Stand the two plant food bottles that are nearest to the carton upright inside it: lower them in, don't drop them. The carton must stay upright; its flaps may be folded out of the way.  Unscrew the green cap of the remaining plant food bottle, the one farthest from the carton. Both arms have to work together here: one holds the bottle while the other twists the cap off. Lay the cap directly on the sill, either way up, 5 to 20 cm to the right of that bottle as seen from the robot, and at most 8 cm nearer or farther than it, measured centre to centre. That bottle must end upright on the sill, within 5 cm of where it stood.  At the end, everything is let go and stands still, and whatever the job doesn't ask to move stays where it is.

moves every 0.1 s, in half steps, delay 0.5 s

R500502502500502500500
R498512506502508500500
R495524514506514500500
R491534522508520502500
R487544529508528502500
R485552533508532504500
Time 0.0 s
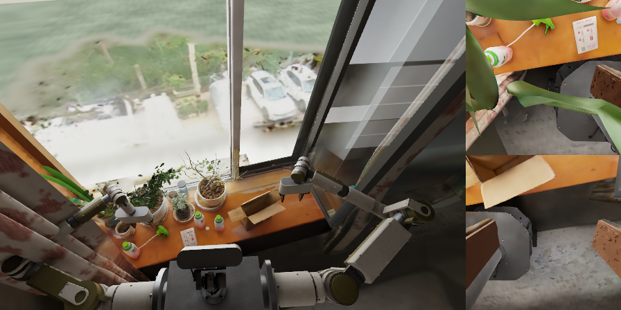C550 R576753388502600500600498507084 L383784368501600504600499506084

R481558533510534506500
R480564535512538505500
R476568533512540507500
R471572531513540511500
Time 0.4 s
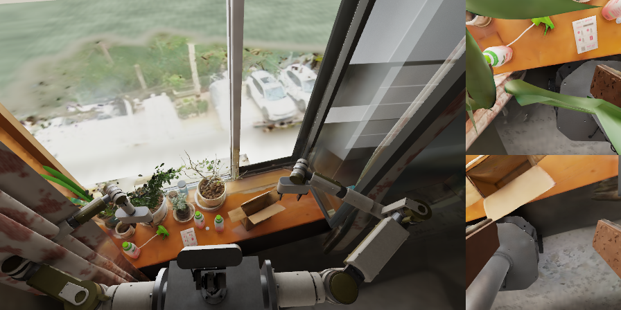C550 R575758393501600505600499493084 L383784368501600504600499506084

R469572527513540513500
R467570524513538513500
R465568518511536516500
R461566514509534518500
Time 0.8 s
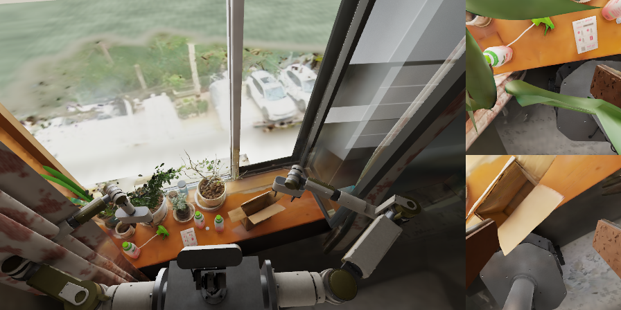C550 R571770401499599514594506466084 L383784368501600504600499506084

R460562508507532520500
R460556502507530520500
R462550498505526518500
R464544496503522518500
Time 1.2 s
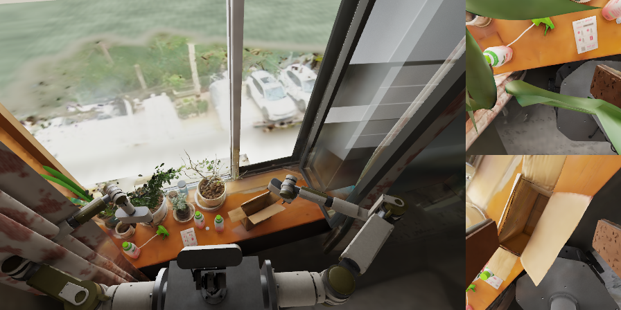C550 R564784408495597525578520440084 L383784368501600504600499506084

R468536493503518516500
R474530491503514512500
R480522493500510510500
R490512494500506506500
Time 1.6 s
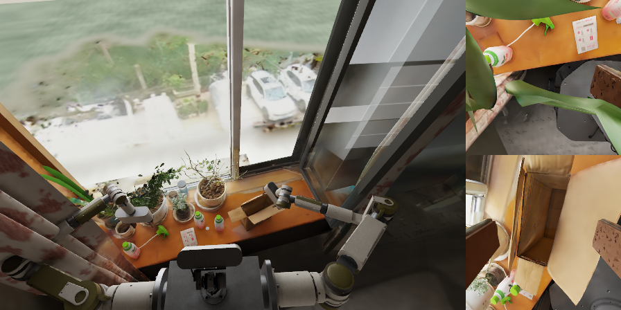C550 R555796411488593534557534425084 L383784368501600504600499506084

R498504496
hold
hold
hold
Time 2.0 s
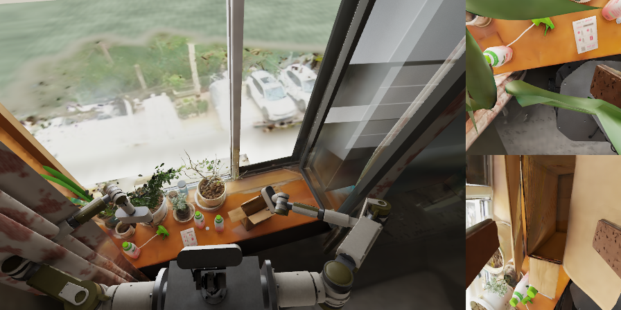C550 R549803411482591538543542420084 L383784368501600504600499506084

hold
R496508504500500500460
R494514510500500500460
R493518512500500500460
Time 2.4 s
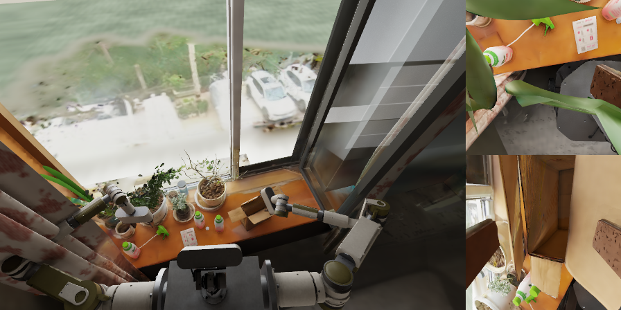C550 R548804410481590538540543419084 L383784368501600504600499506084

R493520512500500500463
R493522512498500500478
R493520514498498500492
R493520514
R493522512
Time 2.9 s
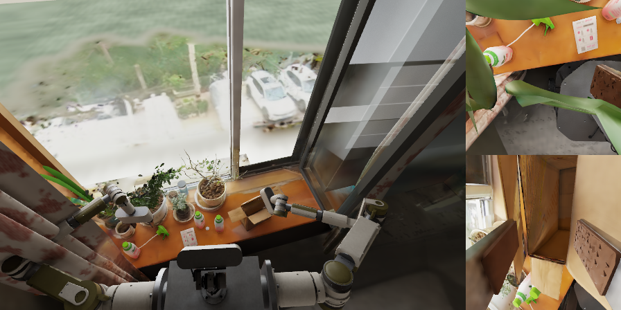C550 R547806411481590538540543419041 L383784368501600504600499506084

R492522510
R494522510
R494522510
R494524510
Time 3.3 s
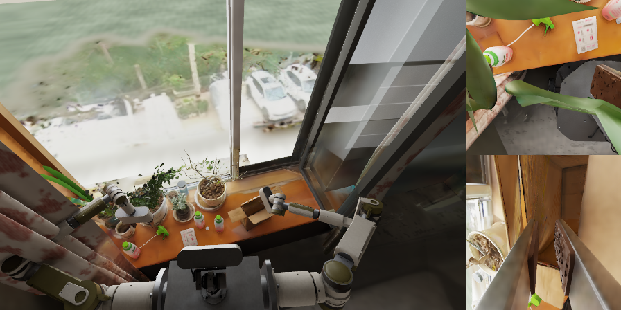C550 R546810414481591538540542419013 L383784368501600504600499506084

R494524510
R494524508
R494524508
R494524508
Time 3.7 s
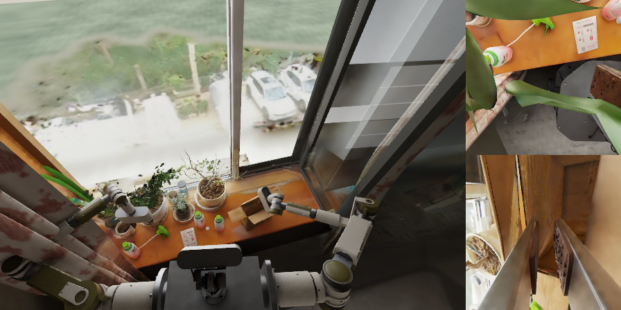C550 R545814417481591537540542419012 L383784368501600504600499506084

R494522508
R494520506
R496510502500500500540
R500502500500500500540
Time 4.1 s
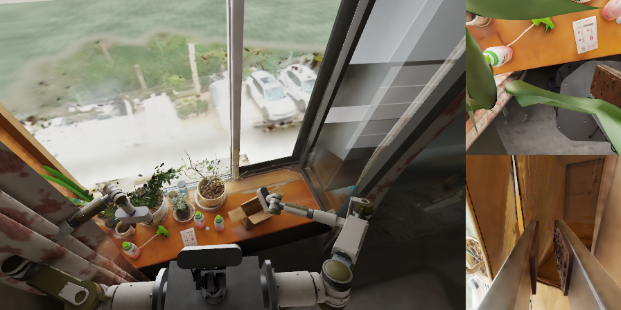C550 R543819419481591537540542419012 L383784368501600504600499506084

R500500500500500500540
R500500500500500500532
R500500500500500500517
hold
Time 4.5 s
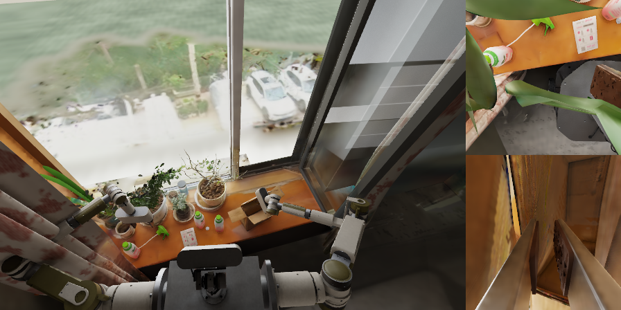C550 R542823421481591537540542419022 L383784368501600504600499506084

hold
hold
hold
R502492496
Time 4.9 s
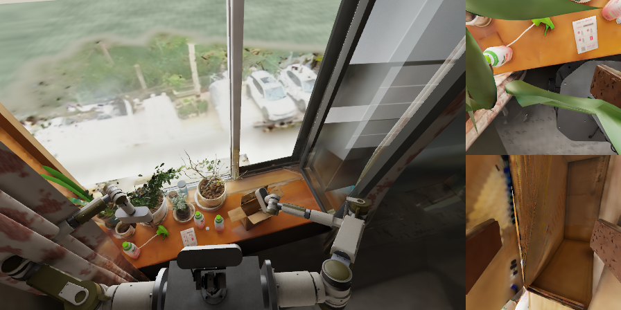C550 R542823421481591537540542419082 L383784368501600504600499506084

R504484494
R504482492
R504478492
R504478492
R506476492
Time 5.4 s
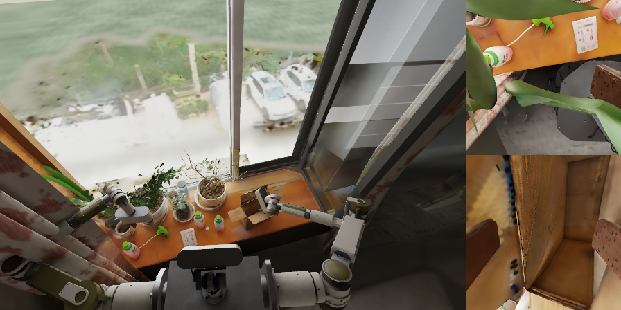C550 R542823421480591537540542419083 L383784368501600504600499506084

R506476494500500500474
R504476496502500500474
R502476496502500500490
R502476496
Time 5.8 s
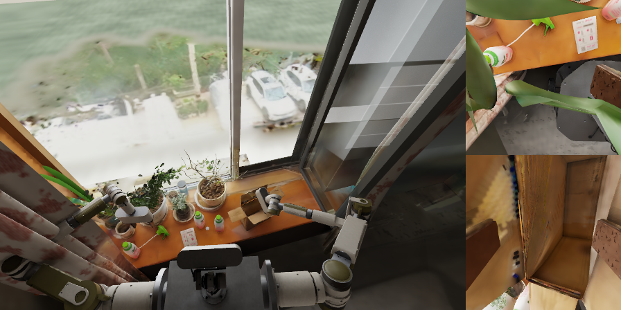C550 R543819419480591537541542419083 L383784368501600504600499506084

R502476500
R500478502
R500488502
hold
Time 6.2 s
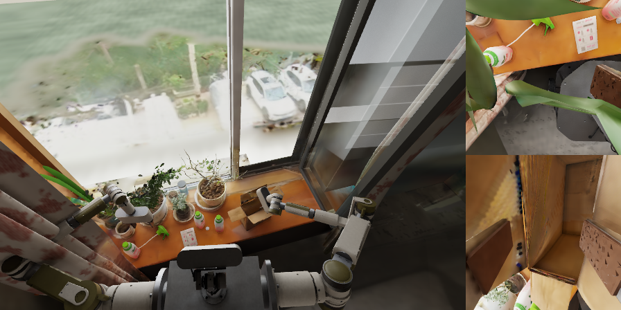C550 R544814417480590538541543419060 L383784368501600504600499506084

hold
hold
R488502497500496496500
R457506488500484490500
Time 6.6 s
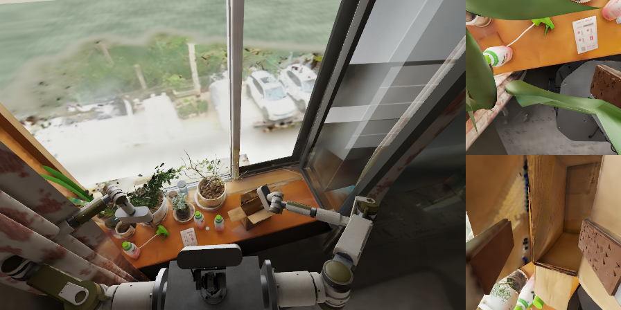C550 R544810417480590538541543420058 L383784368501600504600499506084

R417510476501468482500
R384508463503454474500
R362500452503446470500
R353492443505444470500
R357484437507446472500
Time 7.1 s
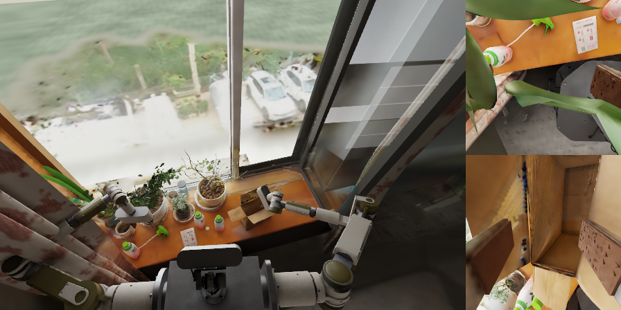C550 R542810416482591537544541420058 L383784368501600504600499506084

R373480438507452476500
R401478446505462482500
R438484465504478490500
R473494485502492496500
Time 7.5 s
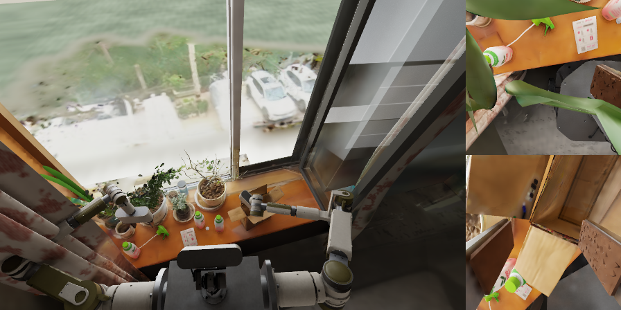C550 R519811409489593534575530442058 L383784368501600504600499506084

R494500496
hold
hold
hold
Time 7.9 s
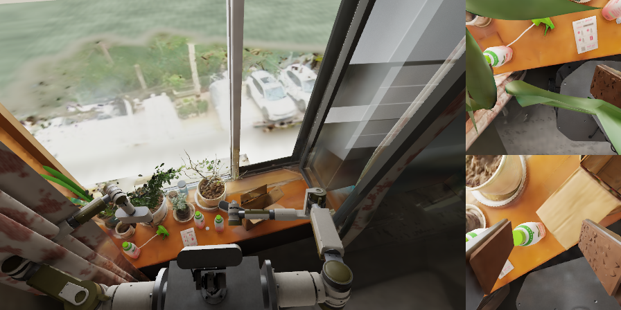C550 R497807397494593535593518469058 L383784368501600504600499506084

R490510506500496498500
R465536518504486492500
R437562521509478484500
R424576511509474478500
R428568499507474478500
R450544492503482486500
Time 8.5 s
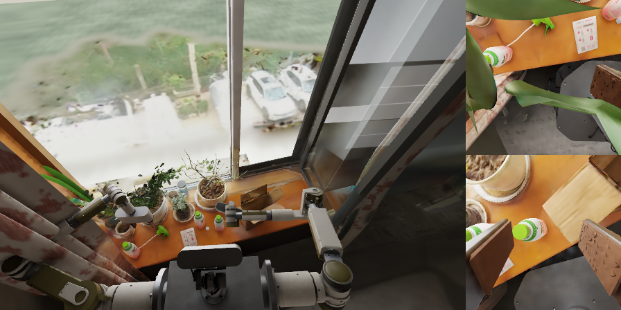C550 R495807397494593536594516472058 L383784368501600504600499506084

R478520491500494494500
R496504496
hold
hold
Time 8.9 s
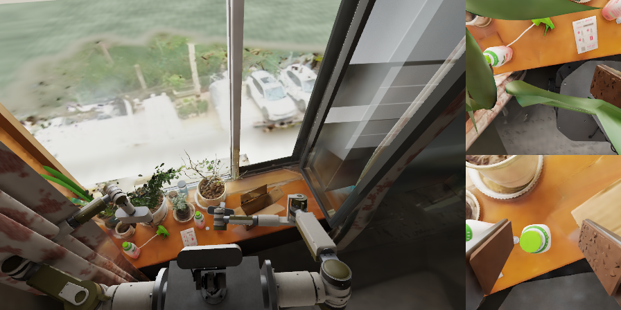C550 R484819401501591541599505488058 L383784368501600504600499506084

hold
R500508500500500500494
R500516500500500500494
R502522500
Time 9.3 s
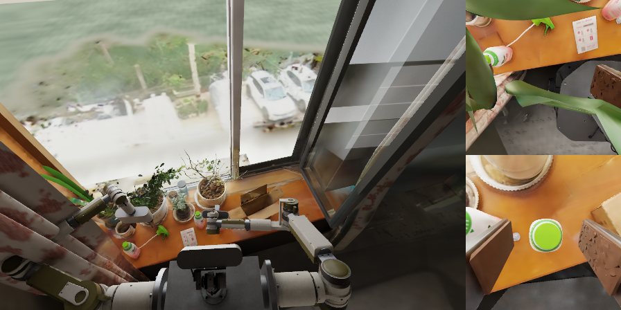C550 R479823400502591542600500494058 L383784368501600504600499506084

R502522502
R502522500
R502520500
R500514500
R500514500
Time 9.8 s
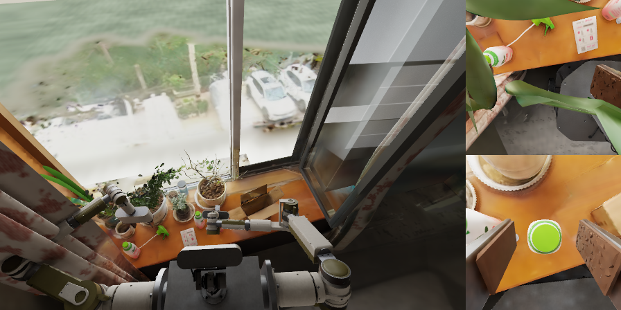C550 R479825401503591542600500493053 L383784368501600504600499506084

R500514500
R502512500
R500506500500500500460
R500502500500500500460
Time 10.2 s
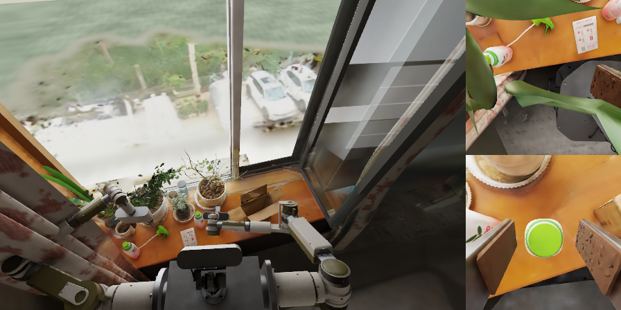C550 R479829401503591542600500493053 L383784368501600504600499506084

R500500500500498500468
R500500500500498500471
R500500500500500500471
R500500500500500500471
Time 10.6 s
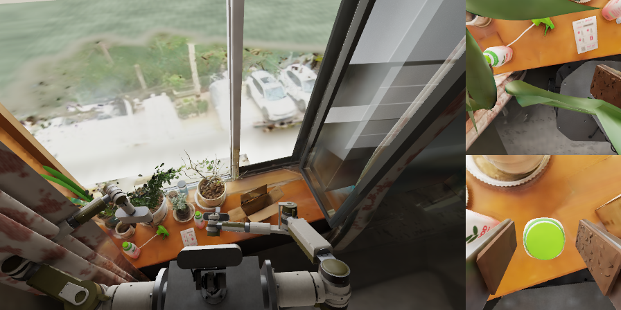C550 R479832401503591542600500493042 L383784368501600504600499506084

R500490500
R500484500
R500480500
R500474502
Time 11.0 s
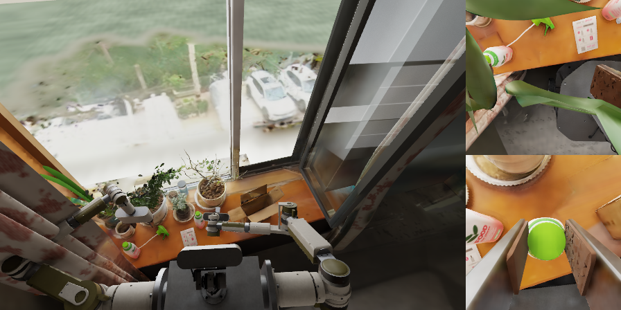C550 R479832401503591542600500494030 L383784368501600504600499506084

R500476500
R500480502
R498488502
R498496502
hold
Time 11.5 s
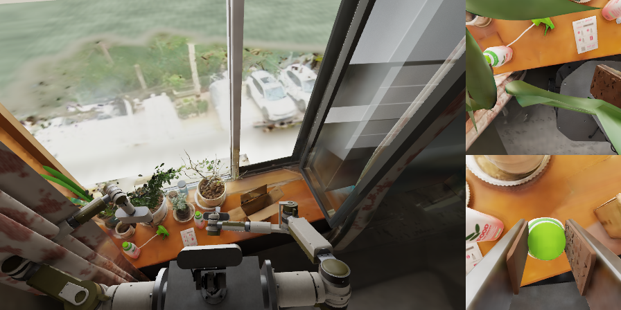C550 R480829400503591541600500494030 L383784368501600504600499506084

hold
R498482500
R496438502500498504490
R496384500500494508490
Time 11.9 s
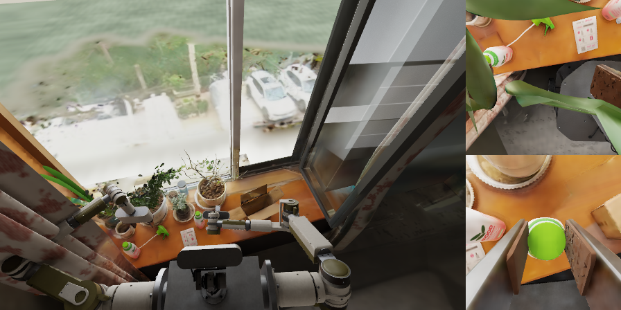C550 R480826401503591541600500495030 L383784368501600504600499506084

R504342492500490508490
R519322473502486504490
R538322452502484498490
R553338439504482492490
R563366437505482488490
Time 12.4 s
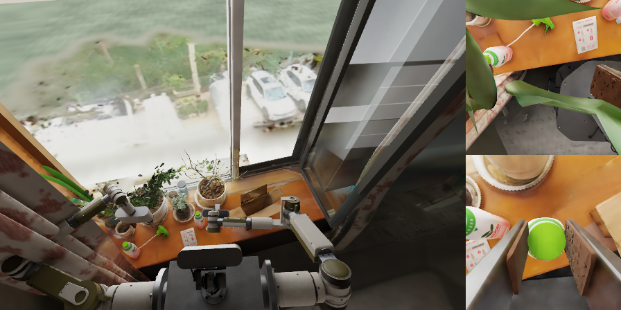C550 R479817400500591541600502496030 L383784368501600504600499506084

R562402447507486488490
R543444468506492492490
R518478489
R502494500
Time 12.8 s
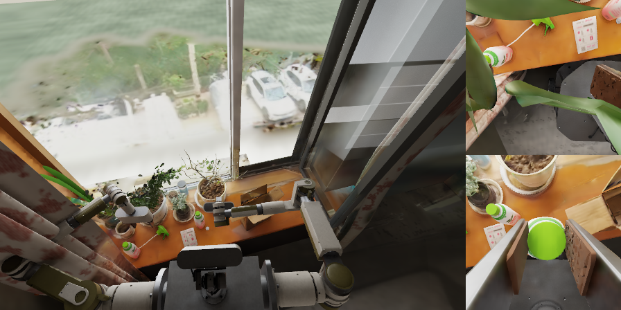C550 R484783390495592540600502506030 L383784368501600504600499506084

hold
hold
hold
R504502504
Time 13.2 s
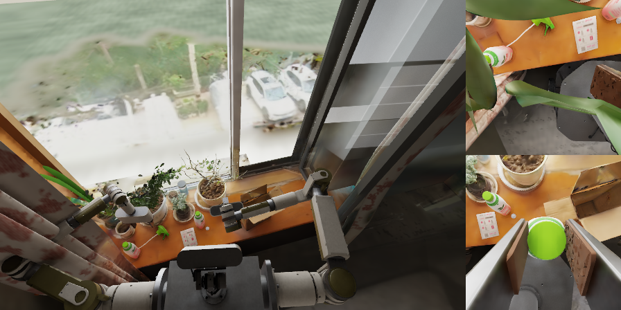C550 R494766381499591542599495515030 L383784368501600504600499506084

R515506517496498500490
R528510535494494500490
R542514552494492500490
R559518565492492500490
R574520575492490502490
R586522582494488504490
R598522584496490504490
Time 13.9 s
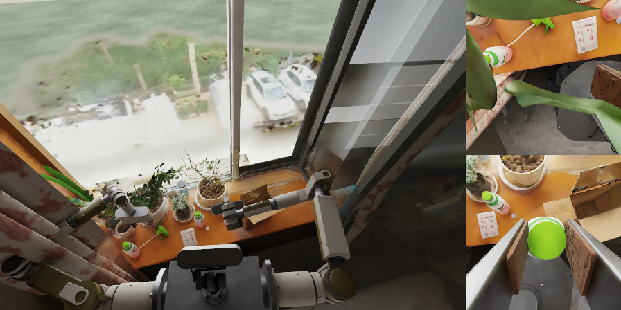C550 R496767383497591540599496516030 L383784368501600504600499506084

R608520583498490504490
R614520579500490504490
R617518573504490504490
R615514563506492504490
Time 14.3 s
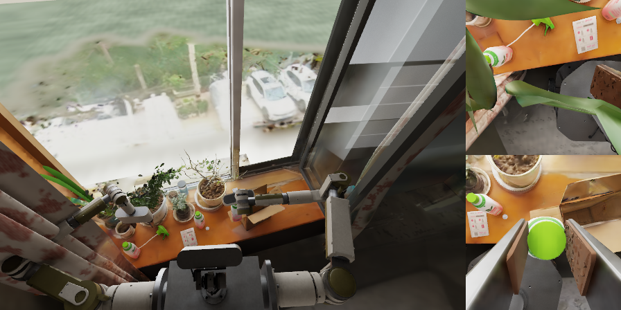C550 R508770397493593535597498526030 L383784368501600504600499506084

R606512551506494502490
R592508540504494502490
R569506527504496502490
R543502516
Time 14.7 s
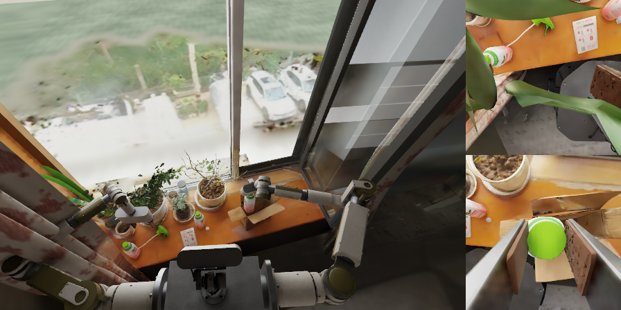C550 R529774413486593534594501535030 L383784368501600504600499506084

R518502507
R504500502
hold
hold
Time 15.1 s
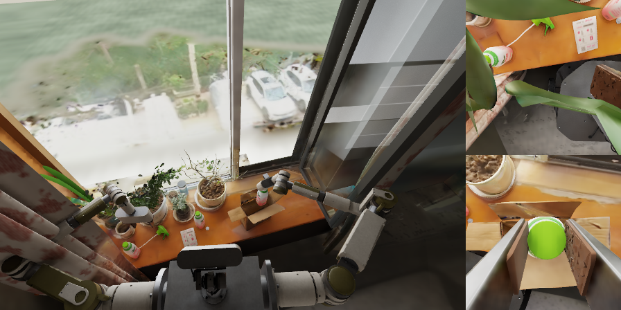C550 R549777424483591537591501541030 L383784368501600504600499506084

hold
R498510502
R498522502
R498528500
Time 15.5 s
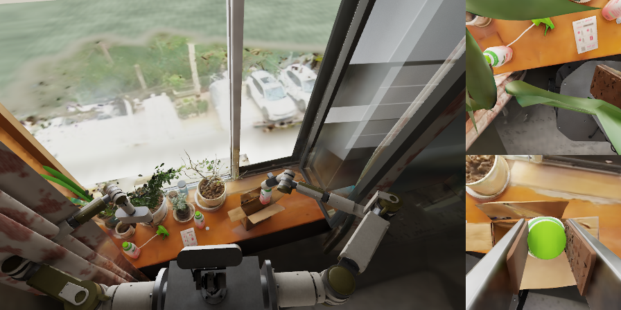C550 R553777425483591538592501540030 L383784368501600504600499506084

R500528500
R500528500
R500528500
R500528498
R500530498
R500530500
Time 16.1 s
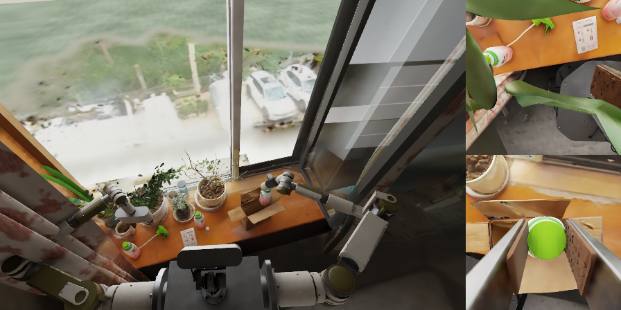C550 R553781425482591538591501541030 L383784368501600504600499506084

R500528498
R500528498
R500528500
R500528500
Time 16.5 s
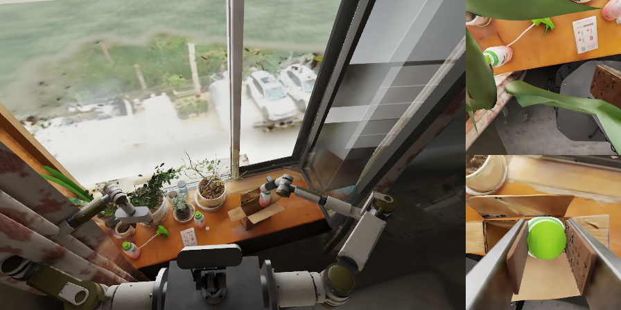C550 R553787425482591538591500541030 L383784368501600504600499506084

R500528498
R500530498
R500530498
R500528498
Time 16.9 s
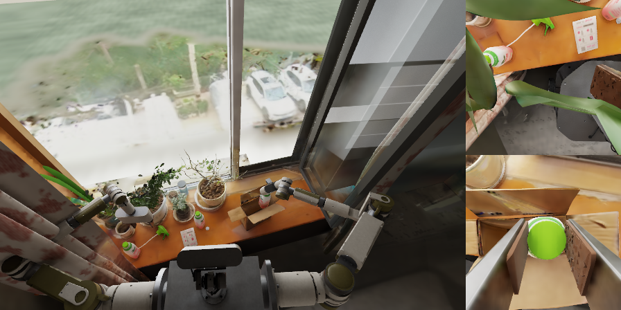C550 R553792425482591538591500541030 L383784368501600504600499506084

R500528500
R500528500
R498528498
R498528498
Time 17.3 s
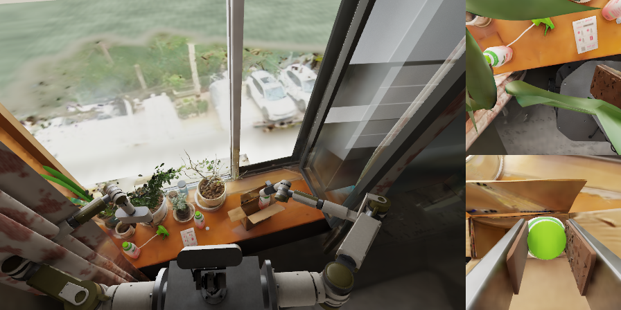C550 R553798425483591538591500541030 L383784368501600504600499506084

R500530498
R500530498
R500528498
R500528500
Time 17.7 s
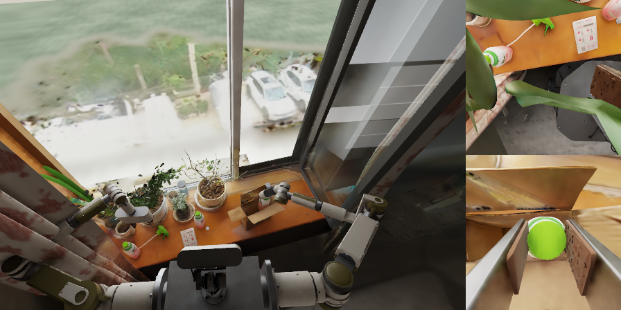C550 R553804425483591538591500541030 L383784368501600504600499506084

R500528500
R500528498
R500528498
R500530498
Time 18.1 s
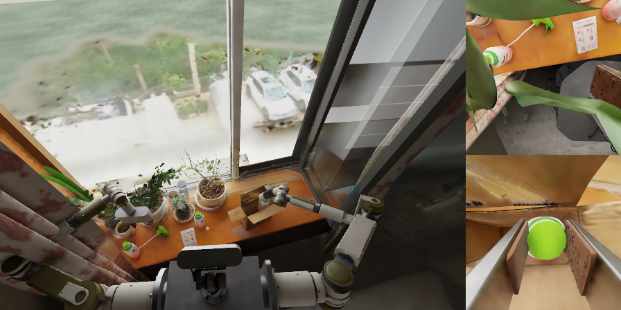C550 R553810425483591538591500541030 L383784368501600504600499506084

R498530500
R500528500
R500528498
R500528498
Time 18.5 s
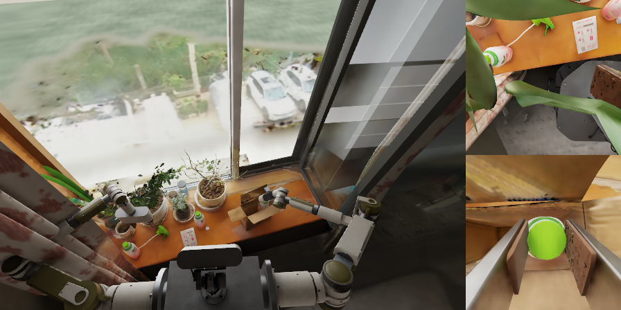C550 R553815425483591538591500541030 L383784368501600504600499506084

R498528498
R500528498
R500528498
R500522500
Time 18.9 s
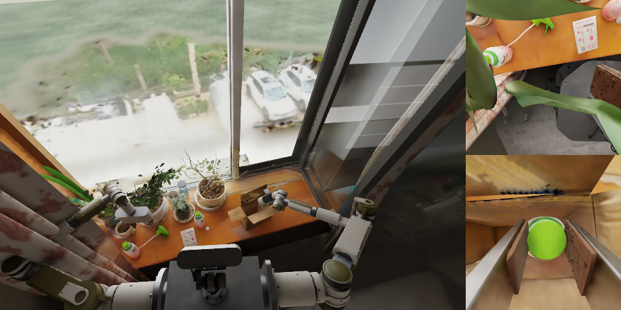C550 R553821425483591538591500541030 L383784368501600504600499506084

R498516500
R498512498
R500512498
R500508500
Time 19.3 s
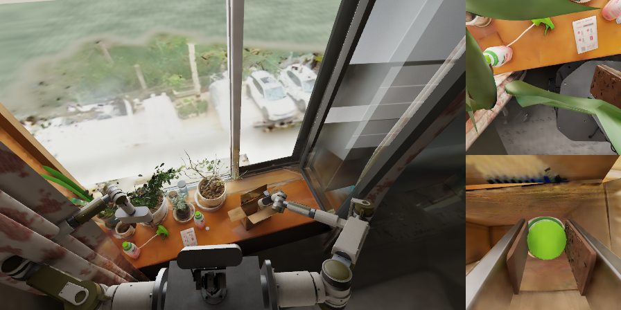C550 R554827425483591538591500541030 L383784368501600504600499506084

hold
R498500500500500500525
R500500500500500500525
R500500500500500500517
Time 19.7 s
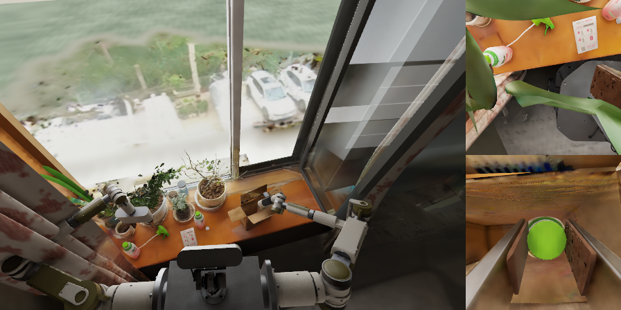C550 R554830425483591538591500541030 L383784368501600504600499506084

hold
hold
hold
R500492500
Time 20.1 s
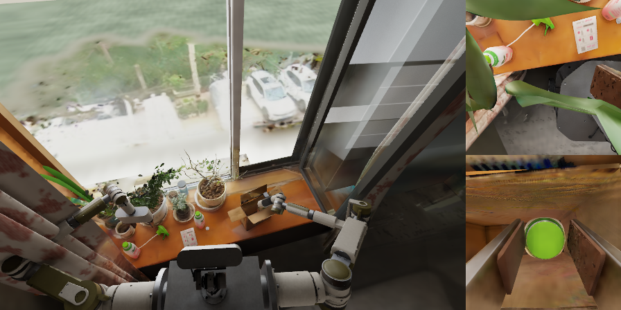C550 R554831426483591538591500541045 L383784368501600504600499506084

R500484500
R500478500
R500478500
R500476502
R502476502
R500476502
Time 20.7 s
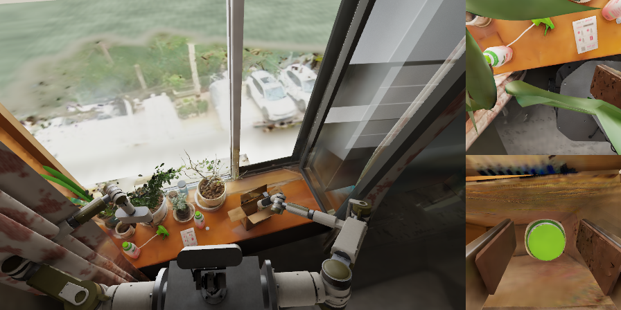C550 R553830426482591538591500541054 L383784368501600504600499506084

R500476500
R500478500
R500480502
R500488502
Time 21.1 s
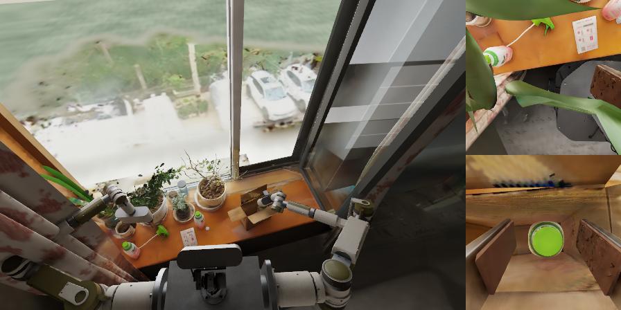C550 R553825426482591538591500541054 L383784368501600504600499506084

R500496500
hold
hold
hold
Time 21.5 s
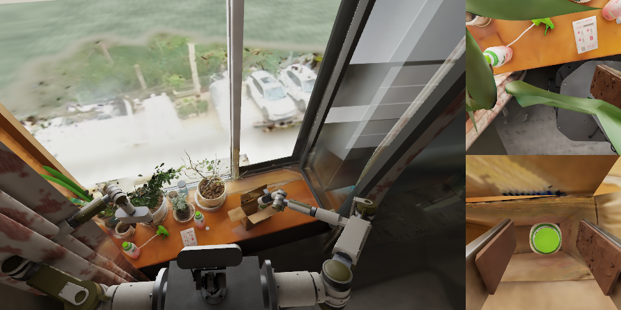C550 R553820426482591538591500541054 L383784368501600504600499506084

R474498493498496500500
R405492470494490502500
R329480442490482504500
R296470421486474505500
R316468416488474505500
R377474440494484502500
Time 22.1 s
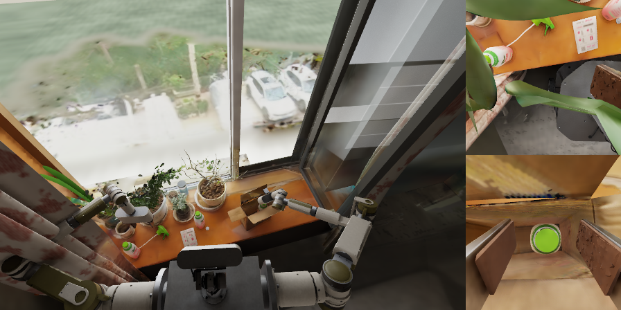C550 R552819425483591538591500541054 L383784368501600504600499506084

R449488474498494500500
R488498495
hold
hold
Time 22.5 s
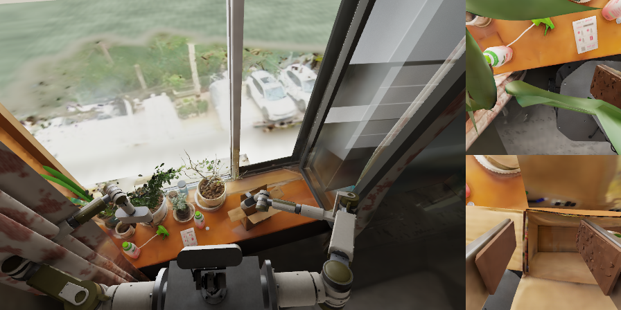C550 R520815413476593528585506553054 L383784368501600504600499506084

hold
R490502502500498500500
R464510512502494500500
R429520519504490500500
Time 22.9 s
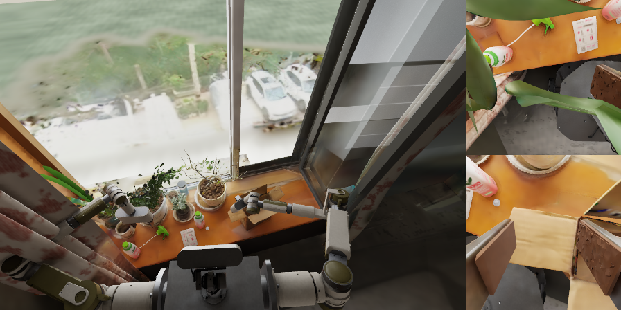C550 R508813407474593525582508557054 L383784368501600504600499506084

R393528519504484500500
R367530514504482502500
R348528505506480502500
R340526495508478500500
R341520483506480500500
R355514473506482502500
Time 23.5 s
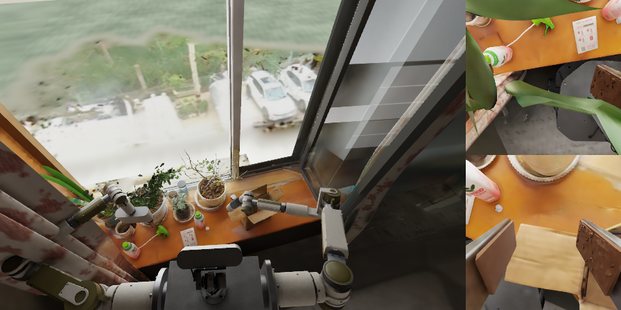C550 R499816411473593525579506561054 L383784368501600504600499506084

R374506470506484502500
R405504472504486500500
R441500481502492500500
R478500491
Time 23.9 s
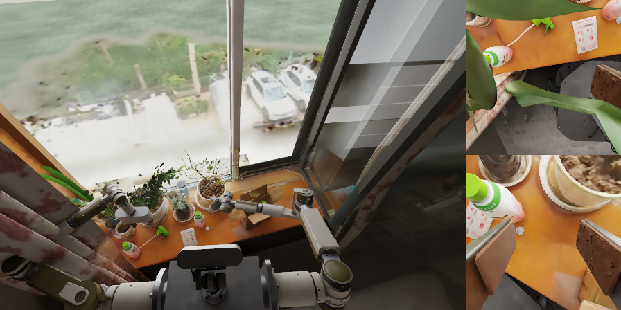C550 R469822412470592526570503572054 L383784368501600504600499506084

R496500496
hold
hold
hold
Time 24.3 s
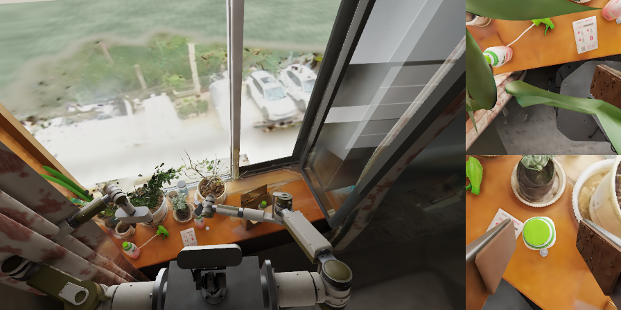C550 R446823407466591525561501579054 L383784368501600504600499506084

hold
R500508500
R500516502
R500520500
R500520500
R500520500
R502518500
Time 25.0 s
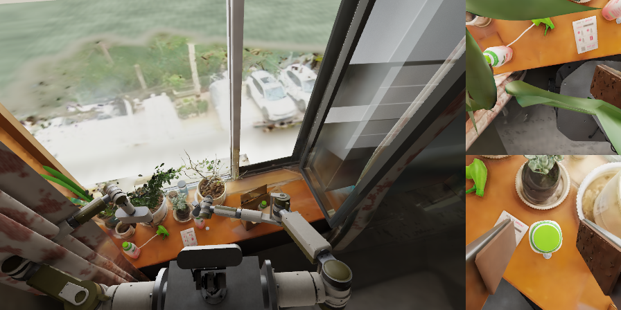C550 R444823407466591526561500579054 L383784368501600504600499506084

R500512500
R500512500
R500512500
R500510498
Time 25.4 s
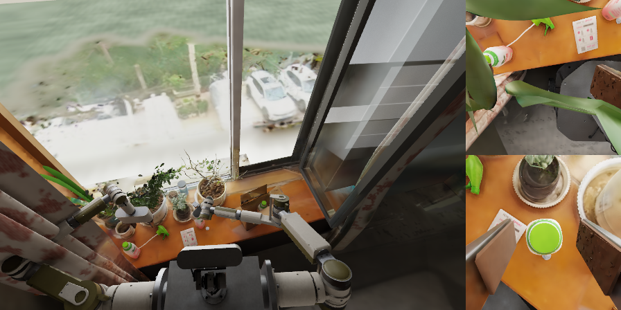C550 R445827407466591526561500579054 L383784368501600504600499506084

R500504498500500500460
R500500500500500500460
R500500500500500500466
R500500500500500500471
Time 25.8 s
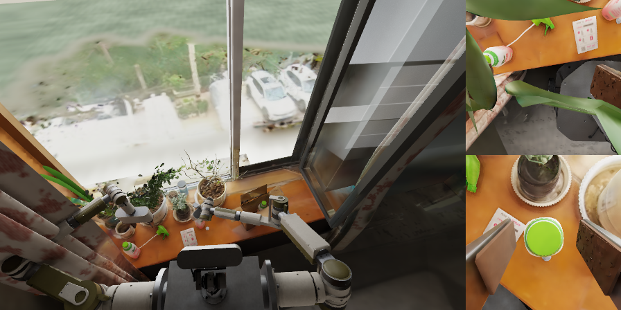C550 R445830407466591526561500579054 L383784368501600504600499506084

R500500500500500500471
R500500500500500500471
R500492500
R500484500
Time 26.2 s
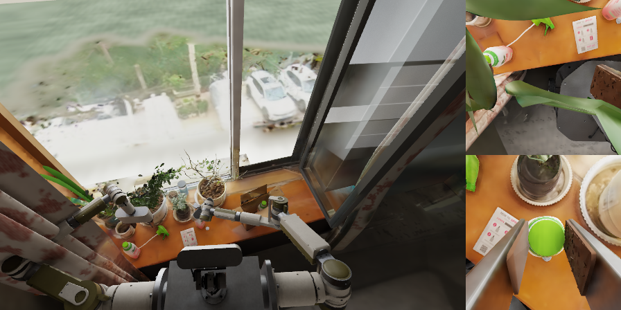C550 R445831407466591526561500579030 L383784368501600504600499506084

R500478500
R500476502
R500478502
R500480502
R498488502
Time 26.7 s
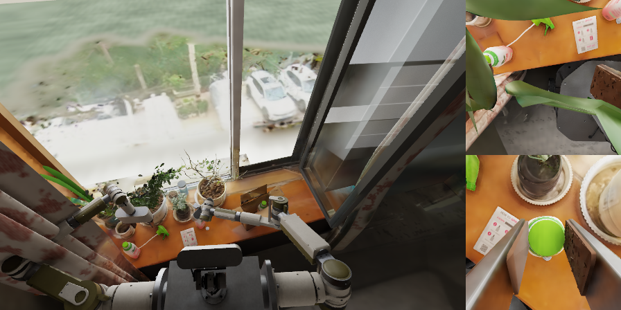C550 R445831407467591525561500579030 L383784368501600504600499506084

R498496502
hold
hold
R504492502
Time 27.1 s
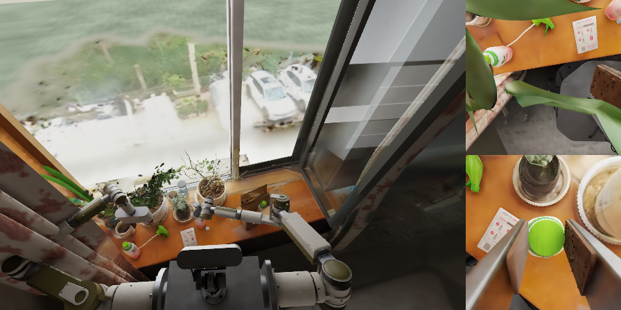C550 R445826407467591525561500579030 L383784368501600504600499506084

R514476507498504502490
R531454513498510502490
R547432518496512504490
R559414517496514504490
R573400513496518504490
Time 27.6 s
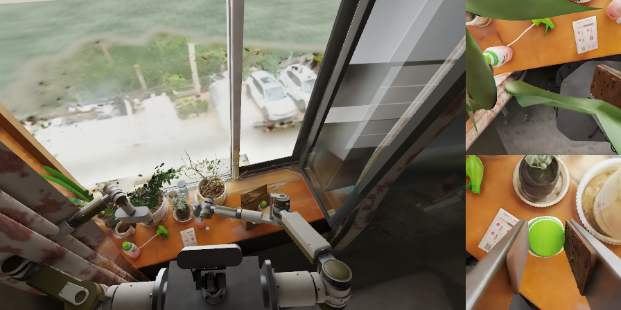C550 R445825407467591525561500579030 L383784368501600504600499506084

R584392502496518504490
R594388494496518502490
R599390483496520500490
R599398471496518500490
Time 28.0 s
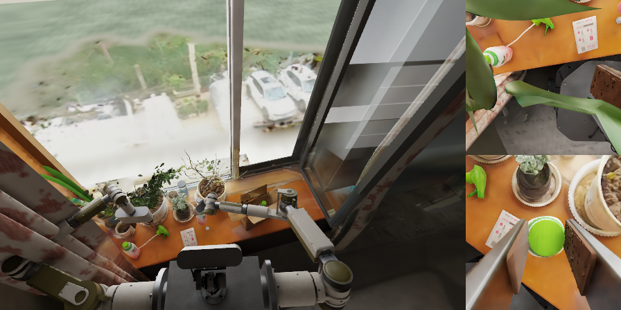C550 R452814408466591525566504575030 L383784368501600504600499506084

R596408464498516500490
R590420464500516498490
R574436465500512498490
R557456471500510500490
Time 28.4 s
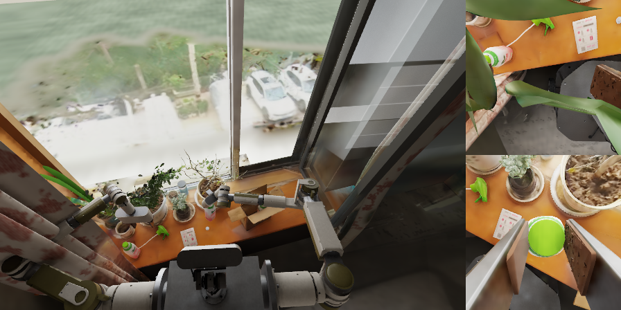C550 R469792407468591525576509564030 L383784368501600504600499506084

R535474484500506500490
R514490495
hold
hold
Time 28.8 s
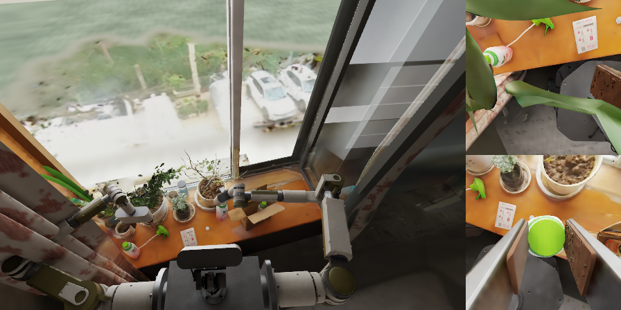C550 R488775398472592527583509555030 L383784368501600504600499506084

hold
hold
R521498515502504498490
R576492551506512496490
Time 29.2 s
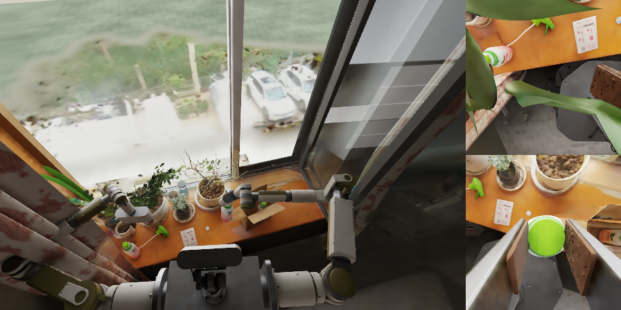C550 R494770395473592528585509552030 L383784368501600504600499506084

R638484584508520494490
R675478594510524492490
R666478578510524494490
R614486547506518496490
R549494518502508498490
R508498504
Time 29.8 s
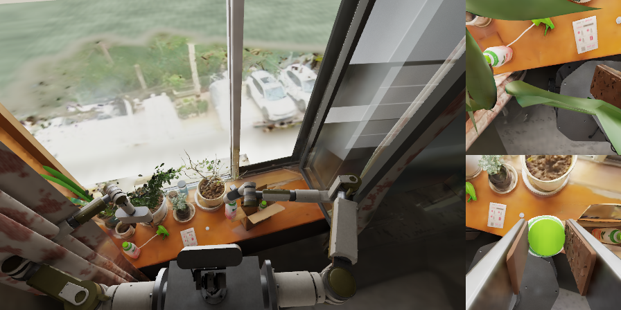C550 R505769401476592531588507547030 L383784368501600504600499506084

hold
hold
hold
R500510500
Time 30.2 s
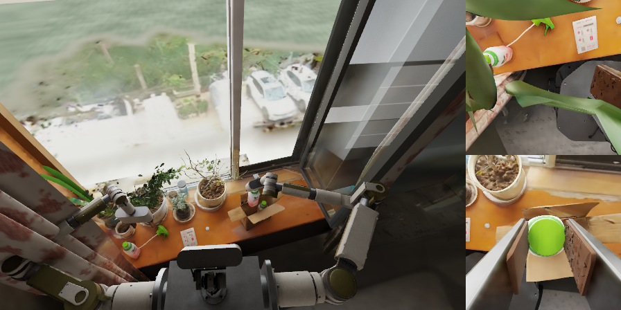C550 R533766415486591539594500534030 L383784368501600504600499506084

R500520498
R500526498
R502528498
R502528498
R500528500
R500528500
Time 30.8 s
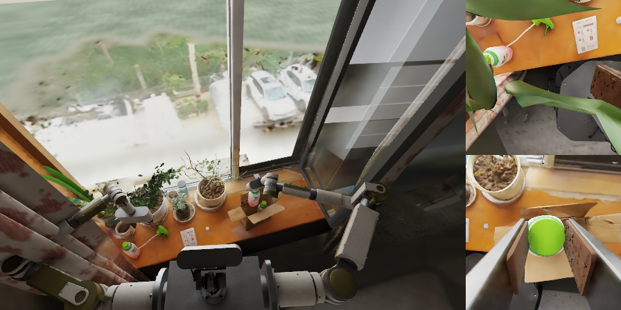C550 R533767415486591539594500534030 L383784368501600504600499506084

R500528498
R500528500
R500528500
R502530500
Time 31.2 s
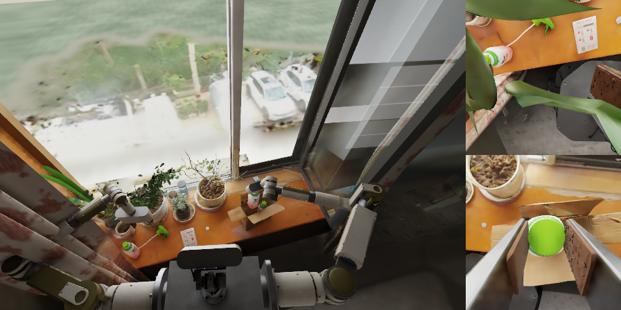C550 R533772415485591539594500535030 L383784368501600504600499506084

R502530500
R500528498
R500528498
R500528498
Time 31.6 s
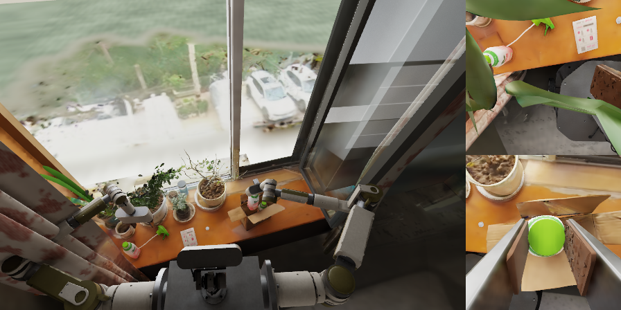C550 R533778415486591539594500535030 L383784368501600504600499506084

R502528500
R500528500
R500528500
R500528498
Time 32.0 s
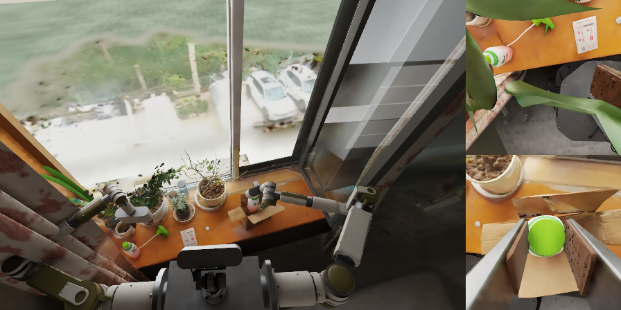C550 R533784415486591539594500534030 L383784368501600504600499506084

R502530498
R500530500
R500528500
R500528498
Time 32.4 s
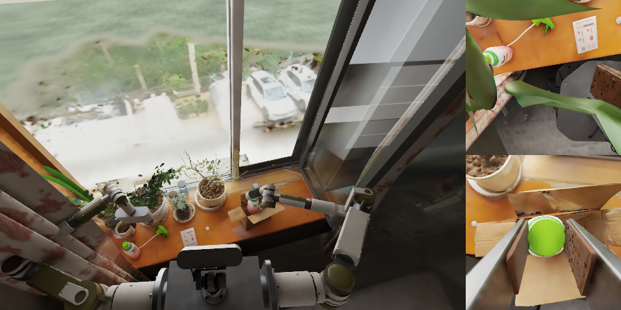C550 R533789415486591539594500534030 L383784368501600504600499506084

R500528498
R500528498
R500528500
R500528500
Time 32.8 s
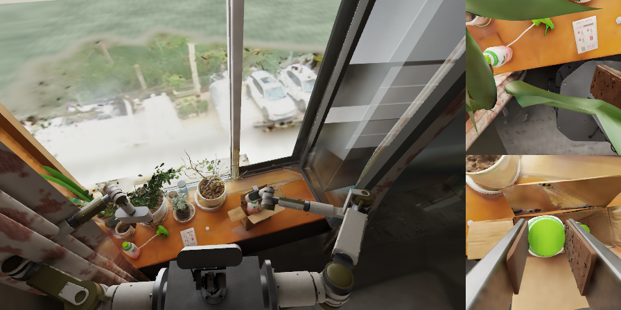C550 R533795415486591539594500534030 L383784368501600504600499506084

R502528498
R500528498
R500528500
R500528500
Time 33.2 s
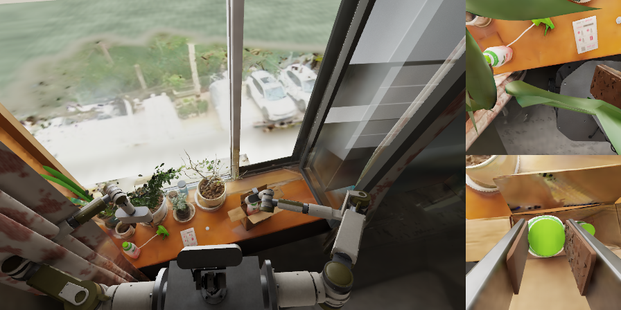C550 R533801415486591539594500534030 L383784368501600504600499506084

R500530498
R500530498
R502528498
R500528498
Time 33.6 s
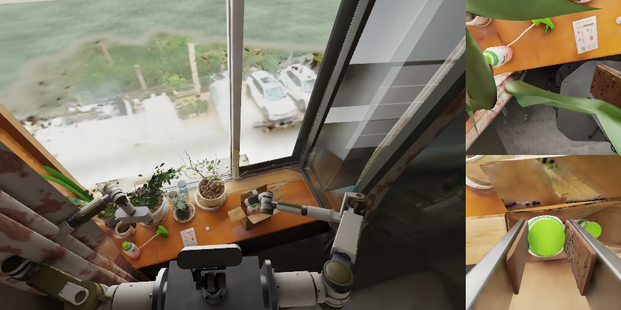C550 R533806415486591539594500534030 L383784368501600504600499506084

R500528500
R500528498
R500528498
R500528500
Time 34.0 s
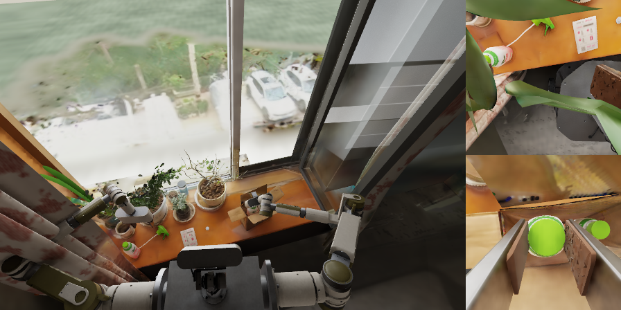C550 R534812415486591539594500534030 L383784368501600504600499506084

R500528500
R500528500
R500528498
R502528498
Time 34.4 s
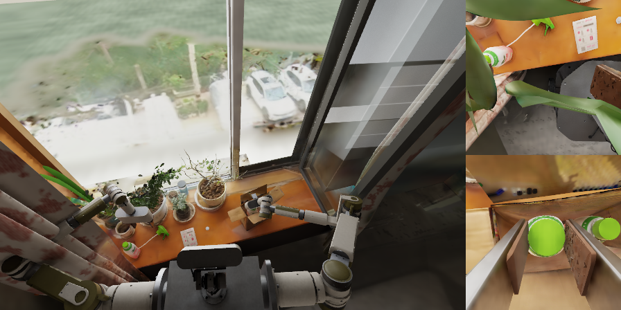C550 R534818415486591539594500534030 L383784368501600504600499506084

R500528498
R500522500
R500516498
R500512498
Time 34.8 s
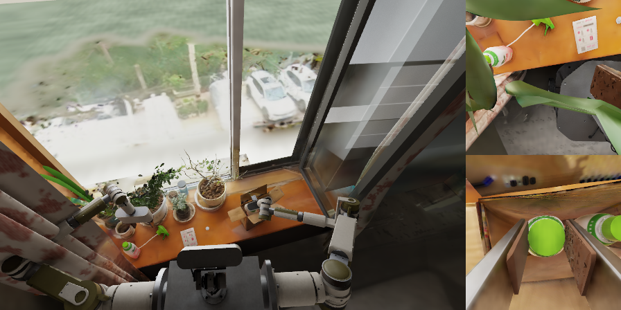C550 R534824415486591539594500533030 L383784368501600504600499506084

R500512500
R500506500
hold
R500500500500498500525
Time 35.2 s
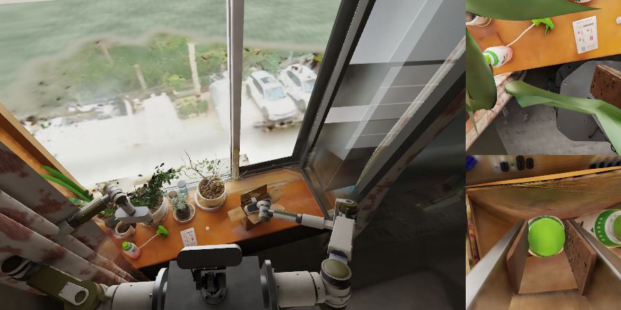C550 R534828415486591539594500533030 L383784368501600504600499506084

R500500500500500500525
R500500500500500500517
hold
hold
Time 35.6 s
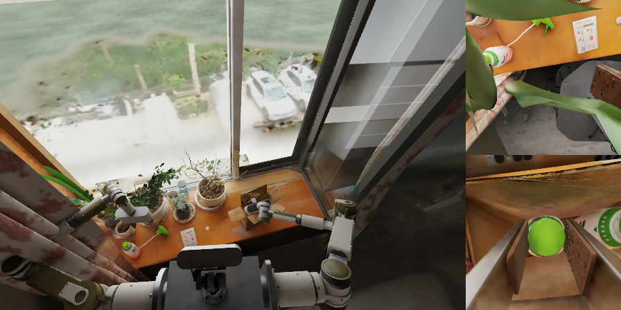C550 R534830415486591539594500533030 L383784368501600504600499506084

hold
R500492500
R500484500
R500478502
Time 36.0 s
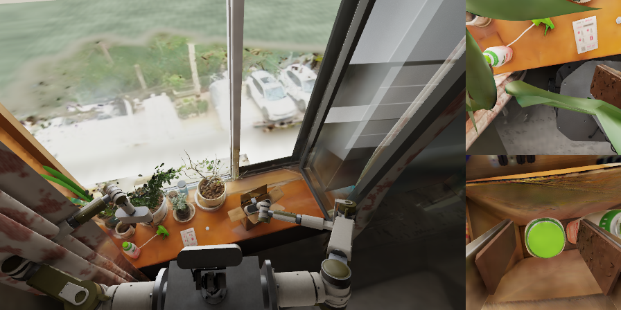C550 R533830415485591539594500534054 L383784368501600504600499506084

R500478502
R500476502502500500530
R500476500502500500530
R500476500500500500510
R502476502
R500478502
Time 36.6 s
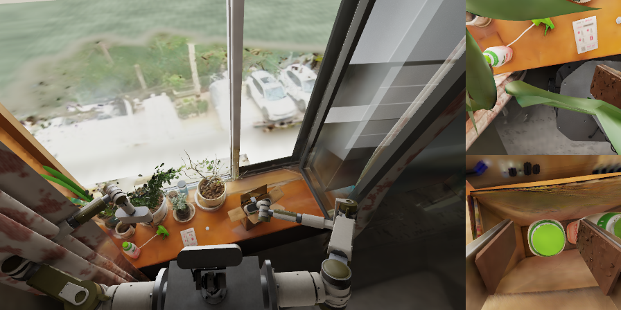C550 R533827415485591539594501535054 L383784368501600504600499506084

R500480500
R500488500
hold
hold
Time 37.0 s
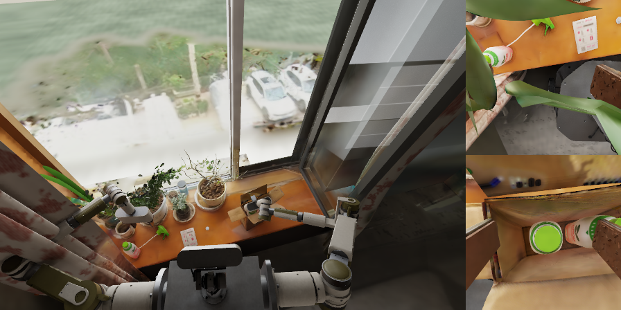C550 R533822415485591540594500535084 L383784368501600504600499506084

hold
L476526495500496500500
L429572483500492500500
L415582474498490500500
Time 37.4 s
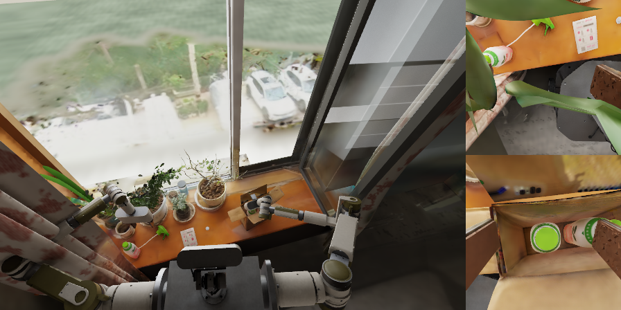C550 R533819415485591540594500535084 L383784368501600504600499506084

L449544480496494500500
L488510493
hold
hold
hold
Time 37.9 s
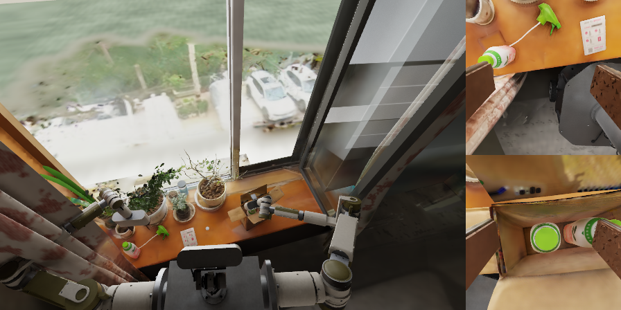C550 R533819415485591540594500535084 L375793366501600504600499509084

L470534499500494498500
L393610489496482496500
L314666459492472500500
L325638442492476506500
L414560460496490506500
L483512489
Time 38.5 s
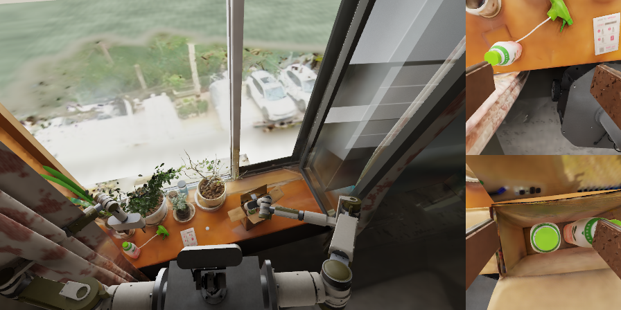C550 R533819415485591540594500535084 L370797365502600503599498511084

hold
hold
hold
L506506500500500500470
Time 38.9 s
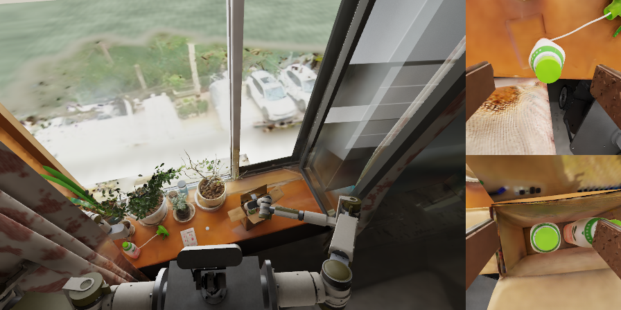C550 R533819415485591540594500535084 L341823358500600500597500526084

L512512501500500500470
L514516501498500500486
L514518501498500500495
L510518502
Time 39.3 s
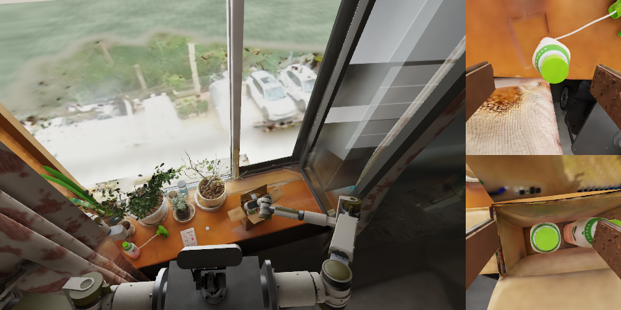C550 R533819415485591540594500535084 L340823358500600500597500526084

L504520500
L502520500
L502520500
L500512500
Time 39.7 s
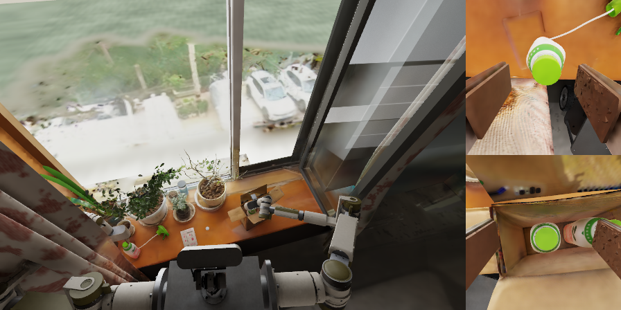C550 R533819415485591540594500535084 L343826358500600500597500525054

L500510498
L500514500
L500512500
L500504498500500500460
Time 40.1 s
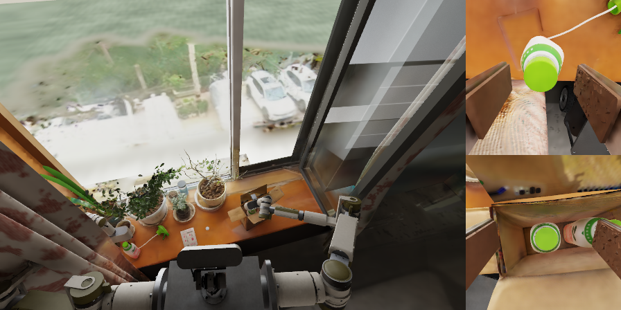C550 R533819415485591540594500535084 L344830359500600500597500524054

L500500498500500500460
L500500500500500500467
L500500500500500500471
L500500500500500500471
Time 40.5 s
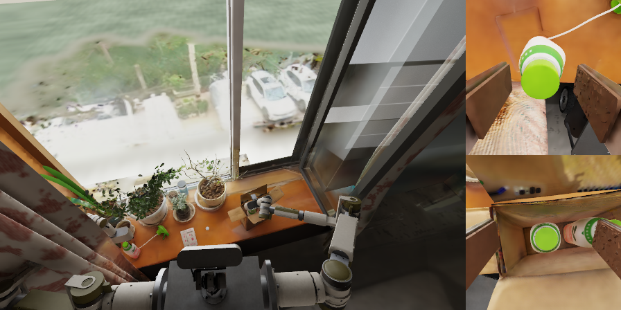C550 R533819415485591540594500535084 L344832359500600500597500524054

L500500500500500500471
L500492500
L500484500
L500480500
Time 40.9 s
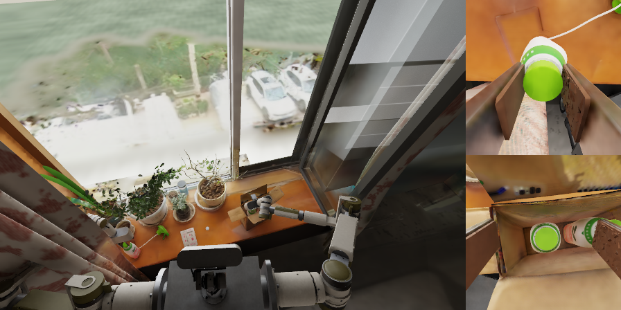C550 R533819415485591540594500535084 L344832359500600500597500524029

L500476502
L500478502
L500480500
L500488502
L500496502
hold
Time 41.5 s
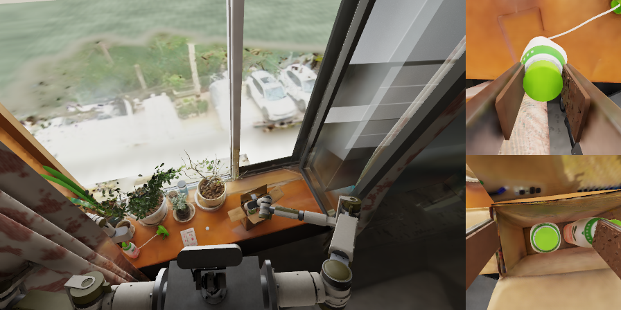C550 R533819415485591540594500535084 L343830358500600500597500525029

hold
L506500502500498498490
L522498507500496498490
L547496514500494498490
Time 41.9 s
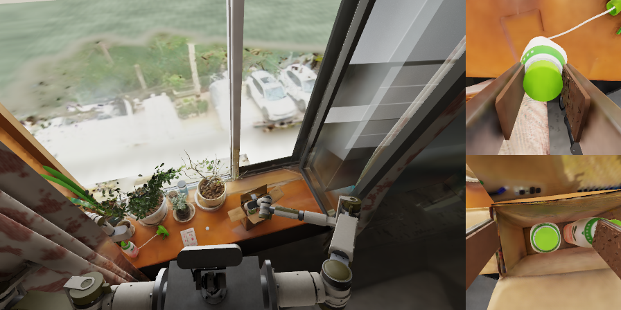C550 R533818415485591540594500535084 L343827358500600500597500525029

L573494521500492496490
L591492524498488496490
L605488525498486496490
L617484527498488498490
L621478522498486498490
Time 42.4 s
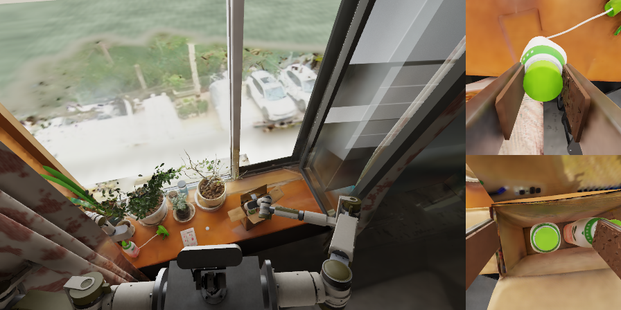C550 R533818415485591540594500535084 L346826359500600499596500527029

L625474518498486498490
L623472512500486500490
L619470509500486502490
L610468503500486502490
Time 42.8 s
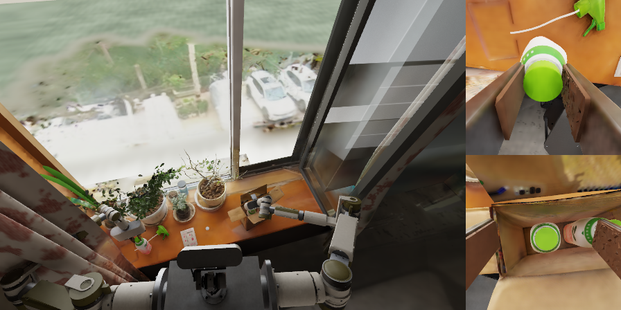C550 R533818415485591540594500535084 L365824364503600498593498537029

L602468499502488502490
L588470496504488502490
L576472494504490502490
L560476495502492502490
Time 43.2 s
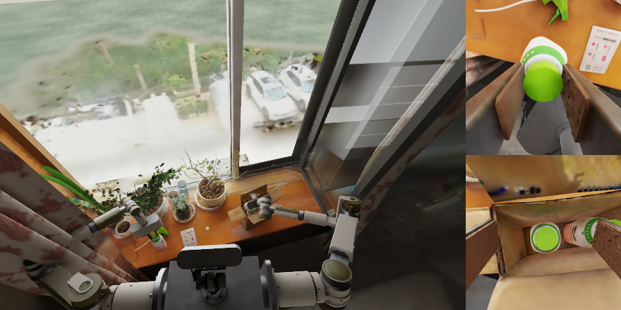C550 R533818415485591540594500535084 L390819367503600497587499549029

L544482496502494502490
L526490497
L510496498
L502500500
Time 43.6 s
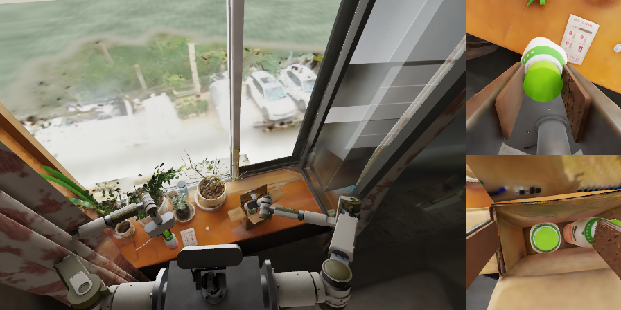C550 R533818415485591540594500535084 L410813366501600498581500558029

hold
hold
hold
R472500493494502504500
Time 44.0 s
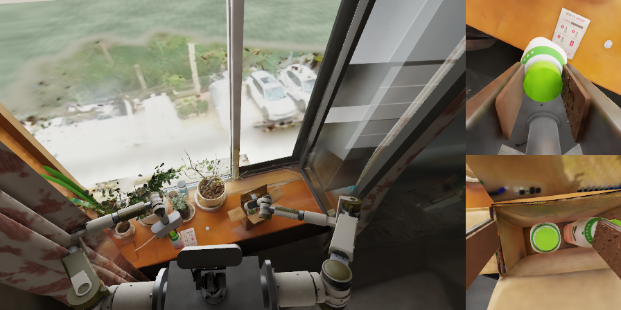C550 R533818415485591540594500535084 L417810365500600500579500561029

R405498472483510515500
R331488444469516525500
R294476417461518528500
R310468413463516522500
R371474434475508513500
R447488472490502504500
R490498494
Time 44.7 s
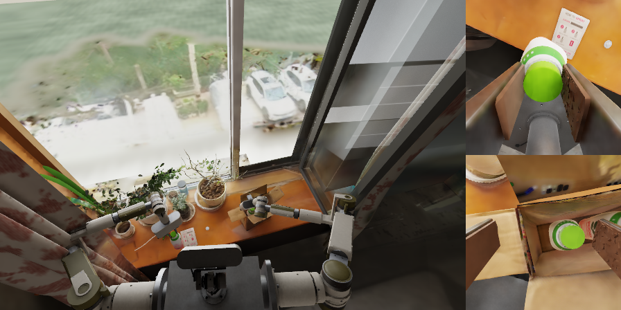C550 R520819411481593532595510528084 L417810365500600500579500561029

hold
hold
hold
R490506490494504504500
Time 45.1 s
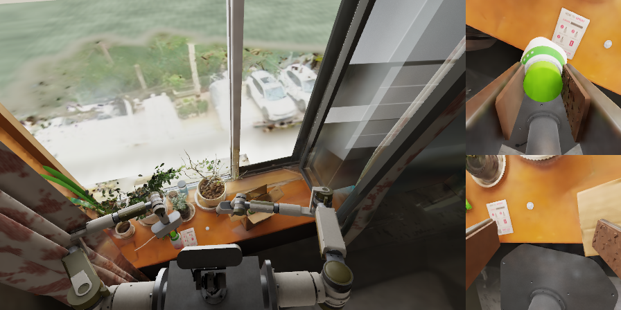C550 R488814396470594513595528515084 L417810365500600500579500561029

R458522466481514515500
R421538438461530526500
R388546411444544535500
R365540400432556539500
R355530405420566540500
R354518421414572538500
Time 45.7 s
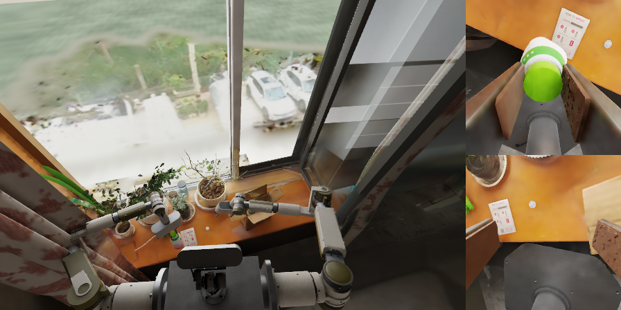C550 R486815394468594510594531511084 L417810365500600500579500561029

R367512444415572532500
R386508465421568526500
R411508484431560521500
R438510495447546514500
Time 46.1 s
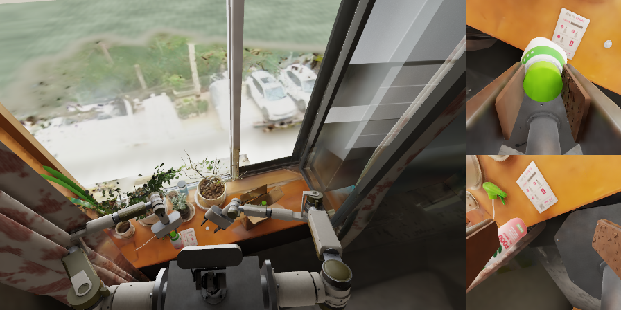C550 R461822377443581488577548459084 L417810365500600500579500561029

R466510498468526507500
R486504497488508503500
hold
hold
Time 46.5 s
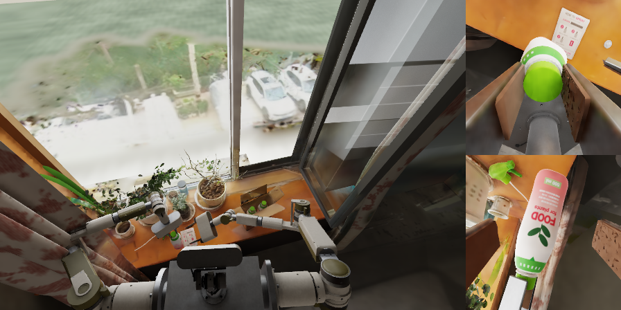C550 R434824368418554484530519407084 L417810365500600500579500561029

hold
hold
R484510497
R449530490
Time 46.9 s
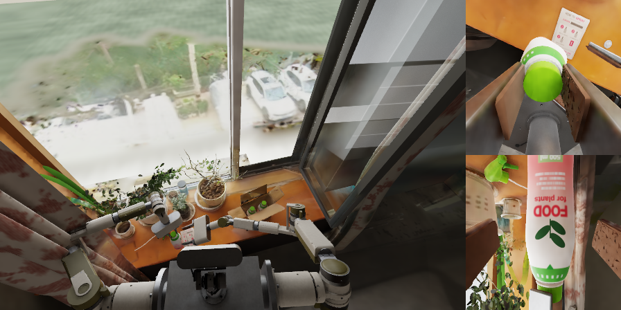C550 R428825367413547488513500401084 L417810365500600500579500561029

R423540480
R435528477
R469510485
R490500492
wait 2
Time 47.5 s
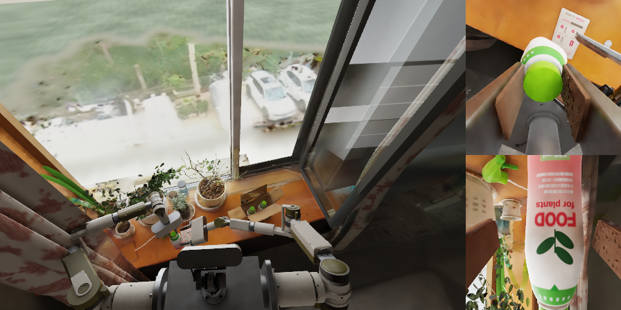C550 R422830367413547489513501401084 L417810365500600500579500561029

hold
R500500500500500500460
R500500500500500500460
R500500500500500500460
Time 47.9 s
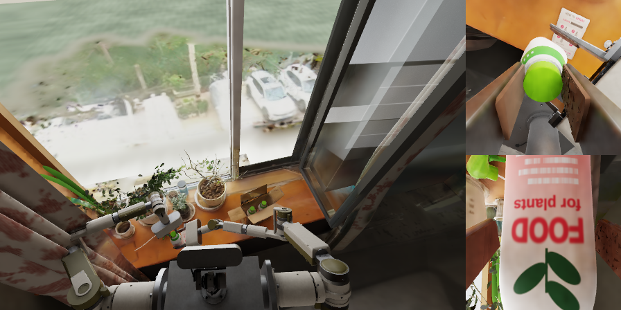C550 R415832364413547488513500401084 L417810365500600500579500561029

R500500500500500500460
R500500500500500500460
R500500500500500500460
hold
hold
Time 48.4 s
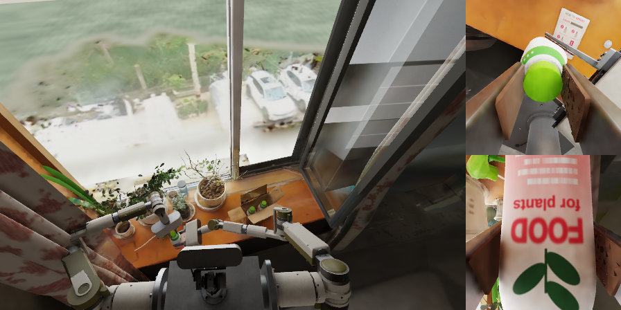C550 R415832364413547488513500401058 L417810365500600500579500561029

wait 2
L500500500500476500490
L500500500500452500490
L500500500500428500490
L500500500500410500490
L500500500500406500490
L500500500500406500490
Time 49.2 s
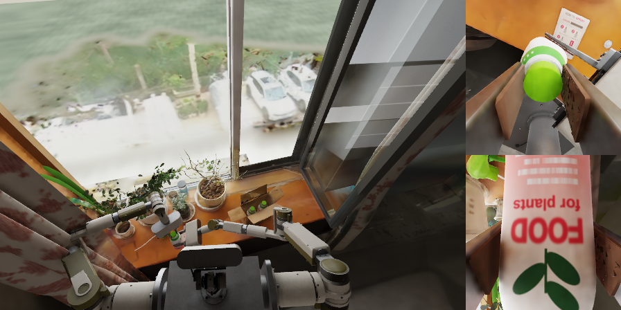C550 R415832364413547488513500401058 L417810365500600500576500564029

L500500500500408500490
L500500500500408500490
L500500500500406500490
L500500500500406500490
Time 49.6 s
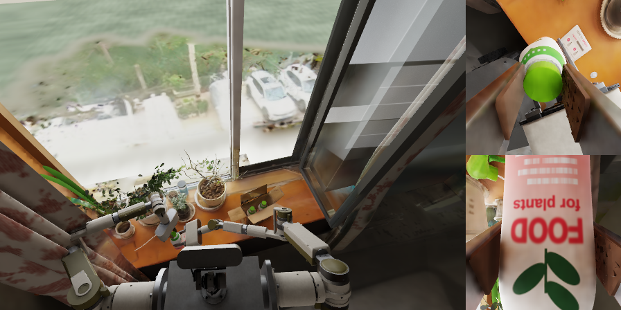C550 R415832364413547488514500401058 L417810365500600499528501596029

L500500500500406500490
L500500500500406500490
L500500500500406500490
L500500500500406500490
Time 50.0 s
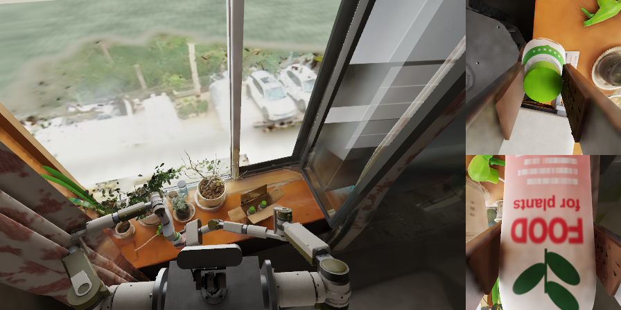C550 R416833364413548488513500401058 L418810365501600499457501590029

L500500500500424500490
L498500500500444500490
L500492500500472500490
L500482500500494500490
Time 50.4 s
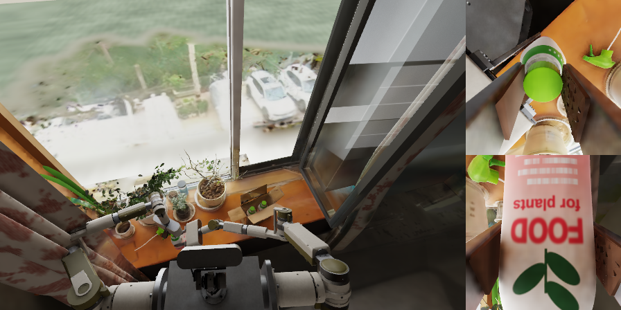C550 R416833364413548488514500401058 L418809365501600500408501538029

L500476500
L500474500
L500478502
L500480502
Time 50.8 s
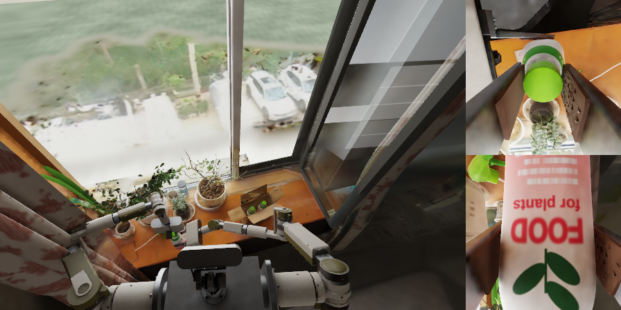C550 R416833364413548488514500401058 L418809365501600500401501488029

L498488500
L498496500
hold
hold
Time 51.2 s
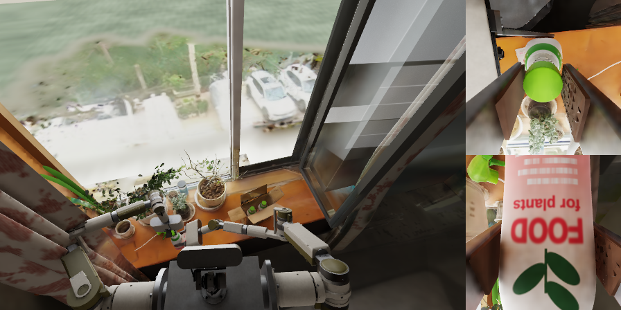C550 R416833364413548488513500401058 L418805365501600500401501487029

hold
L484502499498500498490
L444504497496498496490
L400504493496496492490
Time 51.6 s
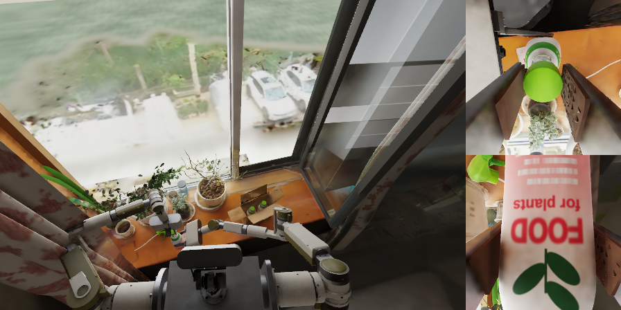C550 R416833364413548488513500401058 L418803365501600500401501487029

L377502486498496490490
L383500479500494492490
L421500484502494494490
L466500494
L492500498
hold
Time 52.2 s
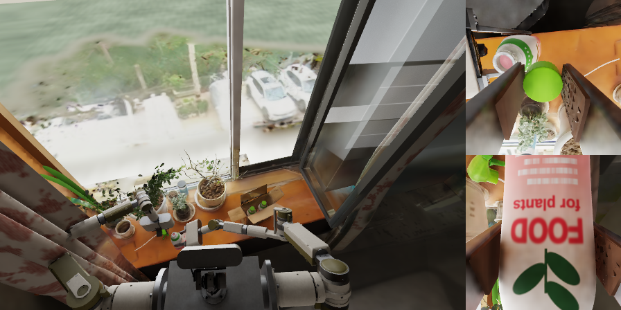C550 R416833364413548488513500401058 L404803364505600498401505486029

hold
hold
L496516504
L485560519500498500490
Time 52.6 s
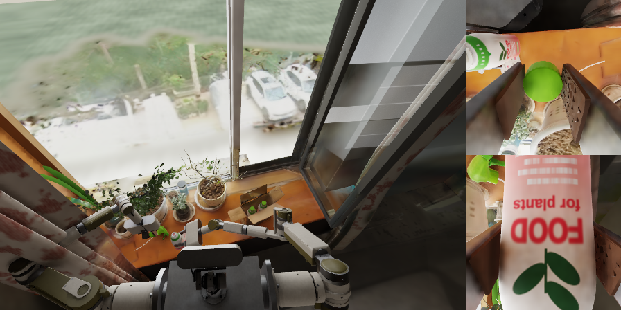C550 R416833364413548488513500401058 L390803362509600499402508483029

L467616530
L445664525500496502490
L424696504500498506490
L411706476498502510490
L412690454498504510490
L425652443496506510490
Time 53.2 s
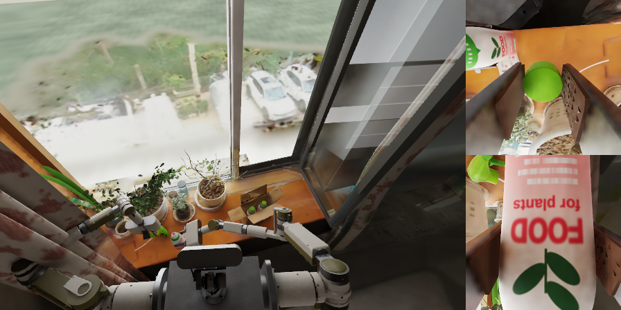C550 R416833364413548488513500401058 L389811365509600499402509483029

L452594454496504508490
L483536479
L498506496
hold
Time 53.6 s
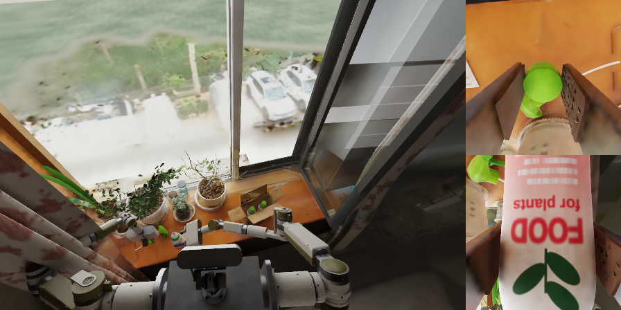C550 R416833364413548488513500401058 L373851366505600501402505483029

hold
hold
hold
L500510500
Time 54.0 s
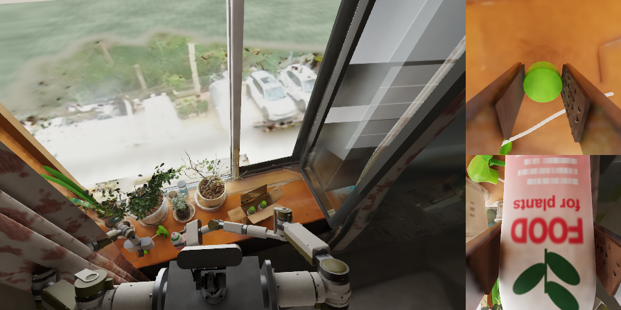C550 R416833364413548488513500401058 L363868359500600499401500485029

L500520500
L502522500
L500522498
L500516498
L500512498
L500512500
L500512500
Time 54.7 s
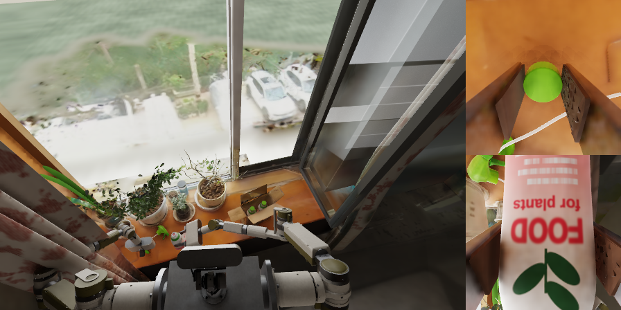C550 R416833364413548488513500401058 L365869359501600500401501485029

L502512498
L500508498
hold
L500500500500500500521
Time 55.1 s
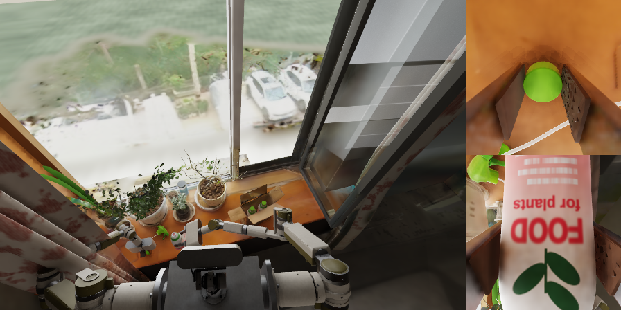C550 R416833364413548488513500401058 L364873359501600500401501485029

L502500500500500500521
L500500500500500500514
hold
hold
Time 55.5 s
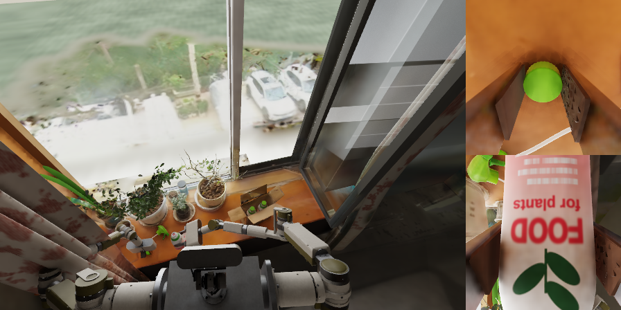C550 R416833364413548488513500401058 L364875359501600500401500485029

hold
L500492500
L500482500
L500476500
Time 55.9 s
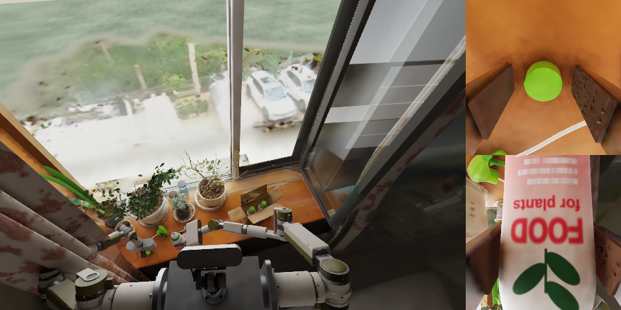C550 R416833364413548488513500401058 L364875359501600500401500485049

L500474502
L498476502
L498480500
L498488500
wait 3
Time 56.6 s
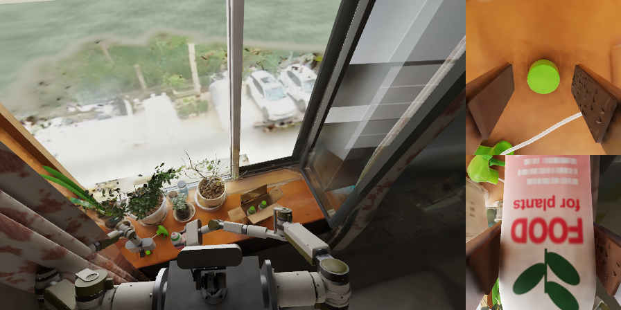C550 R416833364413548488513500401058 L364870359500600500401500486049

hold
L521472517502502496500
L570398551505504486500
L623308572507510476500
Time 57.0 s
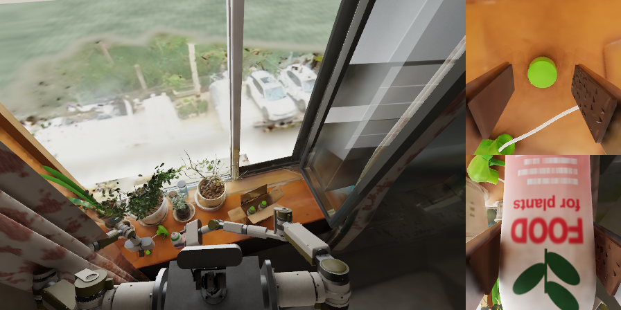C550 R416833364413548488513500401058 L364868359500600500401500486049

L651248561509520472500
L645238523509526474500
L612278487507526480500
L565360479505520488500
L524446491504508496500
L502490500
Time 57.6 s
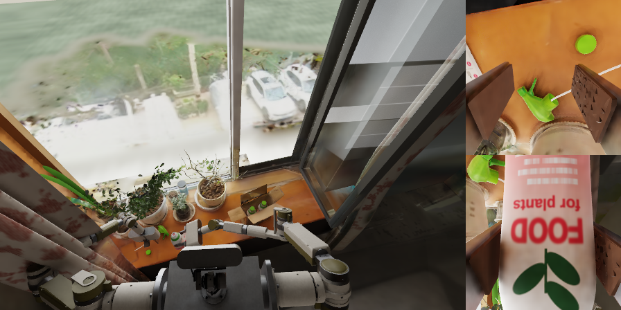C550 R416833364413548488513500401058 L383840368513599502401513491049

hold
hold
hold
L512502497498504504500
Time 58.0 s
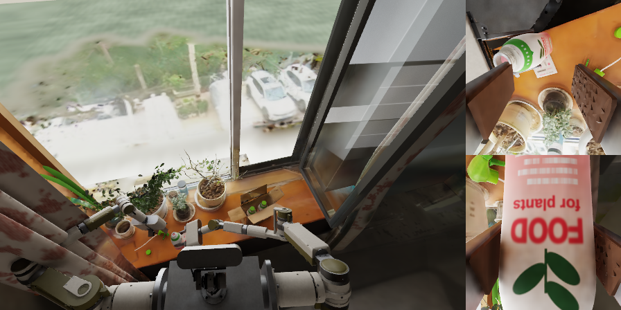C550 R416833364413548488513500401058 L403802366526596502404526508049

L534506492497514514500
L560506491497526524500
L572502495499530530500
L566494501503526530500
L548492504505518520500
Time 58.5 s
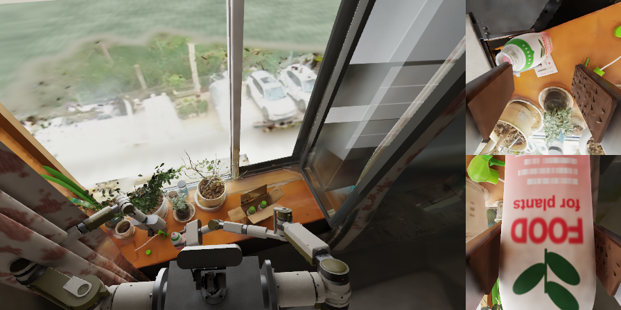C550 R416833364413548488513500401058 L403802366525597502404525509049

L524496503502508506500
L506500502
hold
hold
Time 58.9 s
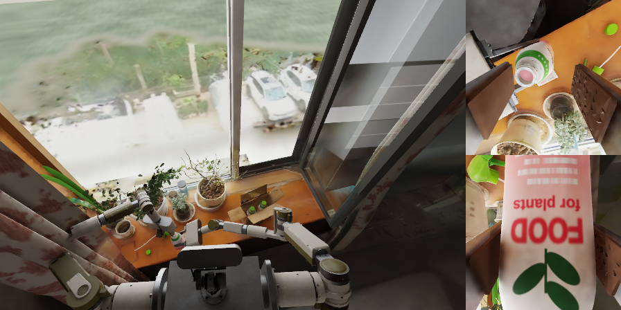C550 R416833364413548488513500401058 L413803364506600498403507524049

hold
L500518502
L500554504
L498564500
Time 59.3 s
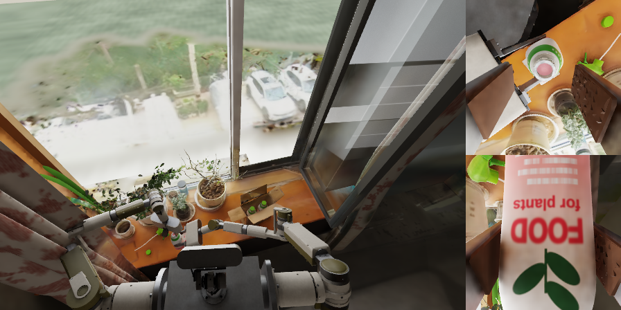C550 R416833364413548488513500401058 L418802364501600499405501530049

L500534496
L500508498
hold
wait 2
L500500500500500500460
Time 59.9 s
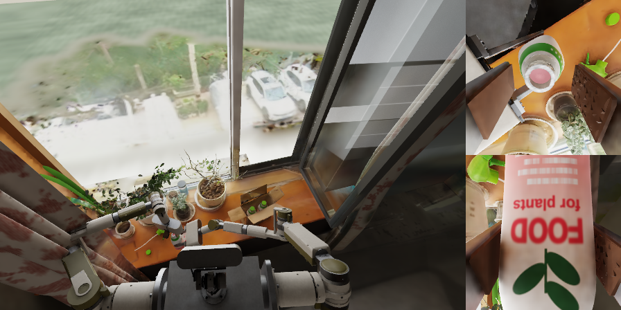C550 R416833364413548488513500401058 L417811365501600499404501529049

L500500500500500500460
L500500500500500500470
L500500500500500500477
L500500500500500500477
L500500500500500500477
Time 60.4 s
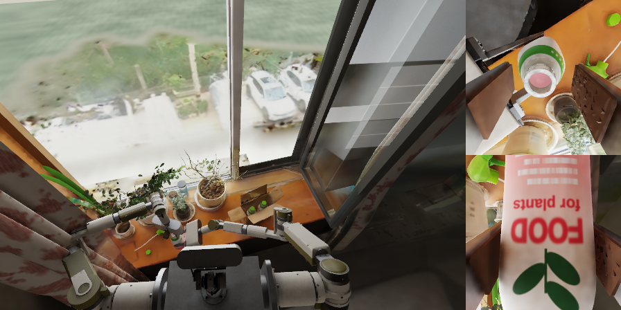C550 R416833364413548488513500401058 L417811365500600499404501529040

hold
hold
hold
hold
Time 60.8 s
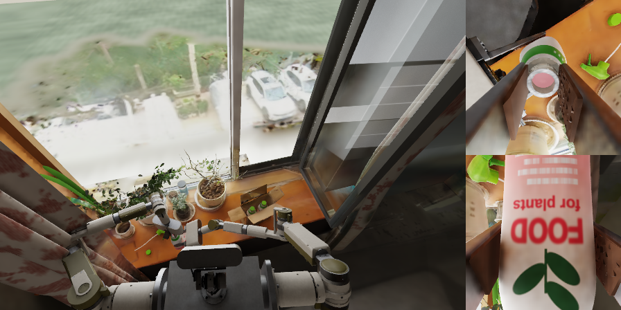C550 R416833364413548488513499401058 L418811365501600499404501529024

R500500502500500500527
R500500500500500500527
R500500500500502500518
hold
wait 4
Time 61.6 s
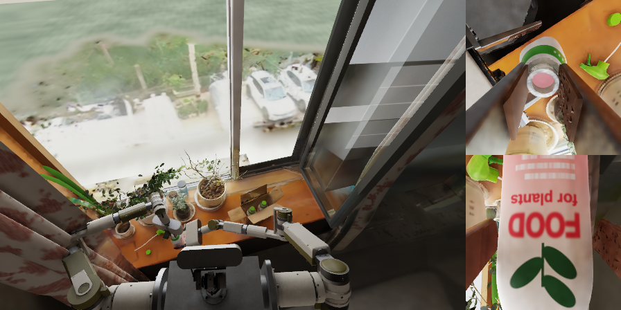C550 R415832364413547488513500401084 L418811365501600499404501529024

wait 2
R510496502
R532486507
R557474511
R569466515
R567466513
R546476508
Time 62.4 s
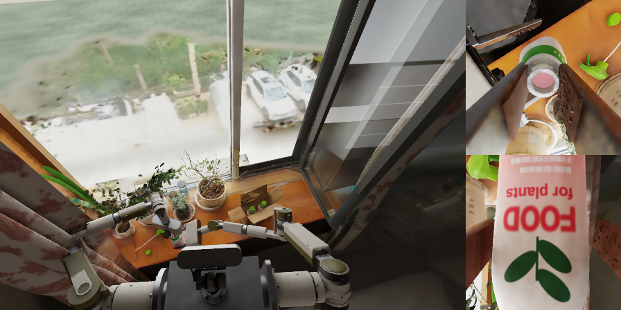C550 R415832364413547488513500401084 L417812366501600499404501529024

R520492503
R504498500
R500500500
hold
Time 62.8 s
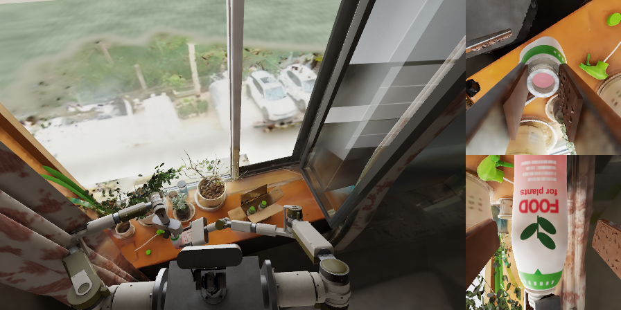C550 R426826365412547488513500401084 L417812366501600499404501529024

hold
L490502502
L460510506
L422520508498500498490
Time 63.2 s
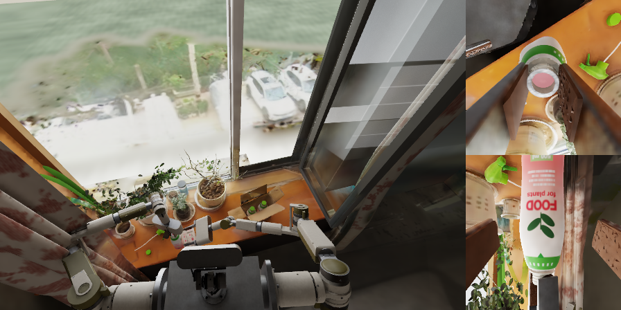C550 R431824366413547489513500401084 L417812366501600499404501529024

L386526507496498498490
L356530503
L334530496498496498490
L319526484
L317518472500496502490
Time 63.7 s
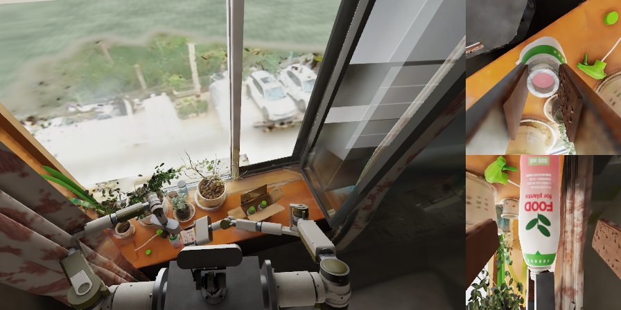C550 R431824366413547489513500401084 L412812366501600499405502530024

L326512464502496504490
L348506463502496504490
L382500465502496504490
L429498477
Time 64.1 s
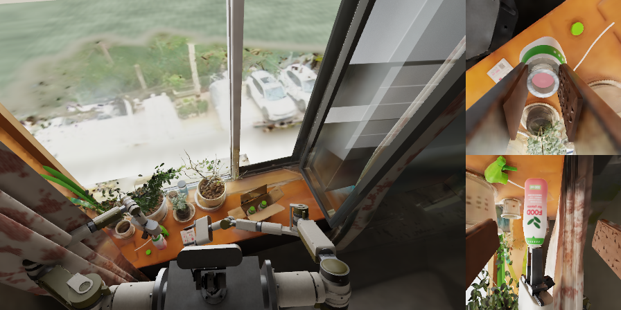C550 R431824366413547489513500401084 L383819366504600497405504531024

L471500489
L494500498
hold
hold
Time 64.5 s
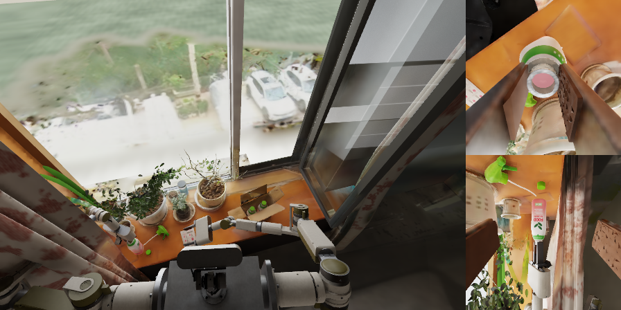C550 R431824366413547489513500401084 L349821360501600499404502529024

hold
L500508500
L500518500
L500522498
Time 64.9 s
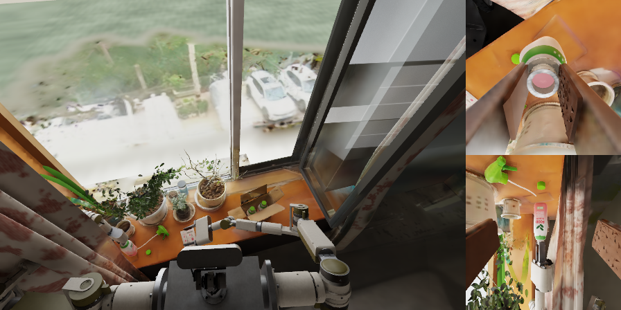C550 R431824366413547489513500401084 L343821358501600499404501528024

L500524498
L500526500
L500526500
L500524498
L500522498
L500518500
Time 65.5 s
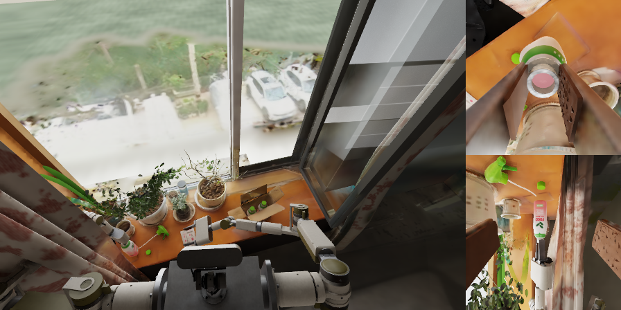C550 R431824366413547489513500401084 L344824358501600500404501529024

L500514500
L500512500
L500510500
L502506500
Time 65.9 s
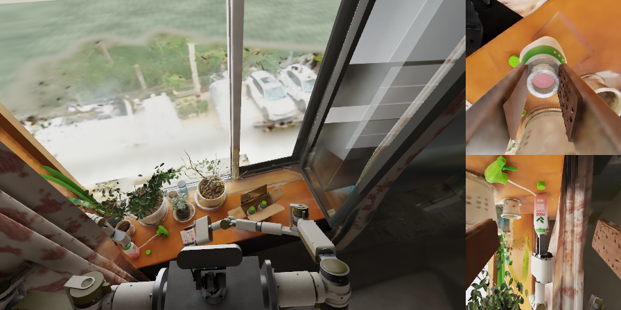C550 R431824366413547489513500401084 L343829358501600499404501529024

hold
L500500500500500502533
L500500500500500502533
L500500500500500500522
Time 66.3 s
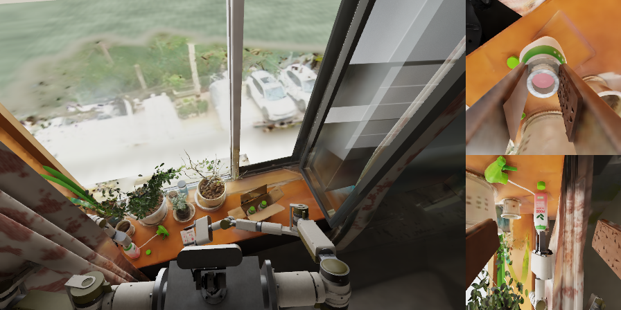C550 R431824366413547489513500401084 L343832358501600499404501529024

hold
hold
hold
L500492500
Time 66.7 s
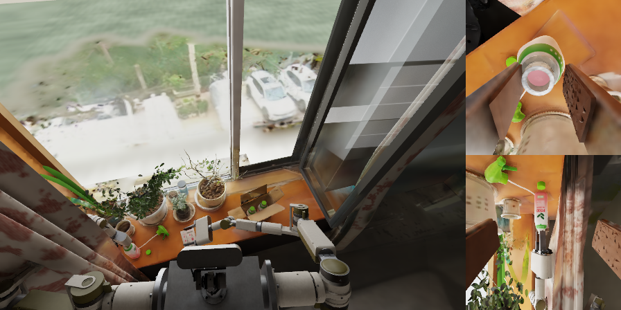C550 R431824366413547489513500401084 L343833358500600499404501529045

L500484500
L500478500500500500528
L498476500500500500528
L500476502500500500509
L500476502
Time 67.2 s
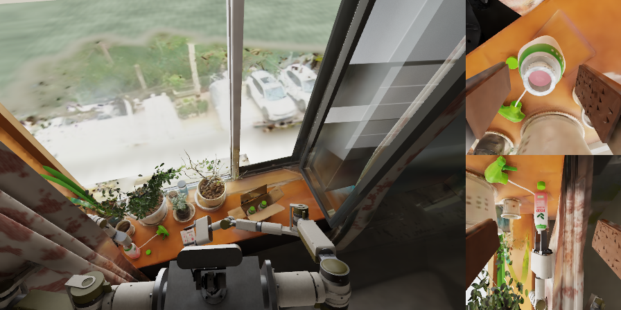C550 R431824366413547489513500401084 L343833358500600499404501529056

L500476500
L498476500
L498478500
L500478502
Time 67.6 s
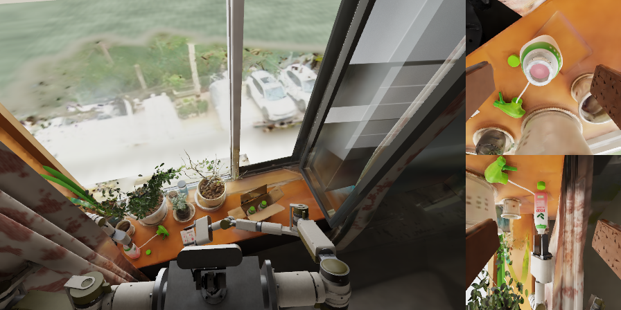C550 R431824366413547489513500401084 L343828358500600499404501529084

L500478502
L500480500
L500490500
hold
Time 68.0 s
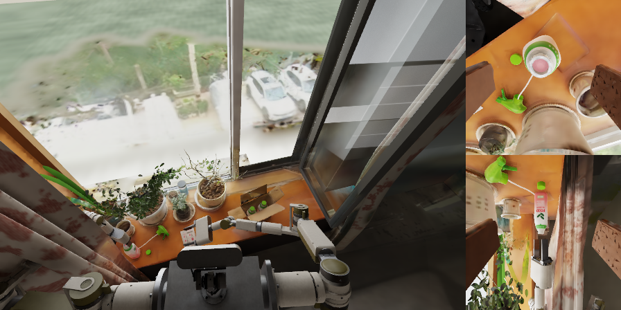C550 R431824366413547489513500401084 L343823358500600499404501529084

hold
hold
hold
hold
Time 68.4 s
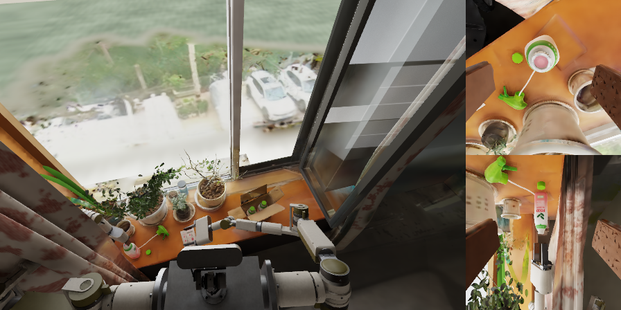C550 R431824366413547489513500401084 L343819358500600499404501528084

hold
hold
hold
hold
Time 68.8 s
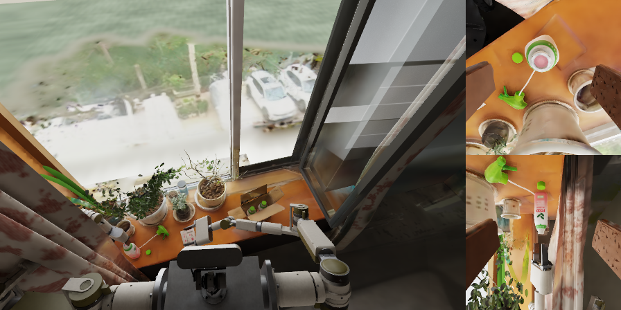C550 R431824366413547489513500401084 L343819358500600499404501528084

hold
hold
hold
hold
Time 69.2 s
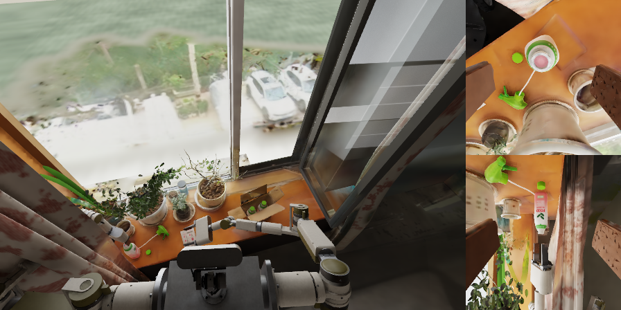C550 R431824366413547489513500401084 L343819358500600499404501528084

done
